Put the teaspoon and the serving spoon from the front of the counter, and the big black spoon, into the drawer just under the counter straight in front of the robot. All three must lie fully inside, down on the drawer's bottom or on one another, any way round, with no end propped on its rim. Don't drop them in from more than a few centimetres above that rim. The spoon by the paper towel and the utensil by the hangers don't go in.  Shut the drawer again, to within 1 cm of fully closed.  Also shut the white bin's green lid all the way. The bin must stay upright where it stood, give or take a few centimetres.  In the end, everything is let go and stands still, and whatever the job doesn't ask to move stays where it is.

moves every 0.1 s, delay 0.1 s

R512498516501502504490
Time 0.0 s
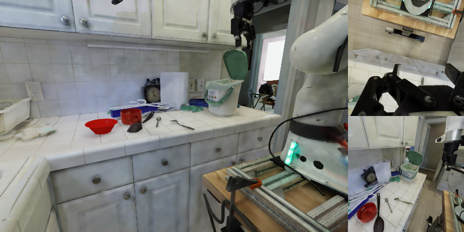C516 R570485433508598483423496437087e622419340

R523496531502505507490
R539494552504508512479
R550492566505510514487
R556491574506510515475
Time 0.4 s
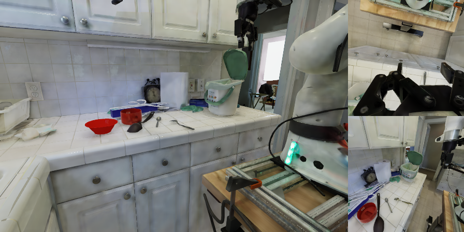C516 R578484444497599486419489442065e622418342

R557491577506510515486
R556491577506510515473
R554491578505510515483
R551490578505511516473
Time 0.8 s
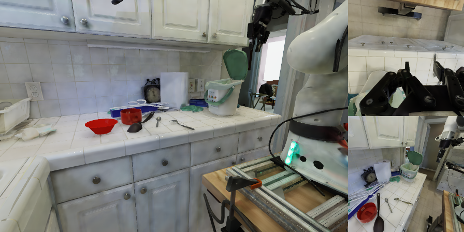C516 R594482462482598493416481450047e622416349

R550490580505511516480
R547490583505510516477
R545491586505510515487
R538494591504508512479
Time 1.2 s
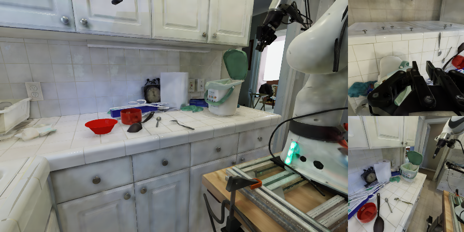C516 R609479483464593502415468459018e620413363

R531496596504507510489
R515500600503504506489
R501504600501501503500
R484509595
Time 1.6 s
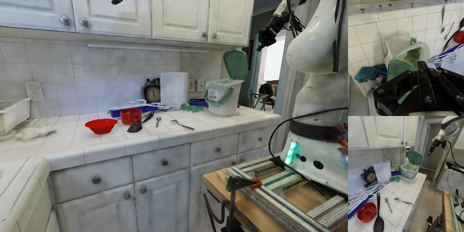C516 R618477508453587512416459465001e613413386

R474513589497497498500
R462519562496495497500
R453522537495493497500
R446523512495493498500
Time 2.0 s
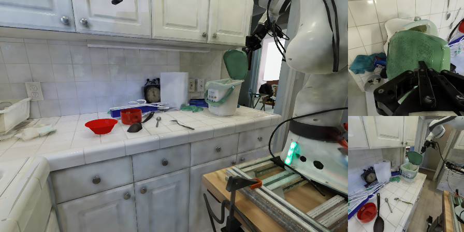C516 R607483533454588509416460463000e603421411

R443519497495494499500
R443520491495495499500
R445525489495496499500
R451536491494496497500
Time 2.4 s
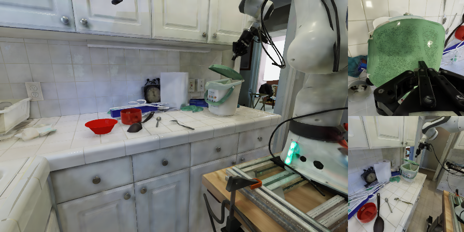C516 R590489532453589501419458459000e598423415

R455544493494495496500
R464549497495495496500
R471552500495496496500
R482550501497497497500
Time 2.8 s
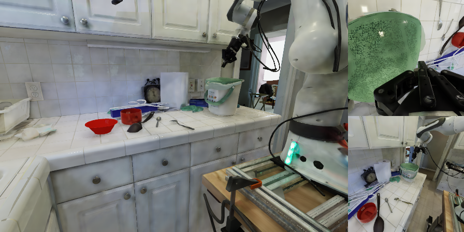C516 R575501530455589493421457457000e593425417

R490546501498499498500
R497542501
R499538500
R500533500
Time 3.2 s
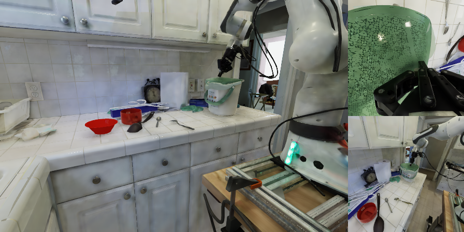C516 R572517531459590489420458457000e590429421

R499530500
R500523501
R500518501
R500515501
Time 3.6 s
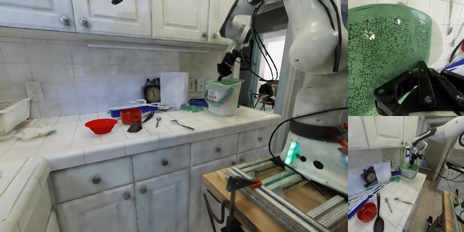C516 R572520530458590489420458457000e590430422

R500515500
R500515500
R500515500
R500515500
R500515500
R500507500
R501498500
R501489500
R501481499
R500470495502500499500
R499462490
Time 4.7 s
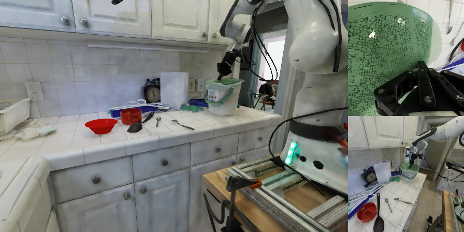C516 R571518531458590490420458456000e590429421

R491462466506501490514
R482466443509502483507
R472472422513504478512
R466477407516504477500
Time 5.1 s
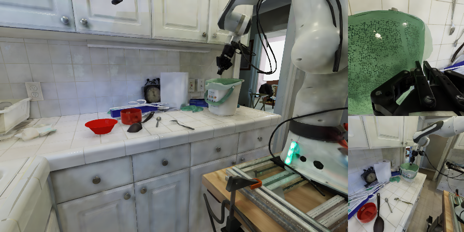C516 R570509527470595497415472455011e592422411

R468489399517503479513
R471500396518502480508
R478520402518502483515
R484535409518501485508
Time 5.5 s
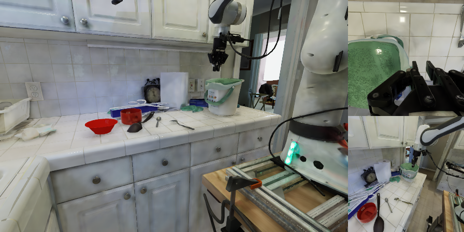C516 R559505502498599512411503456024e602412387

R492552422516500488514
R498562432514500490507
R504570444512500492511
R507573452511500493505
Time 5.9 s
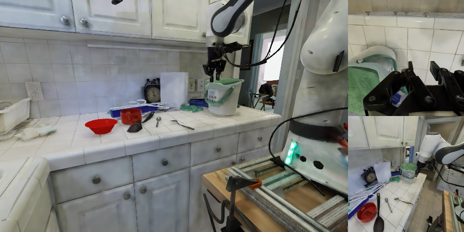C516 R553521480513595527413524457039e609411375

R507574458510499495510
R506576461509499495506
R504578463508499495512
R502580464507500495507
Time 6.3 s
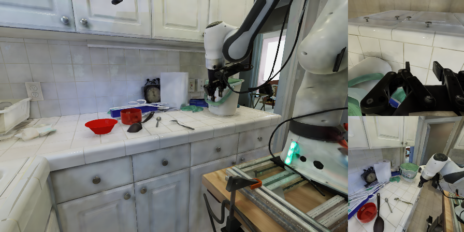C516 R554543467520591537416535459049e604411377

R500581464507500496512
R499582465507500496506
R498583469506499496510
R499583474507499496505
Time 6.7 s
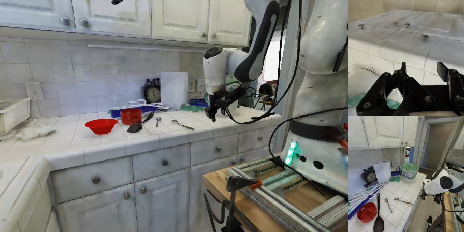C516 R556569453525586545419544461063e588415392

R500581491508499497506
R500581504509498498500
R504576522508497500500
R507572534508497502500
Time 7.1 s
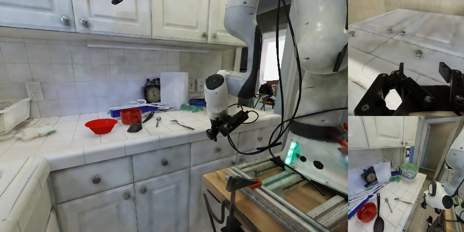C516 R558591450526581553422550462070e573427409

R508559536505498502500
R509548533503499502500
R508536527
R506527523
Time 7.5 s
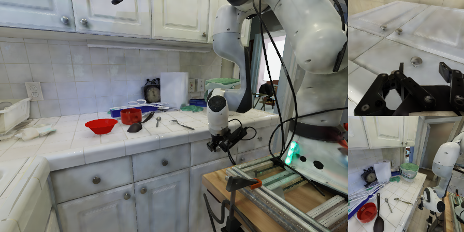C516 R560606458523579556422550462070e565440421

R504517516
R503509511
R502504507
R502501505
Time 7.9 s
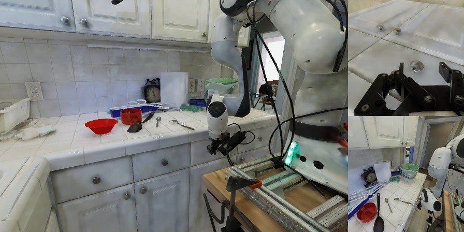C516 R560610461523579556422550462070e564445425

R503499504
R503499504
R504499503
R503499502
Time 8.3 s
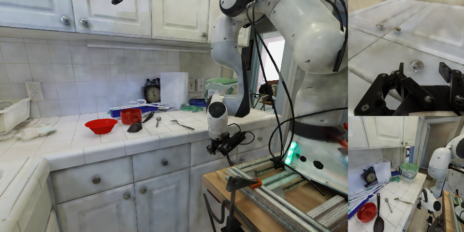C516 R560610462523579557422549463070e564445425

R502500501
R502500500
R501500499
hold
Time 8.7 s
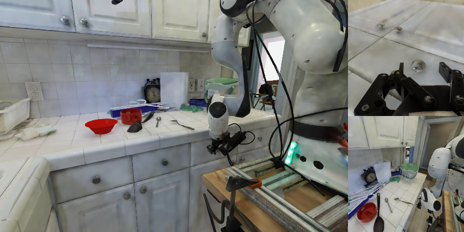C516 R561610463523579557421550463069e564445426

hold
R503505504
R505510509
R507515513500501499495
R507518516500501499495
R503515512500501500486
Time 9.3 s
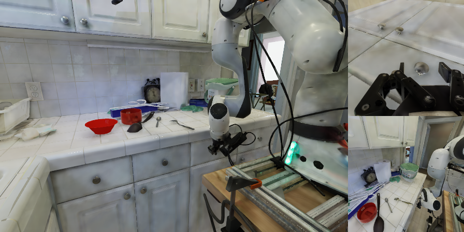C516 R563613465524578557422550464064e564447427

R500512508500500500490
R498507504500500500480
R497504503500500500488
R497502502500500500481
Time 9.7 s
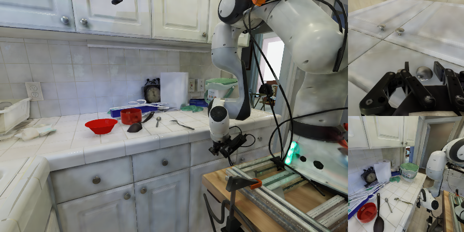C516 R564615466524578557422550464047e564450429

R497502502500500500491
R497502501500500500485
R500501503500500500493
R501500502500500500468
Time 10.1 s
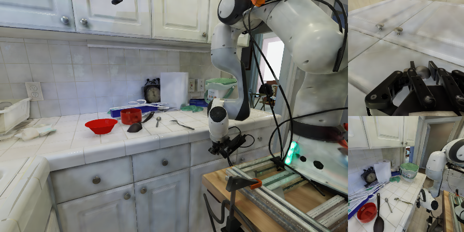C516 R563616467523579557422550463032e564450429

R501500502500500500468
R501501502500500500468
hold
R507501489499501499490
R513500476
R521500461498502499490
R528500446496502498490
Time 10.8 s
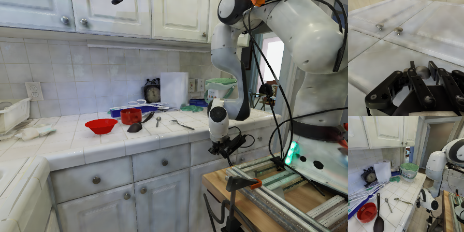C516 R564616466523578558422550464032e564450429

R533500434495503498490
R536500428494503497490
R533500434494503498490
R529499442494503498490
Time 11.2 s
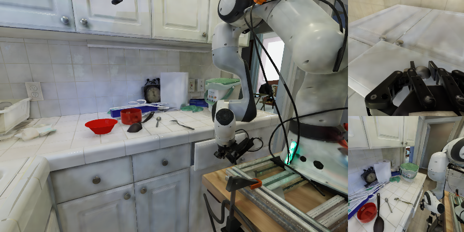C516 R570616452525579556422551464032e563449428

R521499458495503499490
R515499472497502499490
R510499482498502499528
R507499487498501499528
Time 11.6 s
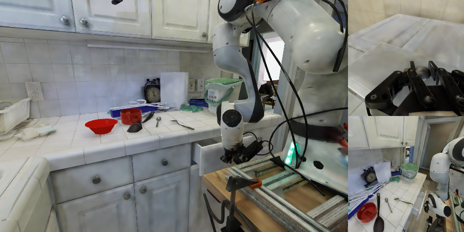C516 R574616444526580554422550463032e563449427

R507499489498501499528
R505499490498501500521
R502498494499501500511
R500498498
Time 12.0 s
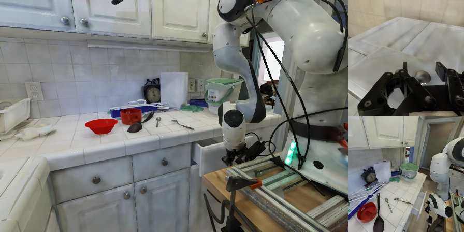C516 R576616442527581552422550463059e563449427

R498498500
R498498500
R498498500
R498498500
R499498501
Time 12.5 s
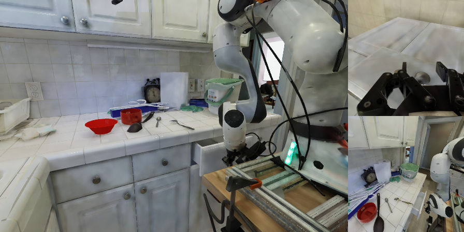C516 R576616441527581552422550463060e563449427

R499498501
R500498501
R496486493
R491473485
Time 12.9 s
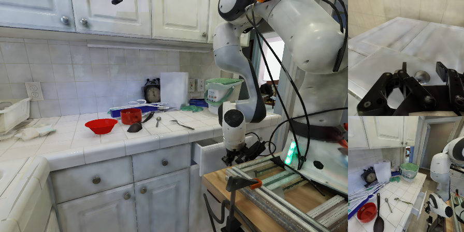C516 R575615441527581552421550464060e563447427

R486450481497501500486
R483431481495501499486
R483415489493502500469
R484406495492502500479
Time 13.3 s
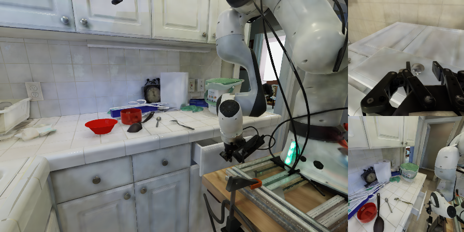C516 R570602435531584546419548466045e570435417

R481415516491502505465
R479428535490502510474
R479457554490502513475
R481484565489502515485
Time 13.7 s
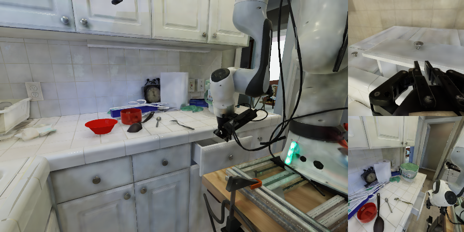C516 R562580442525590536414538465008e584420403

R487518553491501511491
R490544540493500507500
R493564519494499502500
R495574506495499500500
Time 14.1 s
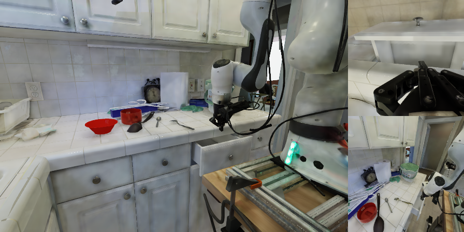C516 R560580456516594531410526466000e588420406

R498563494494500498500
R501548486493501497500
R502530482493501496500
R503517479493501496500
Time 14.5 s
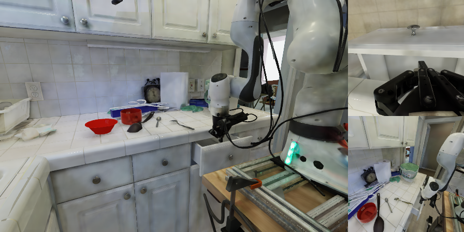C516 R560596453518595524409525466000e582430419

R503510477493501496500
R506507474492500495500
R510506466491500494500
R513505456489501492500
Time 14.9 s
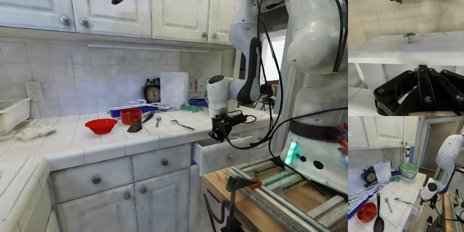C516 R560597450520596519409525468000e581431420

R517505444486502491500
R521504436484503490500
R524503433483503489500
R526502432482503489500
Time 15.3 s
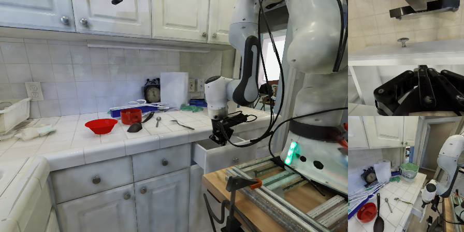C516 R561598438525597506408526469000e581430419

R525501439484502490500
R523500448486502491500
R519500464491500493500
R515499478494499494500
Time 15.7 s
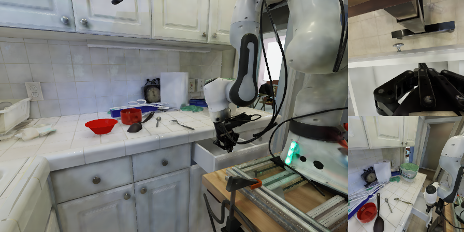C516 R564598423531595491409527470000e581430419

R512499487497498495500
R510499492498498496500
R509499493498498496500
R509499493498498496500
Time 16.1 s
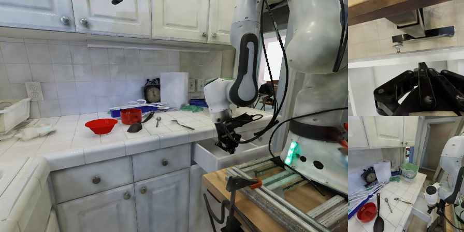C516 R565598421532594488409527470000e582429419

R509500494498498496500
R508500495499498497500
R506500496
R503501497
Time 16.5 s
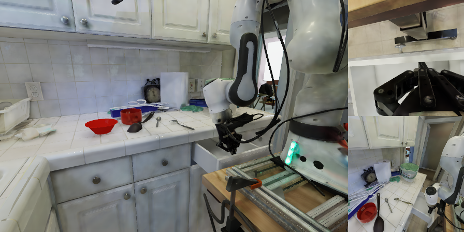C516 R567598419535593488410530468000e581429419

R502500499
hold
hold
hold
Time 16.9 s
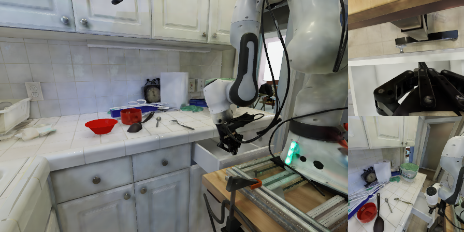C516 R568598419536593487410530468000e581429419

hold
R489490506501501501514
R478479511501502502505
R462463519502503504512
R449451528503504506500
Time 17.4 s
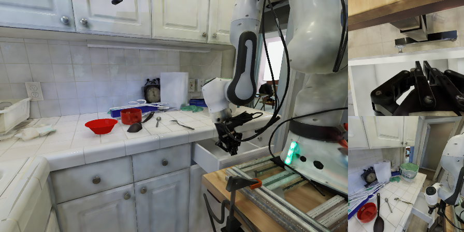C516 R565596419535593486410530469009e582428416

R441445537504504507515
R438444542505505507507
R435449545505506508510
R432455546505506509500
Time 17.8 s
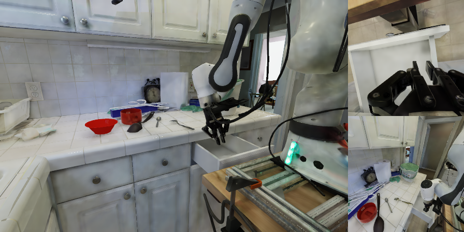C516 R548579428529595488407525474023e585420405

R429464549505507509506
R426472551504508510500
R423480553503509510500
R420487553503510510500
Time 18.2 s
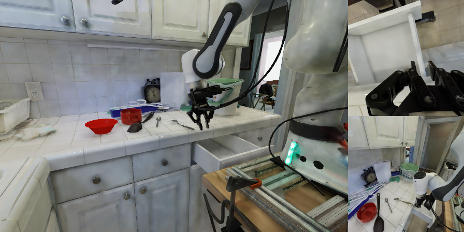C516 R532569440522597493404520480029e585419402

R417493552503511510500
R416498553502511510500
R418500555503512510500
R419501558503512510500
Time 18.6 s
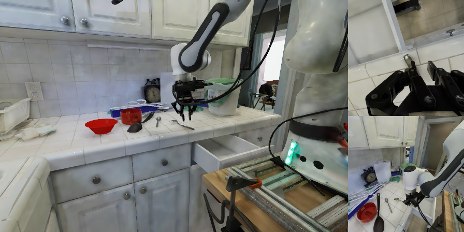C516 R512564453512599496401511487029e581423408

R422505558503511508500
R424509558503510507500
R431518555502509505500
R438525552502508504500
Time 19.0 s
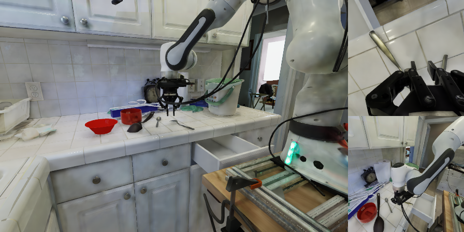C516 R489562468502600498400502496029e574432417

R451528545502506502500
R462528538502505500500
R475523529502504500500
R483517522502504499500
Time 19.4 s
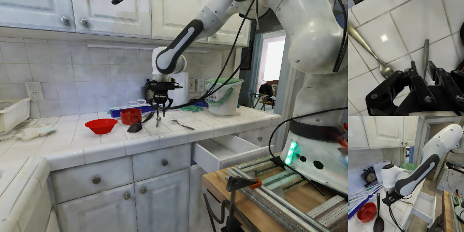C516 R479566475500600498400499498029e568440423

R490512518502504499500
R493509516502504499500
R495508515503503499500
R496508514503503499500
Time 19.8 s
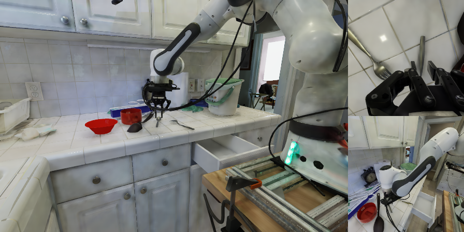C516 R477568477500600498400500498029e566443425

R496509511502503500500
R497507507
R498504505
R498501503
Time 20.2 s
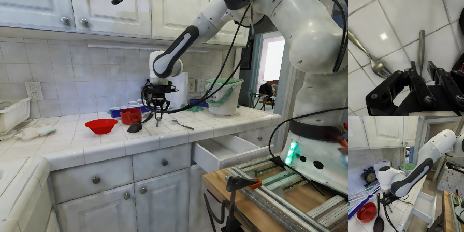C516 R476570479500600500400500501029e565445426

hold
R500498499
R500498498
R501499498
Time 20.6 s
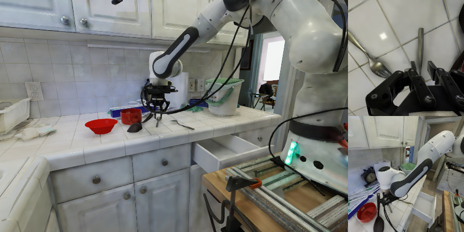C516 R476570480500600500400500501029e564446426

R501499499
R502499499
R502499499
R502499499
R502499499
R502499499
R502499499
R502499499
R502498499
R501498500
hold
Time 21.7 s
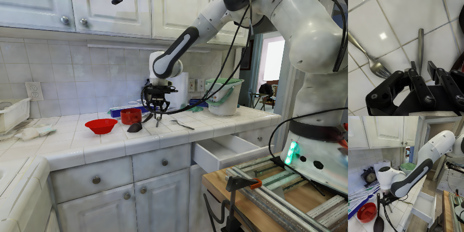C516 R476570480500600500400500501029e564445426

hold
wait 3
R499506499499499500500
R499511499
R498511499
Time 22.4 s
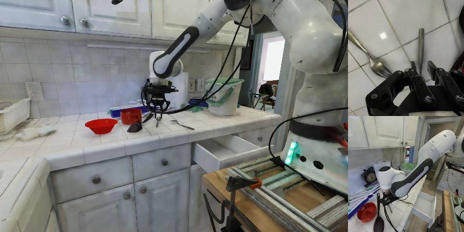C516 R476570480500600500400500501029e565445426

R497513500
R495515501500498500500
R494516501
R494514502
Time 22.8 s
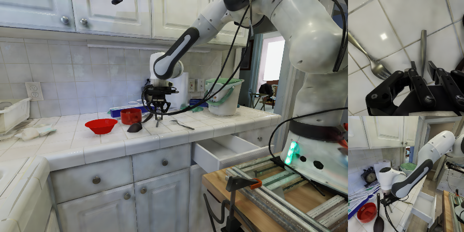C516 R477572479500600500400500501029e564446426

R493515502
R493515503500497500500
R492515503500497500500
R492513503500497500500
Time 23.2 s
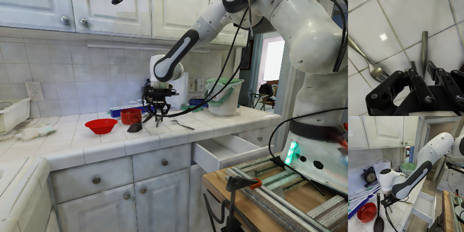C516 R477575479500600499400500501029e564447427

R492510504501497500500
R492508505501497500482
R492507505501497500482
R492506505501497500485
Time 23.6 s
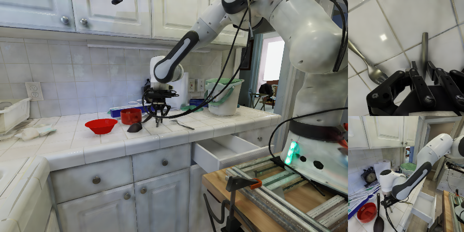C516 R477576478500600499400500501016e563448427

R492506505501497500495
R493506505
R495506503
R497505502
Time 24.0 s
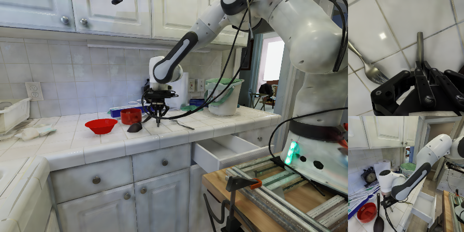C516 R475576479500600500400500499011e563448427

R500505500
R501504499
R502504499
R503504498
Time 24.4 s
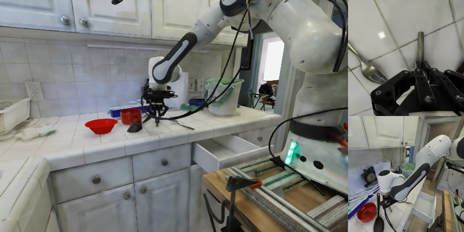C516 R474576480499600501400499498011e562449427

R503504498499500499489
R503504498499500499489
R503503498499500499489
R503503498
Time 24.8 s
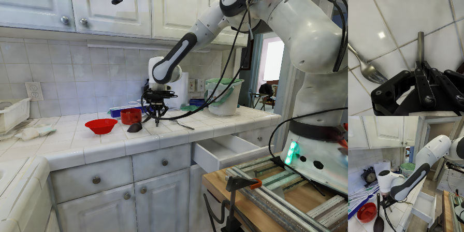C516 R474576480499600501400499498010e563449427

R503503498
R503503498
R503503498
R503503498
R503503498
R503503498
R503503498
R503503498
R503503498
R503503498
R503503498
R503503498
R503503498
R506492497
R509480496
R515467494
R522454492
R525451489
R527454485
R523466482497501499490
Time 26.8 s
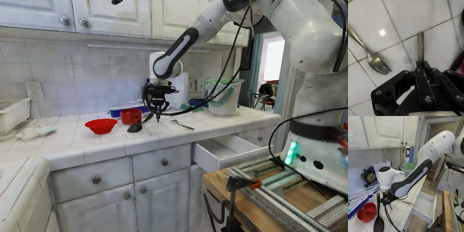C516 R476569482500600503400500497010e564445426

R519477482496501499490
R515485482496501499490
R512489484496501500490
R511489485496501500490
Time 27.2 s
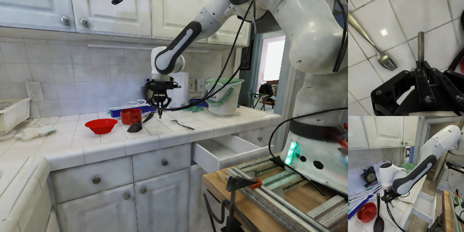C516 R479565481500600503400500497010e567441423

R510488486496501500490
R509488489
R507490493
R504494496
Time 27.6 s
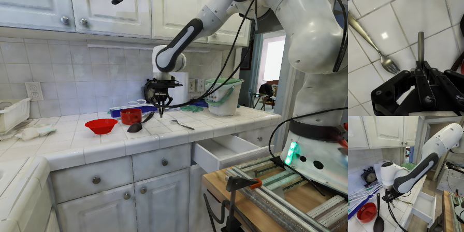C516 R481563478500600500400500498010e568439423

R501498498
hold
R498503501
R498503502
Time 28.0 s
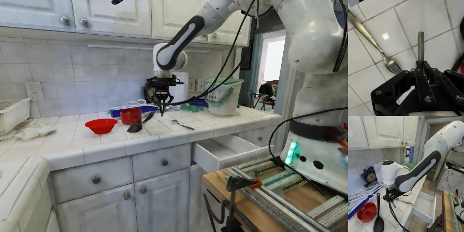C516 R482561477501600499400500498010e569437421

R497502502
R497502502
R497502502
R497502502
R497502502
R497502502
R497502503
R497501503
R498501502
hold
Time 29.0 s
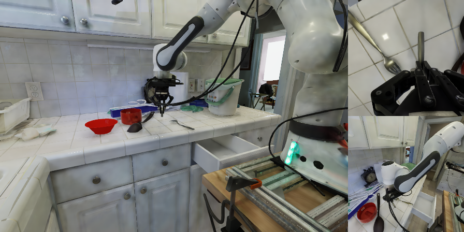C516 R481562477500600499400500498010e569438422

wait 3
R517501490500503500490
R534502481499506499490
R557503468498511499490
R574501460499515499490
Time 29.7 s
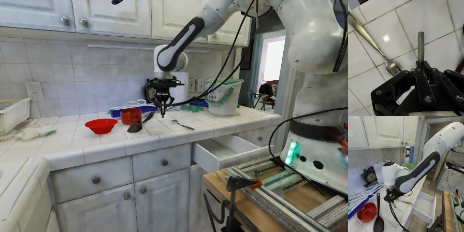C516 R486564474501600496400501501010e571436421

R586498455499517499490
R591496451500518499490
R593495449500518499490
R593495449501518498490
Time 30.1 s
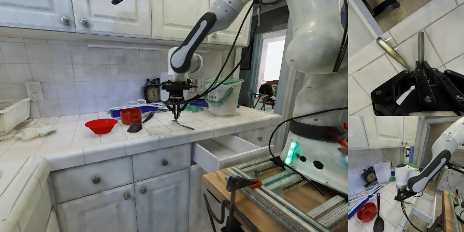C516 R507566463502600491401503515010e579427413

R592495449501518498490
R591495449501518498490
R590497451501517499490
R590498453501516499490
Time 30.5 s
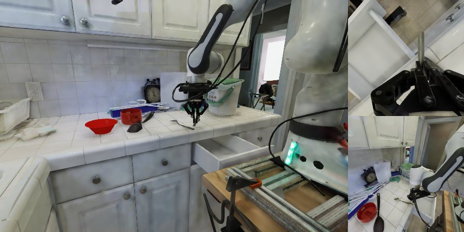C516 R531568448502599487405506532010e587418401

R588508459501514499490
R587516465502513500490
R574535478502510501490
R561550489502507502490
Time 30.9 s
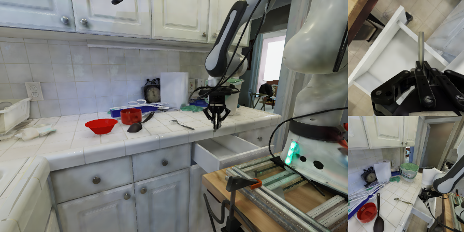C516 R551572438501599484410508543010e591415394

R543563499502504502490
R529573505
R515577506503500500490
R505578506504500499490
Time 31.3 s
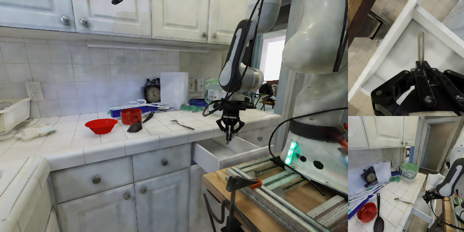C516 R565587437499599487412505547010e590421408

R497576505506500497490
R494573505507500497490
R494561505506501497490
R496550505505502498490
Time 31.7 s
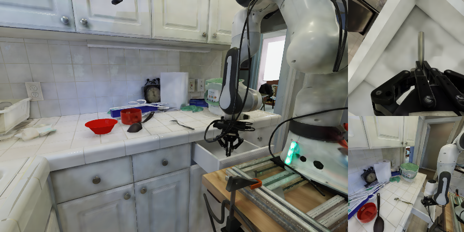C516 R565610438501600492411505546010e577440428

R499531506504502498490
R500516506503503499490
R500505505503503500523
R499499503503503500523
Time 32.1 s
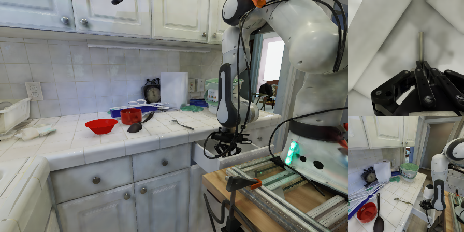C516 R565619439503600494411506545010e570450433

R500497501502503500523
R500496500502503500514
R500497499
R501497498
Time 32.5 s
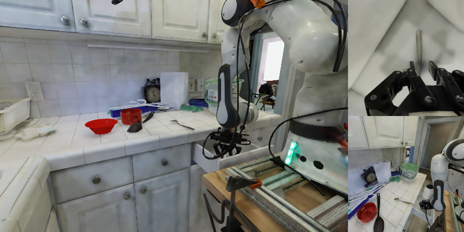C516 R565619440503600495412505547033e569450433

R502497497
R502498497
R501498498
hold
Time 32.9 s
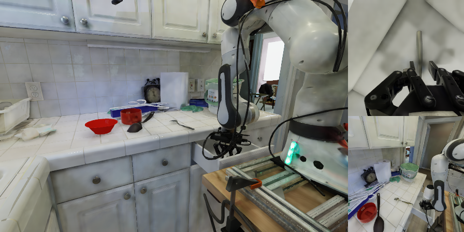C516 R565619439503600496412505548033e569450432

hold
R499498501
R499498501
R499498501
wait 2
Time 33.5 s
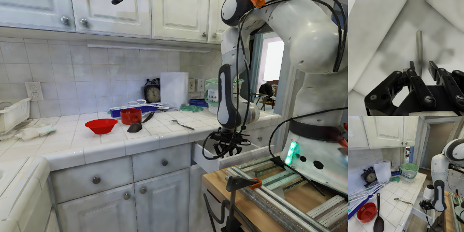C516 R565618440503600496412504548033e569450432

hold
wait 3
R495483499498494500500
R489466498498489500500
R482442497496481500506
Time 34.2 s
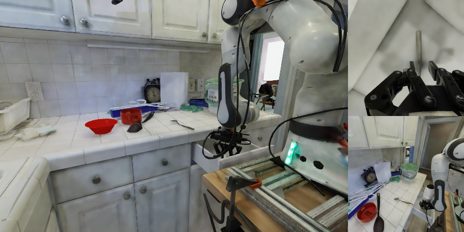C516 R564617440503600496412504547033e569447430

R477423497496475500506
R474411497496472500508
R476405497496470500500
R473407502497468500505
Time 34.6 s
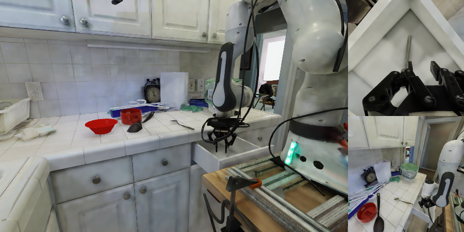C516 R555595439504600492403506524042e576429413

R469411508497467500500
R459426522499466501500
R451439534501466502500
R443460548502467503500
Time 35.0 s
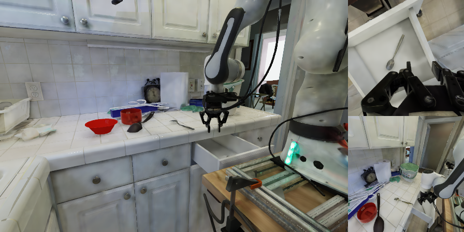C516 R545573442505599491400505496045e586417397

R438477557502468502500
R435491564502469502500
R433500567502470502500
R432509569502472502500
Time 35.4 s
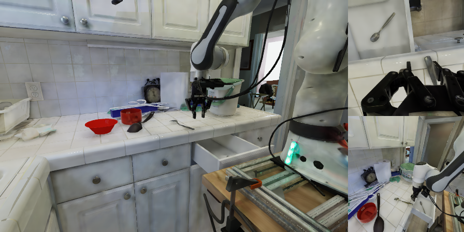C516 R527561455502600496406501467045e585417396

R433514569502473501500
R439523565501478501500
R444529561501483500500
R457532550500488499500
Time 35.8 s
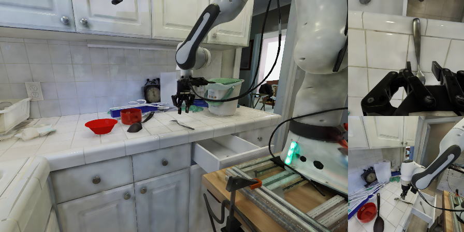C516 R509561471499600499416499446045e576424406

R467532541500492499500
R480526529500494498500
R488519520500496498500
R494514514500496498500
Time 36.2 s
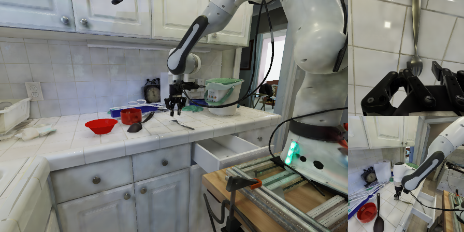C516 R500566480499600499419499442045e570431415

R497510512500497498500
R499509511501497499500
R500510510501497499500
R501510509
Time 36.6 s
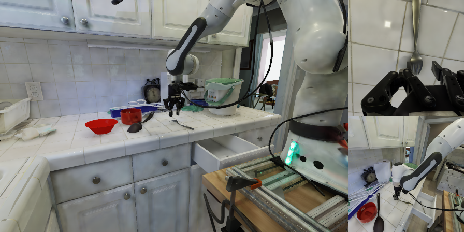C516 R499567482500600500420499441045e569433416

R501508507
R501505505
R500501503
hold
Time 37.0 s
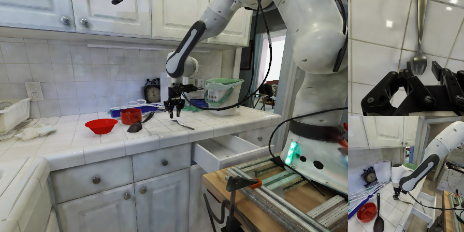C516 R499570484501600500420500439045e568435418

R498498499
R499498498
R500499498
R501499499
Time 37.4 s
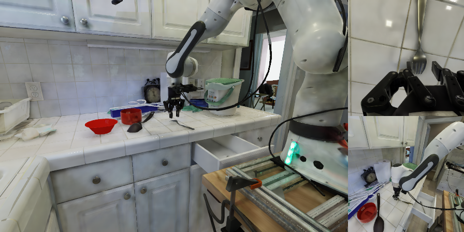C516 R499570484500600500421500439045e568435418

R502499499
R502499499
R501499499
R501499499
R501499499
R501499499
R501499499
R501499499
R501499499
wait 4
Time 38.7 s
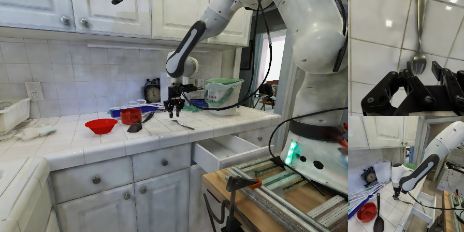C516 R499569483500600500421500439045e568435418

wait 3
R500505500
R500510499
R500510499
R500513500
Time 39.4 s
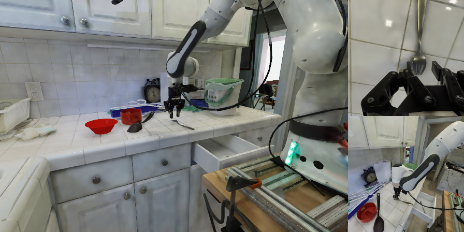C516 R499570483500600500421500439045e568435418

R499514501
R499516502
R498515503
R498515504
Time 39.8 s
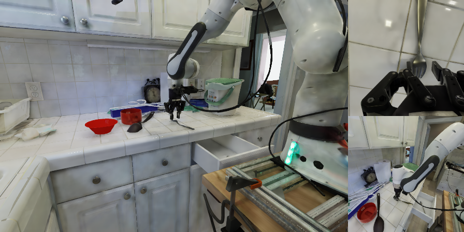C516 R500572482499600500421499439045e568435418

R498515504
R499515504
R499513504
R499511505
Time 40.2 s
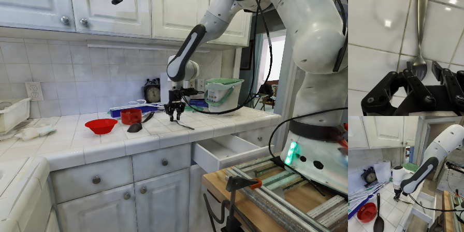C516 R500574482499600499421499439045e568436419

R499509505500500499488
R498507505500500499488
R498507505501500499491
R498507505
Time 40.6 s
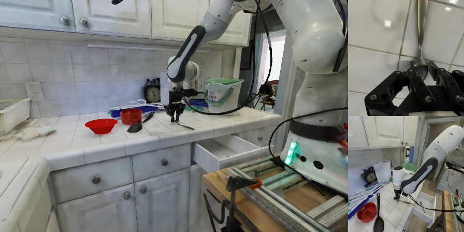C516 R500575481499600499421499439033e567437419

R498506505
R497505505
R496503504
R497501502
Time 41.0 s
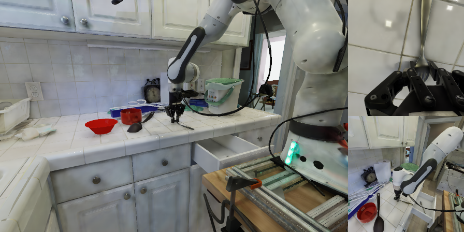C516 R500577482500600500421500439033e567438420

R498500500
hold
R501498499500500500467
R501499499499500500467
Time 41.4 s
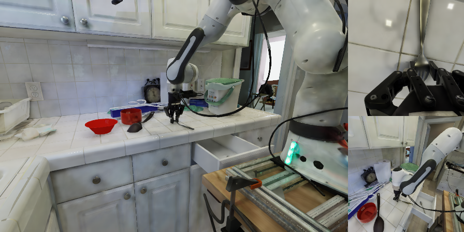C516 R499577483500600500421500439031e566439420

R502499499499500500468
R501499499499500500468
R501499499499500500469
R501499499
R501499499
R501499499
R501499499
R501499499
R501499499
R501499499
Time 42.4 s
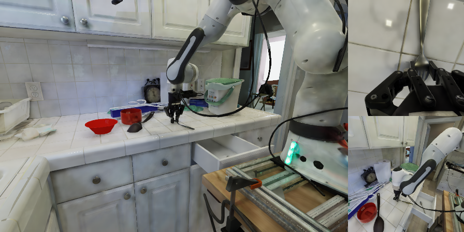C516 R499577483500600500421500439031e566439420

R500499498
R500499498
R499499498
R499499498
R499499498
R499499498
hold
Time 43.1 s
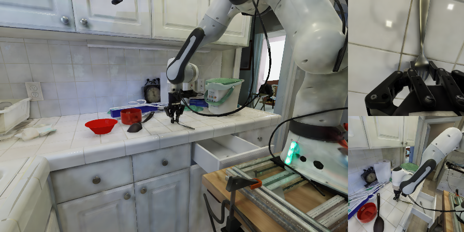C516 R499577483500600500421500439031e566439420

hold
hold
hold
hold
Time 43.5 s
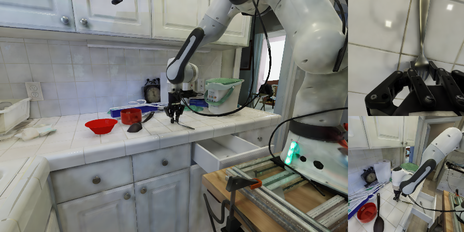C516 R499577483500600499421500439031e566438420

R503488498
R505477497
R510465493
R514457489
R516461487
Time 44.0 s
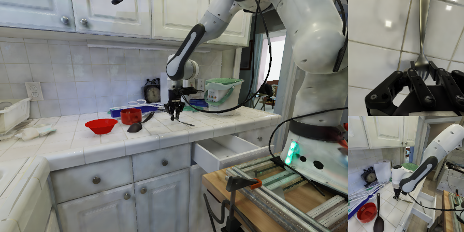C516 R500571483500600499421499439031e568436418

R516468486
R513481488
R509492491
R506499494
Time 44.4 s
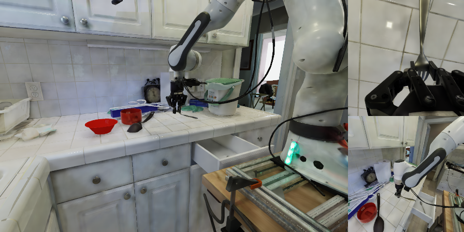C516 R502562480500600499421499439031e572430413

R504501496
R503501498
R502501499
hold
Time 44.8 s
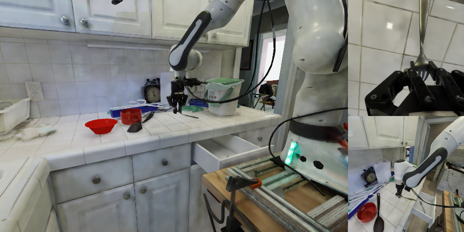C516 R503562479500600499421500439031e573429413

hold
hold
hold
hold
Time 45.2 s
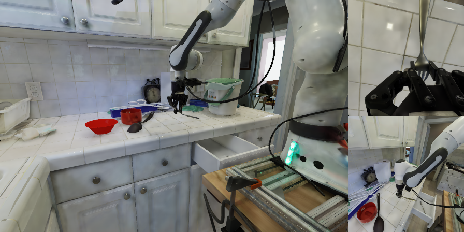C516 R504562479501600499421500439031e573429413

hold
hold
hold
hold
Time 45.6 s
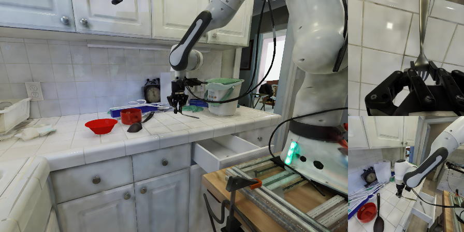C516 R504562479500600499421500439031e573428412

hold
R515501491501494497490
R530502482501487495490
R551502470503478492490
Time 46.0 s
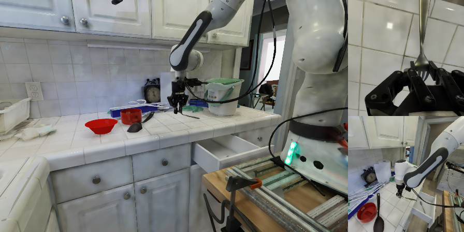C516 R506563477501600499423500436031e574427411

R566501464504471490490
R576499459505467489490
R579498457505466489490
R580497456505465489490
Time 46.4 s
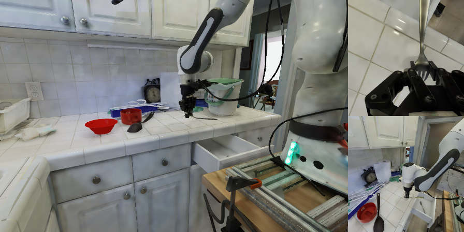C516 R521565467509600501442507419031e579422405

R580496457505465489490
R578498458505465489490
R576500459505465490490
R567513461505467493490
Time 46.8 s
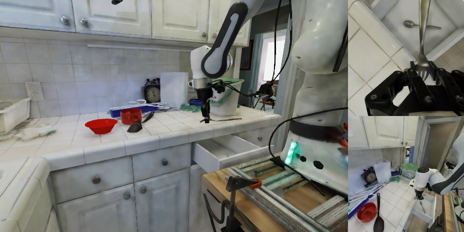C516 R544567453519598509475514404031e587416396

R558526464504470495490
R535545474502480500490
R515559484499489504490
R498570496498496507490
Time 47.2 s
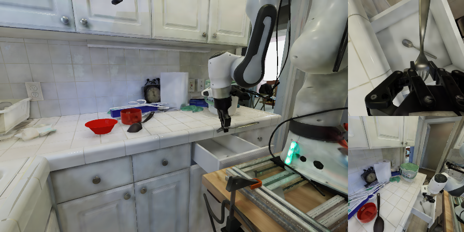C516 R561575441520596518505518402031e591415394

R490579504497499508490
R489582513497500508490
R489584517497501508490
R490582519498501509490
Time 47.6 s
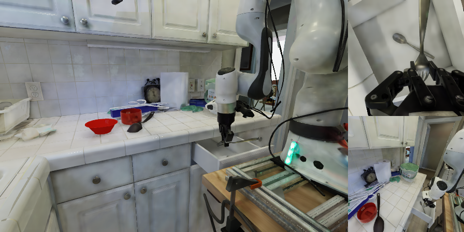C516 R560595438511598517507516402031e583428416

R490579519499501510490
R490567518499502509490
R491555519500502508490
R492538517501502505490
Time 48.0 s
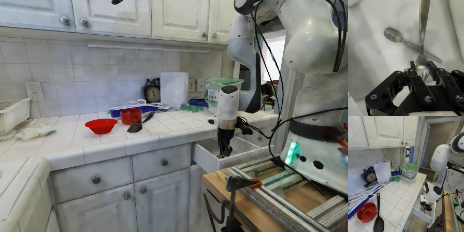C516 R560613439503599513506513401031e582444433

R492524516503501503490
R493514515504501502518
R494508514504500502518
R496506514504500501518
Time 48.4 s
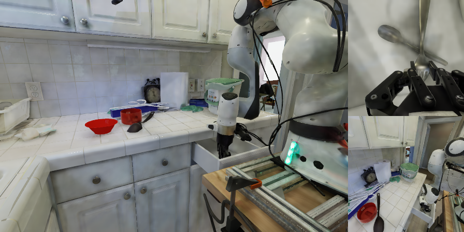C516 R558617439500599512505512401037e584450439

R498506514504500501511
R499506511503500500500
R499506506
R500505502
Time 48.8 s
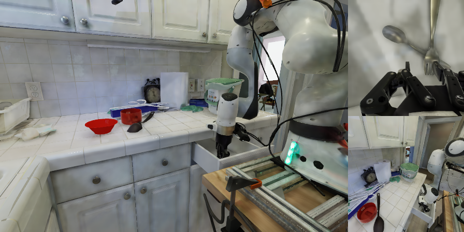C516 R558618443500599515504515401049e584450439

R500503500
hold
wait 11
R500485501503503499500
R501468503507505498500
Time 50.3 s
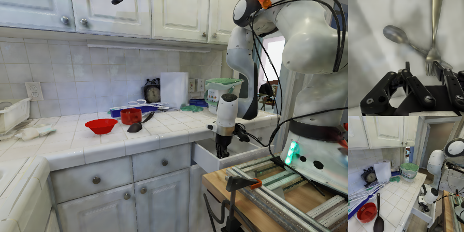C516 R558618443500599515504515401049e584449438

R501442505512508496500
R502418506516510494500
R504400507519511493494
R507390506521511492494
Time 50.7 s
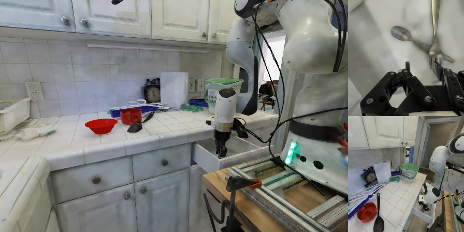C516 R556609446504597523496524403048e583442431

R505389508521513492493
R503392510519516493500
R488405516515521497500
R474418522511525500500
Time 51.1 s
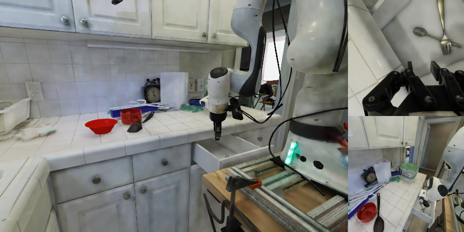C516 R552579452517590541481544412040e584421406

R459442528506529504500
R447463531501531508500
R437481536497532511500
R432493539494533512500
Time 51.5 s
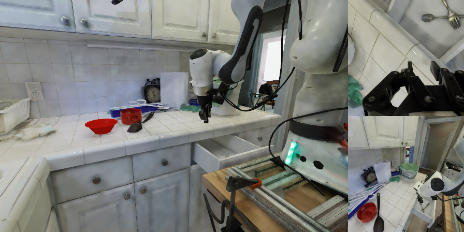C516 R537563461523589540450546427040e584417397

R428501540492534513500
R425505541492534513500
R422506541492535514500
R420506541492536514500
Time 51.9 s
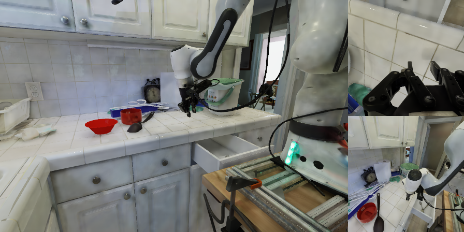C516 R520562472522593529425536444040e578423405

R419505541492537515500
R419503541492537515500
R418503542493536515500
R418502542493536515500
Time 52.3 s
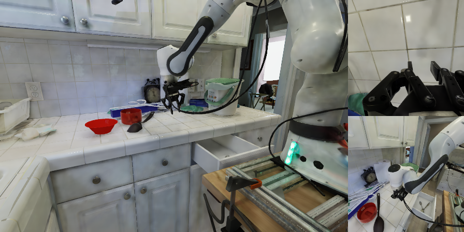C516 R498562484516597517406520474040e570434417

R418503541493534514500
R419504541493532513500
R425510538494526511500
R432516534495520509500
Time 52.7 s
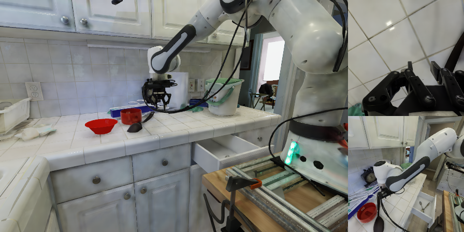C516 R476563495507599508400506507040e560449425

R447519526496513506500
R458519519497507504500
R472512512498504503500
R481504508499502503500
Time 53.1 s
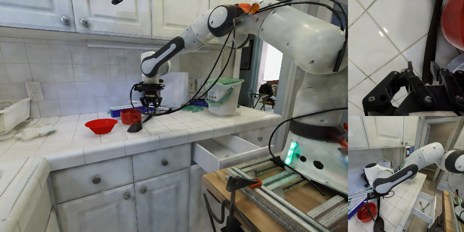C516 R462570503503600505402502521040e552466429

R488497505
R493492503
R495491501
R496492499
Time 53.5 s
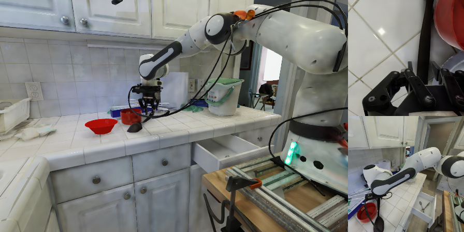C516 R460571504501600505402500522040e550471430

R497494499
R499497499
R500498499
hold
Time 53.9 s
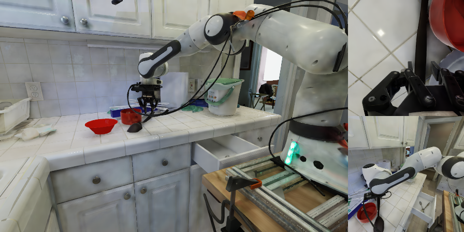C516 R459569504501600504403500523040e550471429

hold
hold
hold
hold
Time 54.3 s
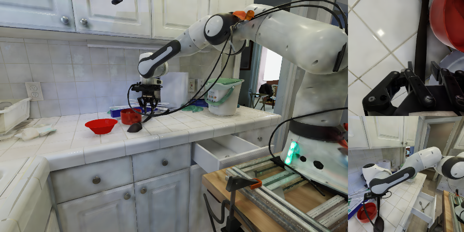C516 R459569504500600504402500522040e550471429

R498506497
R496511495499500499500
R496512494
R495515495
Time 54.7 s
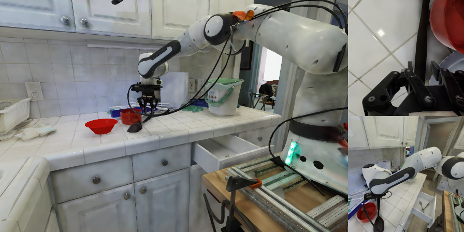C516 R459570503501600503402500521040e549472429

R496516498
R496516500
R496514502
R496513503
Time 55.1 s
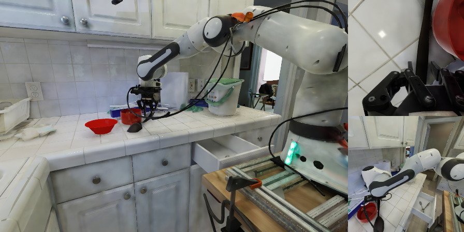C516 R459573501502600502402502520040e548473429

R496513504
R496514504
R495512504
R495509504
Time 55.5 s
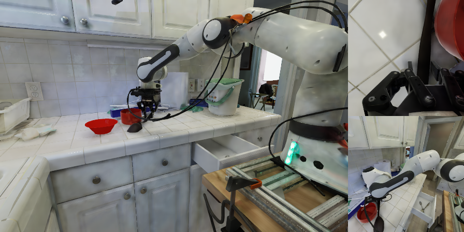C516 R459576501503600502402502521040e548475429

R494507504
R494505504501501502486
R495505504501501502486
R495505504501501502488
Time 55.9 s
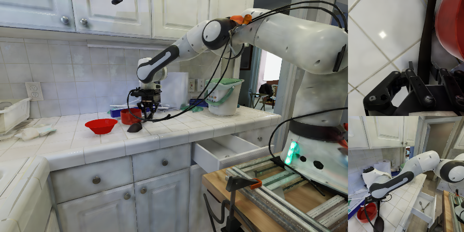C516 R459576501502600502402502521027e548476429

R496505504
R496505503
R497503502
R498501501
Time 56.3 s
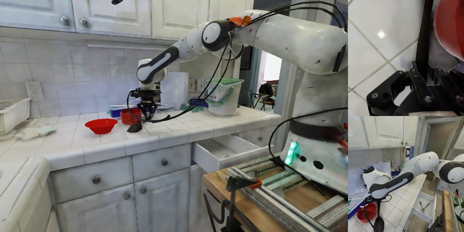C516 R458578502501600502402501521026e548477429

hold
hold
hold
hold
R501501500500500500474
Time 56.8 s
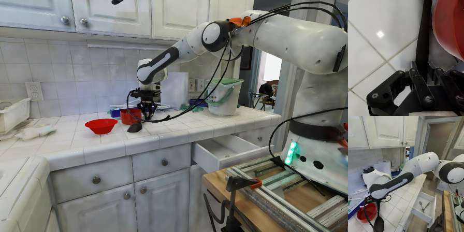C516 R458578502501600503402500521026e548477429

R501501500500500500474
R501501499500500500475
R501501499500500500475
R501501499500500500475
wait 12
R507490497
R512479495
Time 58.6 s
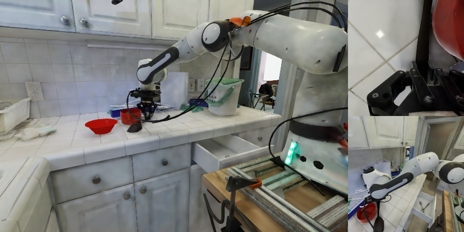C516 R457578503500600503402500521024e548477429

R521464492
R529449490
R536437487
R539432484
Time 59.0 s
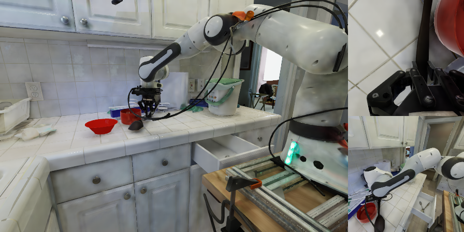C516 R460572503500600504402499521024e550470429

R536441482
R532452481
R523468482
R515480485
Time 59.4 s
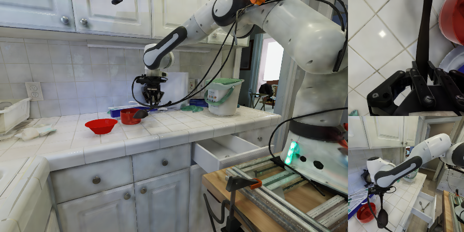C516 R468558501501600504403500523024e556455427

R509487488
R505490491
R504489493
R503488494
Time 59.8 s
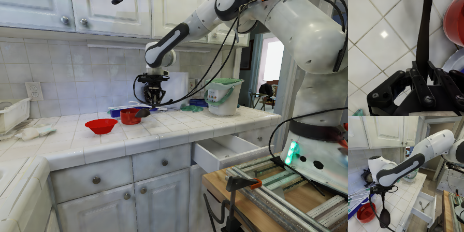C516 R470557499501600504403501522024e558451425

R503487495
R502490496
R502495497
R502499498
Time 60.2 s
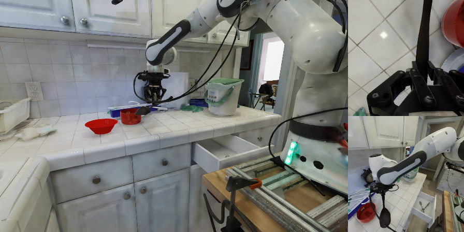C516 R470554498500600503402500522024e559449425

R501502500
R500503501
R499502501
R499501501
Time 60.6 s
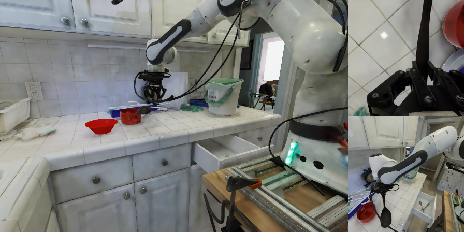C516 R471553497500600503402500521024e560448425

R499501501
R499501501
R499501501
R499501501
R498501501
R498501502
R498501502
R498501502
R498501502
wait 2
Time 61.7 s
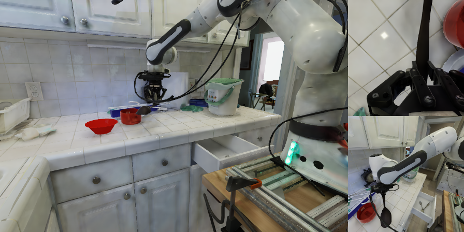C516 R471554498501600503402500521024e559449425

hold
hold
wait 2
R514495488499507497490
R529490478497514495490
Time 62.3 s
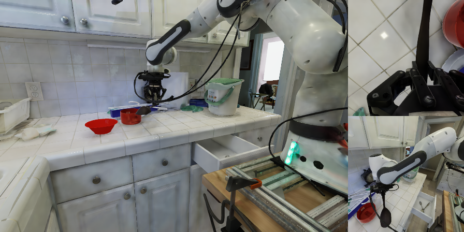C516 R471554498501600502402500521024e560449425

R548482465496524492490
R565475454495531490490
R577470448495535489490
R584468444495538488490
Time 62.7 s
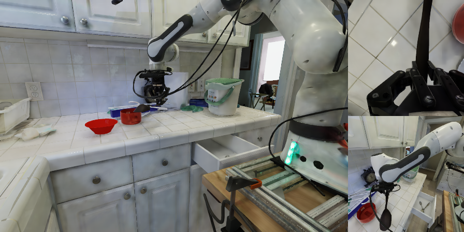C516 R480551490507600495409509541024e562443421

R587468442495539487490
R587470441495539487490
R587472441494539487490
R586474441494539487490
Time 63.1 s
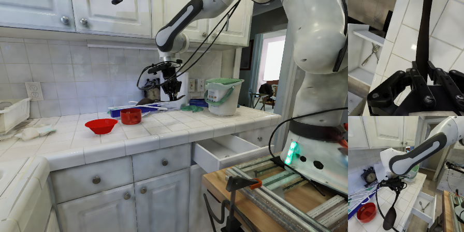C516 R500543474516597482431524569024e571429412

R586477443494540487490
R585478444494540486490
R585481445494540485490
R585483446493540485490
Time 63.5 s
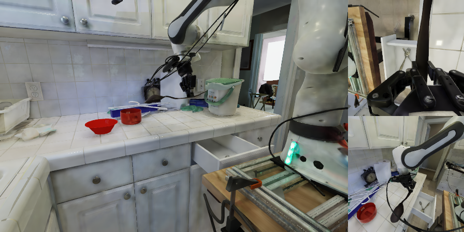C516 R522536459520592466465539585024e581420402

R584486448493540484490
R583489450492540483490
R581492452491539482490
R579494453490539482490
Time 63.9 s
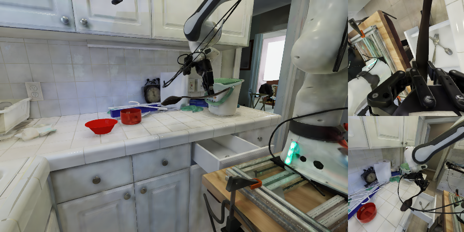C516 R548532443519582446511553584024e591415394

R576497456489539482490
R573499458489539481490
R571500459489538481490
R569501459489538481490
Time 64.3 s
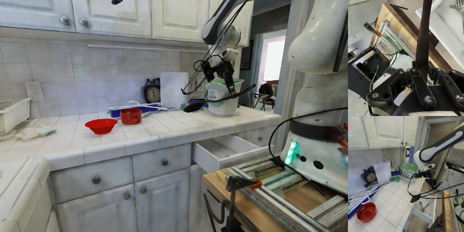C516 R570531432510570429549558565024e598413390

R561507462489538482490
R554513465489537483490
R540525471489536484490
R528535476489535486490
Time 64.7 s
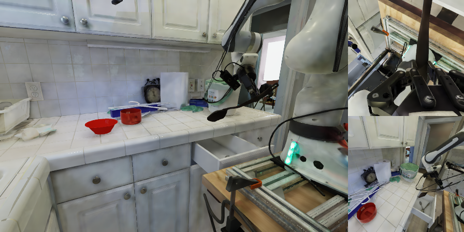C516 R587534423493559420576555534024e602413392

R512549485490534488490
R503560492491533489490
R496567496491531490490
R493570498491530490490
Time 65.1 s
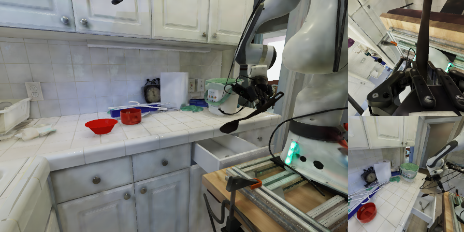C516 R589545420473553419585552506024e603416400

R490568503494527490490
R489565506497525490490
R486555513504521491490
R483547518509517491490
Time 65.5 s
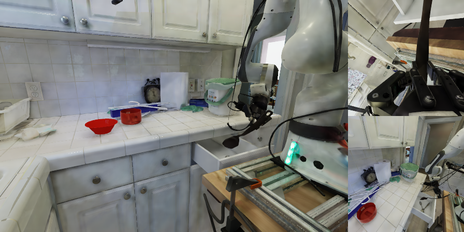C516 R583566422453551428585547477024e600424416

R480539522513514491490e486503503
R477534522516511491490e484499496
R477533519517509491490
R479533517518509491490
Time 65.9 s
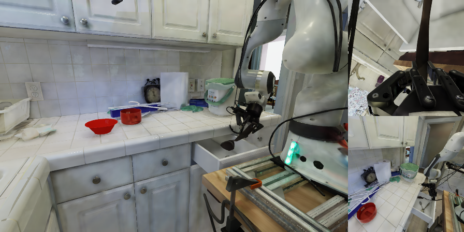C516 R574577431447563443585545471024e597427420

R481533516518509492490
R483533516518509492490
R484533516517509491490
R484534516517509491490
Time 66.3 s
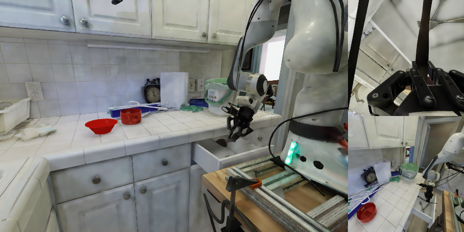C516 R566585438446573458584546471024e592428420

R487536513518508492490
R491538510519507494490
R500540505520505496490
R507541502520503498490
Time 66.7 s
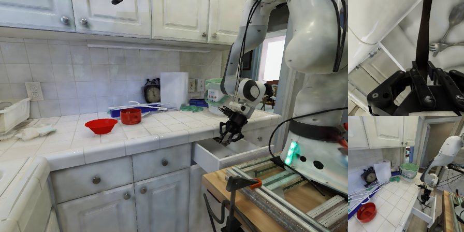C516 R557595444445581479583549472024e587431423

R512541500520502499490
R514541499520502500490
R515537498517501499490
R513532497515500500490
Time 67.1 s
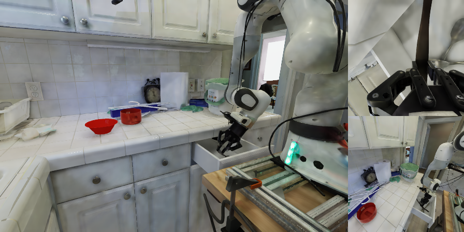C516 R556607445443582501580557482024e584440431

R511521496509500500490
R511512496504500499490
R512505496501500498518
R512500496500500498518
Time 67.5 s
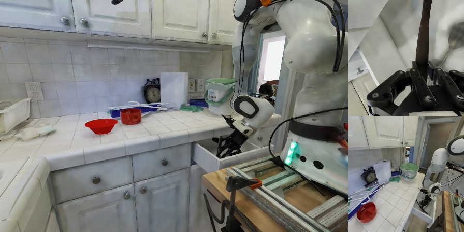C516 R556613445441581508580559487024e583446435

R512499495500501498518
R513499493499501498511
R512499492
R509498492
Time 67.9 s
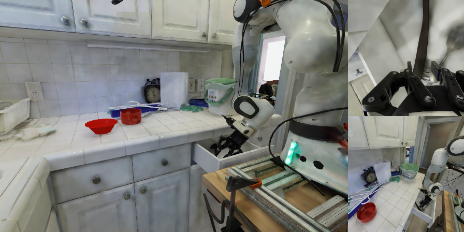C516 R557613446442581508580559487042e583446436

R506498494
R503497497
R500497499
R500497501
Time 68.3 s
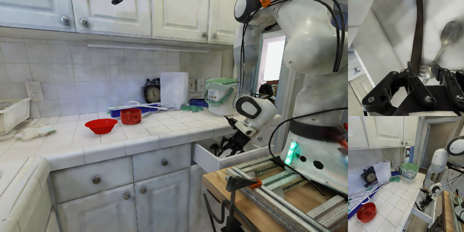C516 R559613444442581508580558486042e584446436

R500497501
R500497500
R499498499
hold
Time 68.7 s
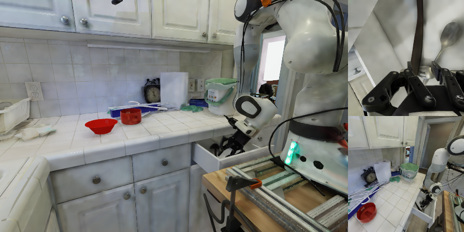C516 R560613444443582508580558486042e584445436

hold
R498501499
R498501499
R498501499
R498501499
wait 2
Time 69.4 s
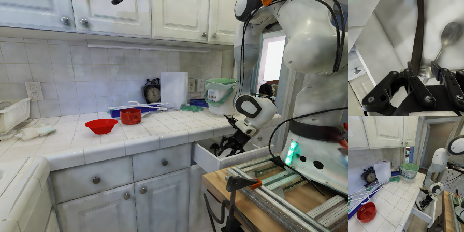C516 R559612444443582508580558486042e584445435

hold
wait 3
R502484497498498500500
R504466494497495500500
R506440491497492501492
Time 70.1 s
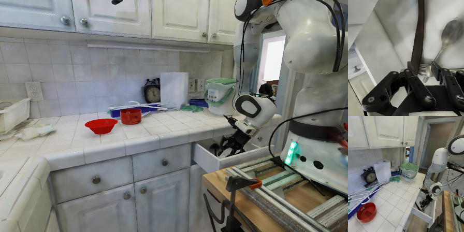C516 R559612443443582505581557487042e584443434

R508419489497490501492
R519410483496489502487
R530408477496488502492
R551430468495487502484
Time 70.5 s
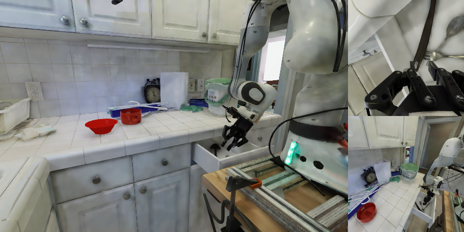C516 R562594440444582492583556495030e590429421

R566453461495487502490
R574475456494488504483
R575489454492488505491
R569502458492489505486
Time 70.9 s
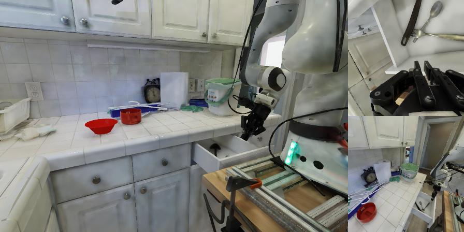C516 R583581431449583479584554507011e601418406

R562511463492489505493
R542524473495492505494
R525536481496494505500
R511543489497496505500
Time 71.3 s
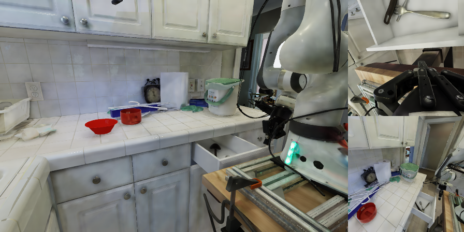C516 R601584421451581470583555511000e608420409

R504547496498498504500
R499540504500500503500
R495531510502501503500
R494521514503502503500
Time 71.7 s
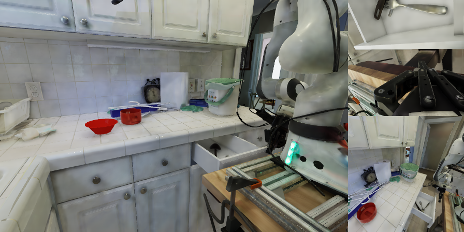C516 R602595420451580466582556512000e608428422

R493514517505503504500
R493510518506504504500
R493509518506504504500
R489511526510506503500
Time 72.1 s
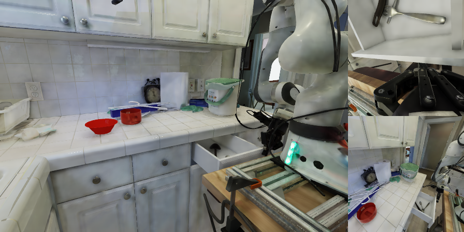C516 R601597423450581469582556513000e607431426

R483514538515508502500
R477516551521511502500
R473517560525513501500
R472518566527514501500
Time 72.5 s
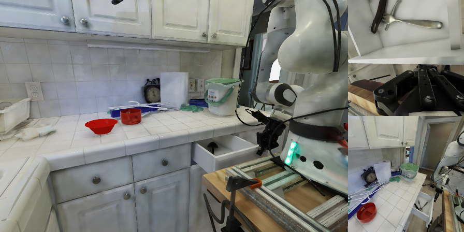C516 R597600431449584484583553514000e607432427

R473519568529514500500
R474520569529514500500
R476521568529514499500
R476521568529514499500
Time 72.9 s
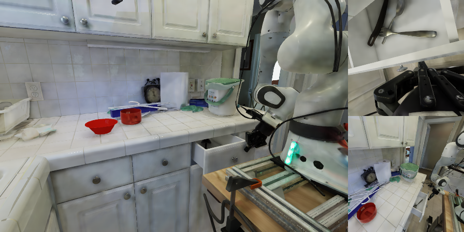C516 R589603447450586514586548515000e606436430

R475522569530514499500
R477520566526512499500
R480518562523510498500
R486514552516506498500
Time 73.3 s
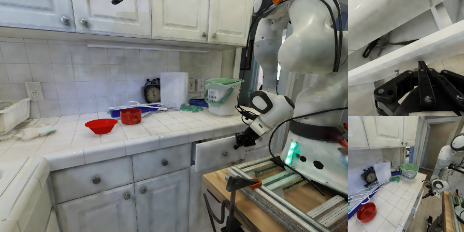C516 R581607463454579541589544515000e603441435

R490511543511504498500
R494508536507503498500
R496507532505502498500
R499506525504502498500
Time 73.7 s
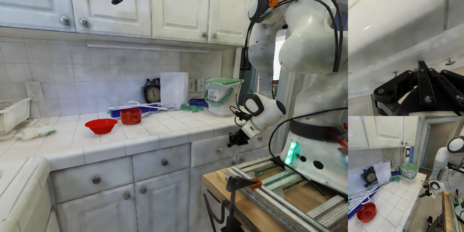C516 R576609473456575549589542516000e600445438

R502506519503502498500
R504506514503503498500
R504506514503503498500
R504506514503503498500
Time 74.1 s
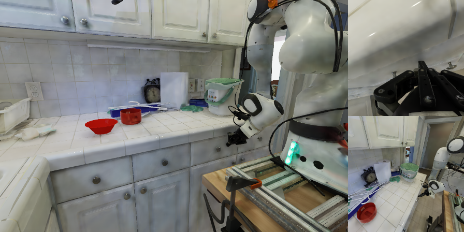C516 R576609475456575549589542516000e599445438

R503506514503503498500
R503506514503503498500
R502505513503502499500
R502504513503501499500
R502503513503501499500
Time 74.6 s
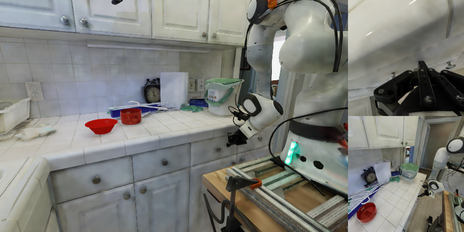C516 R576610475457576549590541515000e599446439

R501502513503501499500
R501501513503501500500
R500500512503501500500
R500499512503500500500
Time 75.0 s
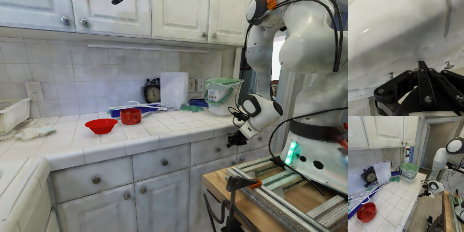C516 R577611475458576550590540515000e599447439

R499498512503500500500
R499498512503500500500
R498497511
R498497511
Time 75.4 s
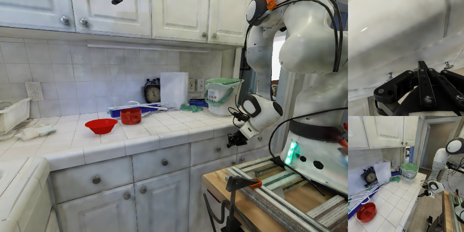C516 R577611475458576550590540515000e599447439

R499489498501496499500
R500480485500492497500
R496458471499481492514
R492437457498471489506
R489420446497463485508
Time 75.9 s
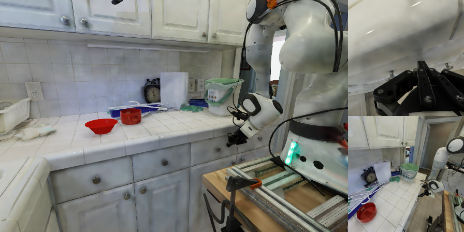C516 R576608474457578546590536524007e598443436

R489410439498460484500
R482410442499460484507
R478414445501460484500
R469424457504460485506
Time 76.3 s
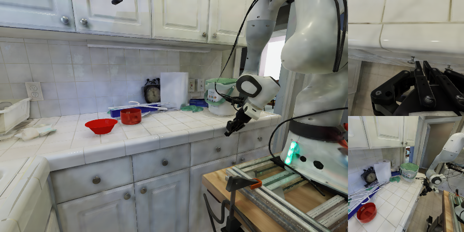C516 R569587465454585527578523559012e594426417

R463433467507461486500
R455445481510462487505
R450456492513462488500
R446468504515463490500
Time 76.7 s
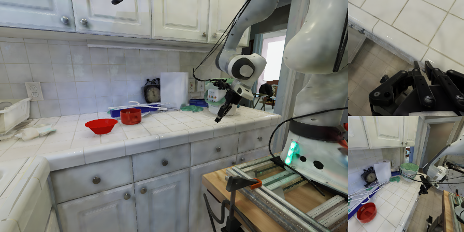C516 R549564461456588516544506590020e592415395

R443477514516464491500
R441484523516464492500
R440488528517463492500
R440493530517462492500
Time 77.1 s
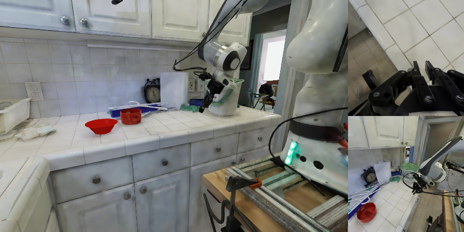C516 R530555467455588516512489599020e590414392

R439497531518461492500
R438498532518461492500
R437499533519461492500
R436499534519461492505
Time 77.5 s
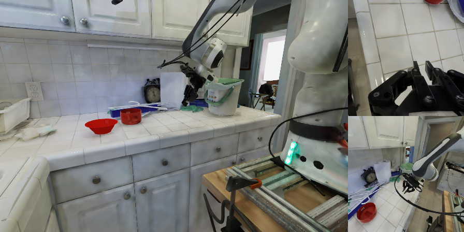C516 R508548476454587515473470592020e584417398

R436499535519461492505
R435498536518461493505
R434499536518461493500
R433499537517462493500
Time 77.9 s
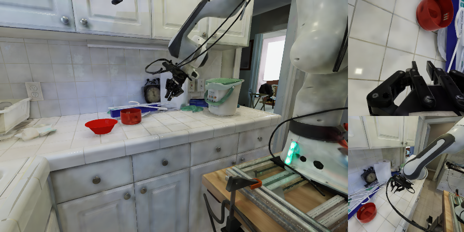C516 R486542487452587516440455566025e578423406

R433500538516463492500
R433505538515465492500
R434510538514468492500
R442525535511474493500
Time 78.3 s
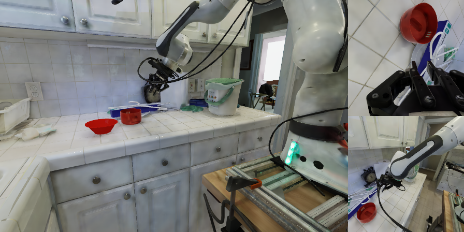C516 R460536498450586514419449528025e568434416

R448537533508479494500
R465544526505486494500
R478545521503491495500
R492536514502495495500
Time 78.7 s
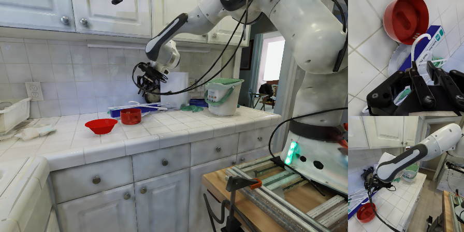C516 R447541504450586512415448512025e560445422

R500525508501496495500
R506517504501497495500
R509513502500497495500
R512513500500497494500
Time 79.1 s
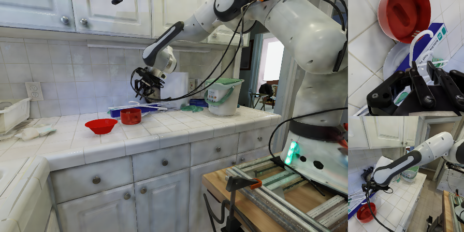C516 R443546507449585513415448510025e557452425

R513514500500498494500
R511513500500498495500
R507509499500499497500
R503505498
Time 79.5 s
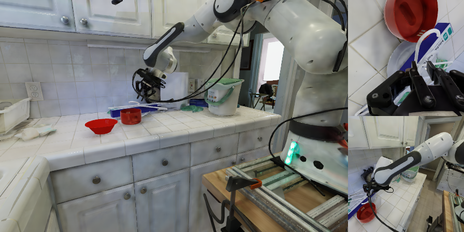C516 R445548507452587512413451508025e557452425

R501501498
hold
hold
hold
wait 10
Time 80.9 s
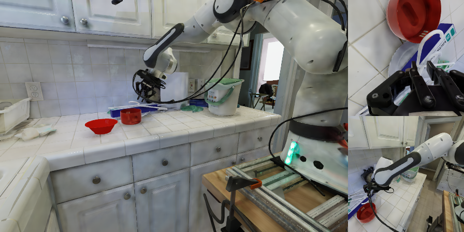C516 R445549507453587512413452508025e556453425

hold
R502501499
R502501499
hold
hold
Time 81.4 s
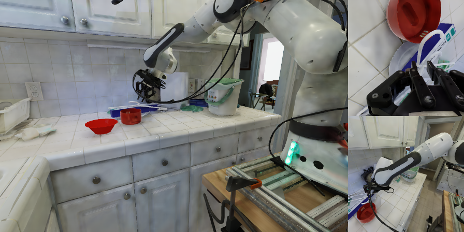C516 R446549507453588511413452508025e556452425

hold
hold
hold
R500499493499503501500
R499499484498505501500
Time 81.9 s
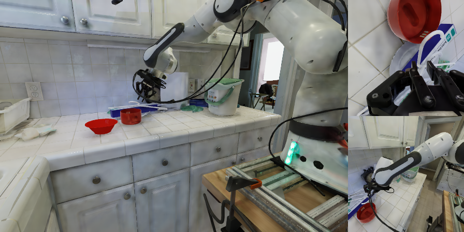C516 R446549507453588511412452508025e557452425

R498499477497507502500
R496500473497508502500
R493505480498506502500
R492510488499505502500
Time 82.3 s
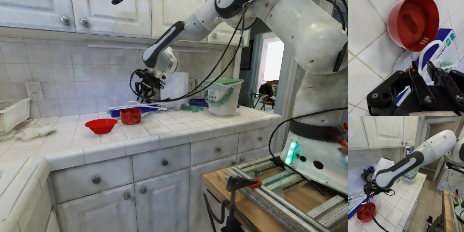C516 R446549501454588511413453515025e557449423

R491514497500503502500
R490516502500502502500
R489512504501502502500
R489509505501502503500
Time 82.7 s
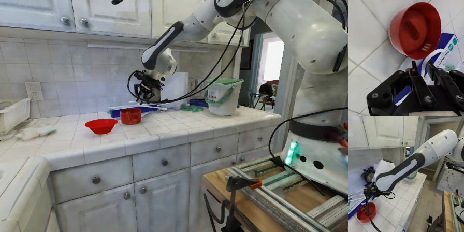C516 R445552498455589511413454517025e556449422

R488506506501501503485
R489505505501501503485
R489504506501501503487
R489504505501501503500
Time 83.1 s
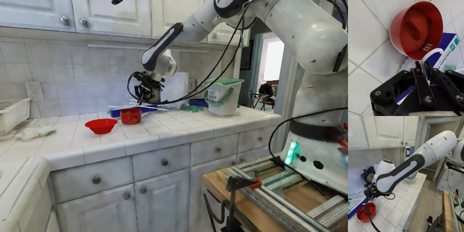C516 R445553498455588511413453518010e555450422

R490504505
R491503504
R494502503
R497500502
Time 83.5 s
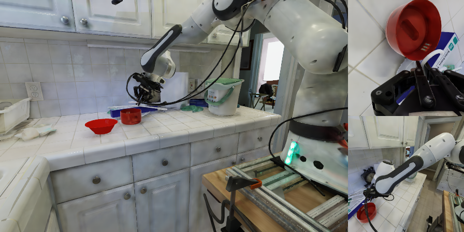C516 R443554499453588512414452518010e554451422

hold
hold
R501499500
R502499499500499500490
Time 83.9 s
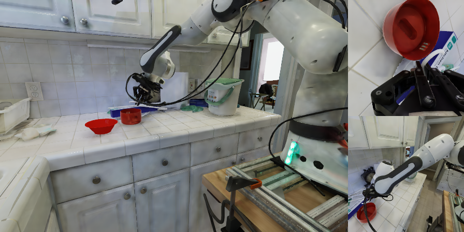C516 R442554499452587512415451519010e554452423

R502500499500499499490
R502500499500499499491
R502500499500499499492
R507499500499497499492
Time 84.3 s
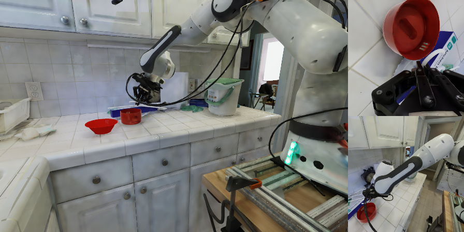C516 R442554499452587512415451518008e554452423

R512499502499495500492
R516498503498494500492
R520497503497493500492
R521496501496492500492
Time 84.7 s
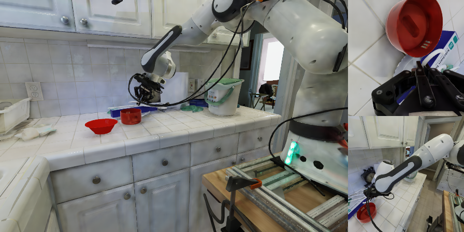C516 R445554502452587511414451513008e555452424

R521494499496492500492
R516494496496494500492
R515494494496494500492
R514494493496494500492
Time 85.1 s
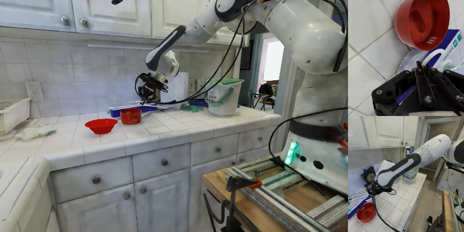C516 R449554504452587507413451509007e558452427

R514494493497494500492
R513494493497496500492
R513494493497496499492
R514493493497496499492
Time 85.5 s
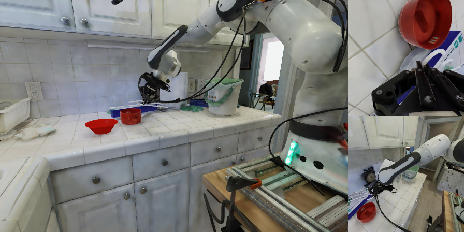C516 R451554504451587504413451505007e561452428

R515493493496495499492
R514493493496496500492
R512494493497497500492
R509495492497498500492
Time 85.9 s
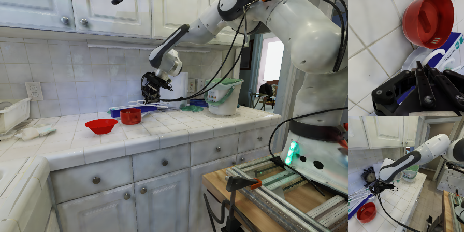C516 R453554505451587502413451503007e562451429

R507495491
R506495491
R506495491
R506495492
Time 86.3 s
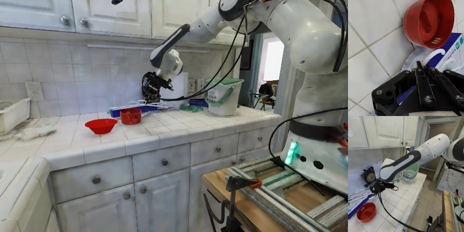C516 R453553504451587501413451503007e563451429

R505496494
R503497497
R501498499
hold
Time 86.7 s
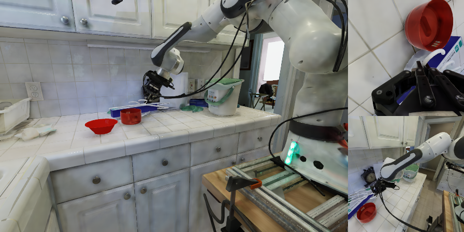C516 R455552502451587499413451503007e564449429

hold
R499501502
R499501502
R499501502
R499501502
R499501502
R499501502
R499501502
R499501502
R499501502
R499501502
R499501502
R499501502
R499501502
R499501501
R499501501501500500515
R499501501501500500515
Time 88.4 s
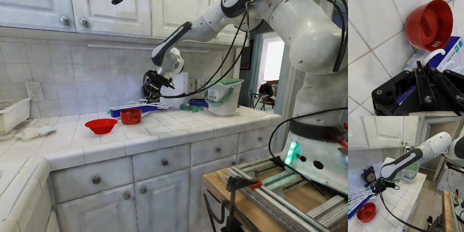C516 R455552502452587499413452503007e564449429

R499501501501500500515
R499501501501500500506
hold
hold
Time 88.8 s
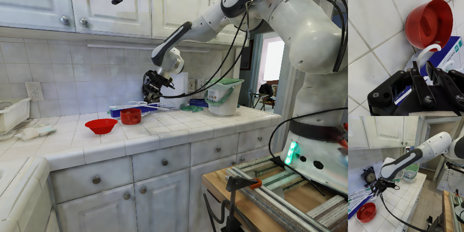C516 R455552502451587499413451503022e564449429

hold
hold
hold
hold
hold
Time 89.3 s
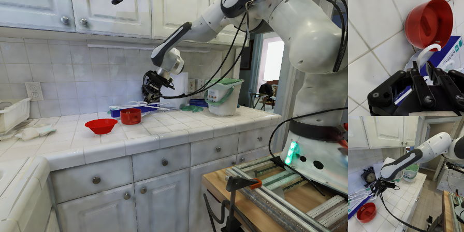C516 R455552503451587499413451503022e564449429

R505490501
R511481501
R517471501
R524464499
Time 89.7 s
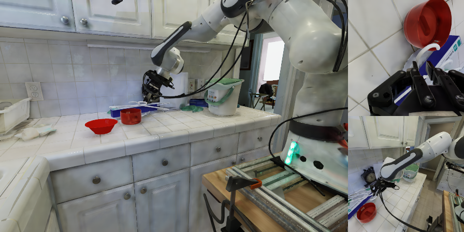C516 R455551503451587500413451503022e565448428

R537462486499499499514
R548464473497499498514
R559471455496499498534
R566477442496499499524
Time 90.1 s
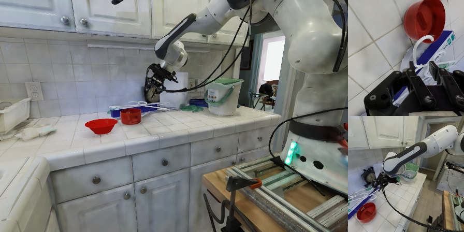C516 R461541504450587502413450502036e570441425

R569482437497499499540
R569485437499499499535
R561488446500500498534
R551490455500500498525
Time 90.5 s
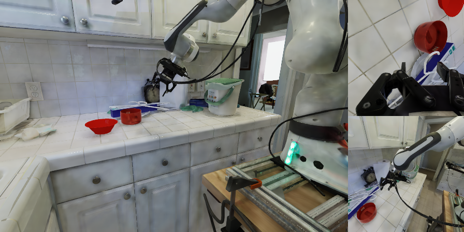C516 R476537491450587499413450503068e579429416

R536493468500500498515
R523494478500501499506
R514496486
R509496490
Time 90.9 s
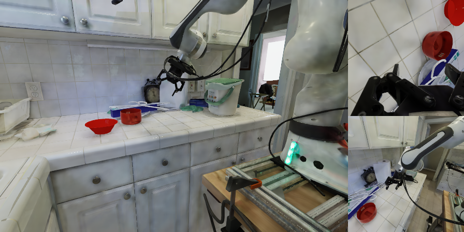C516 R484535484452588499412452502087e583422409

R507497492
R507496492
R506496493
R505496495
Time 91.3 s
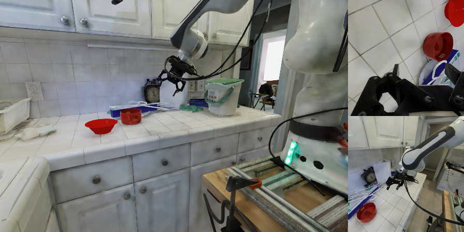C516 R486535483452588499412452503087e584422408

R502497497
hold
hold
hold
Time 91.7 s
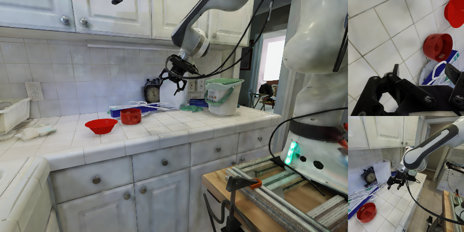C516 R487534481452588500412452503087e585420406

R499501502
R499501502
R499501502
R498501501
R498501501
R498501501
R498501501
R498501501
R498501501
R498501501
R498501501
R498500501
R498500501
hold
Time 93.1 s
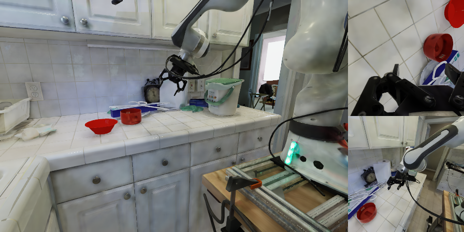C516 R487535481452588499412452503087e585421406

hold
hold
hold
hold
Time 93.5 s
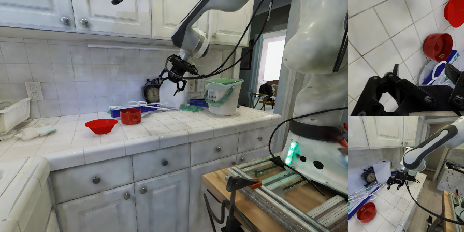C516 R487535482452587499413452503087e585421406

hold
hold
hold
hold
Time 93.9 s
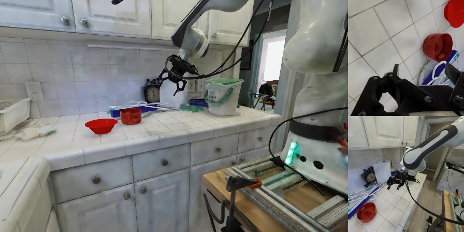C516 R486535482452587499413452503087e585421406

hold
hold
hold
hold
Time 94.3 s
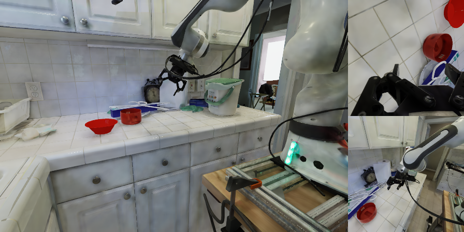C516 R486535481452587499413452503087e585421406

hold
hold
hold
hold
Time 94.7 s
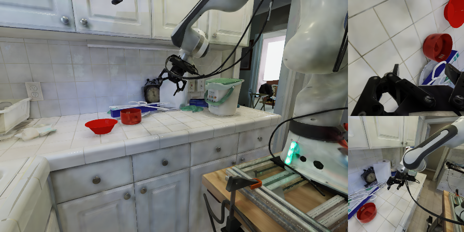C516 R486535481452587499413452503087e585421406

done
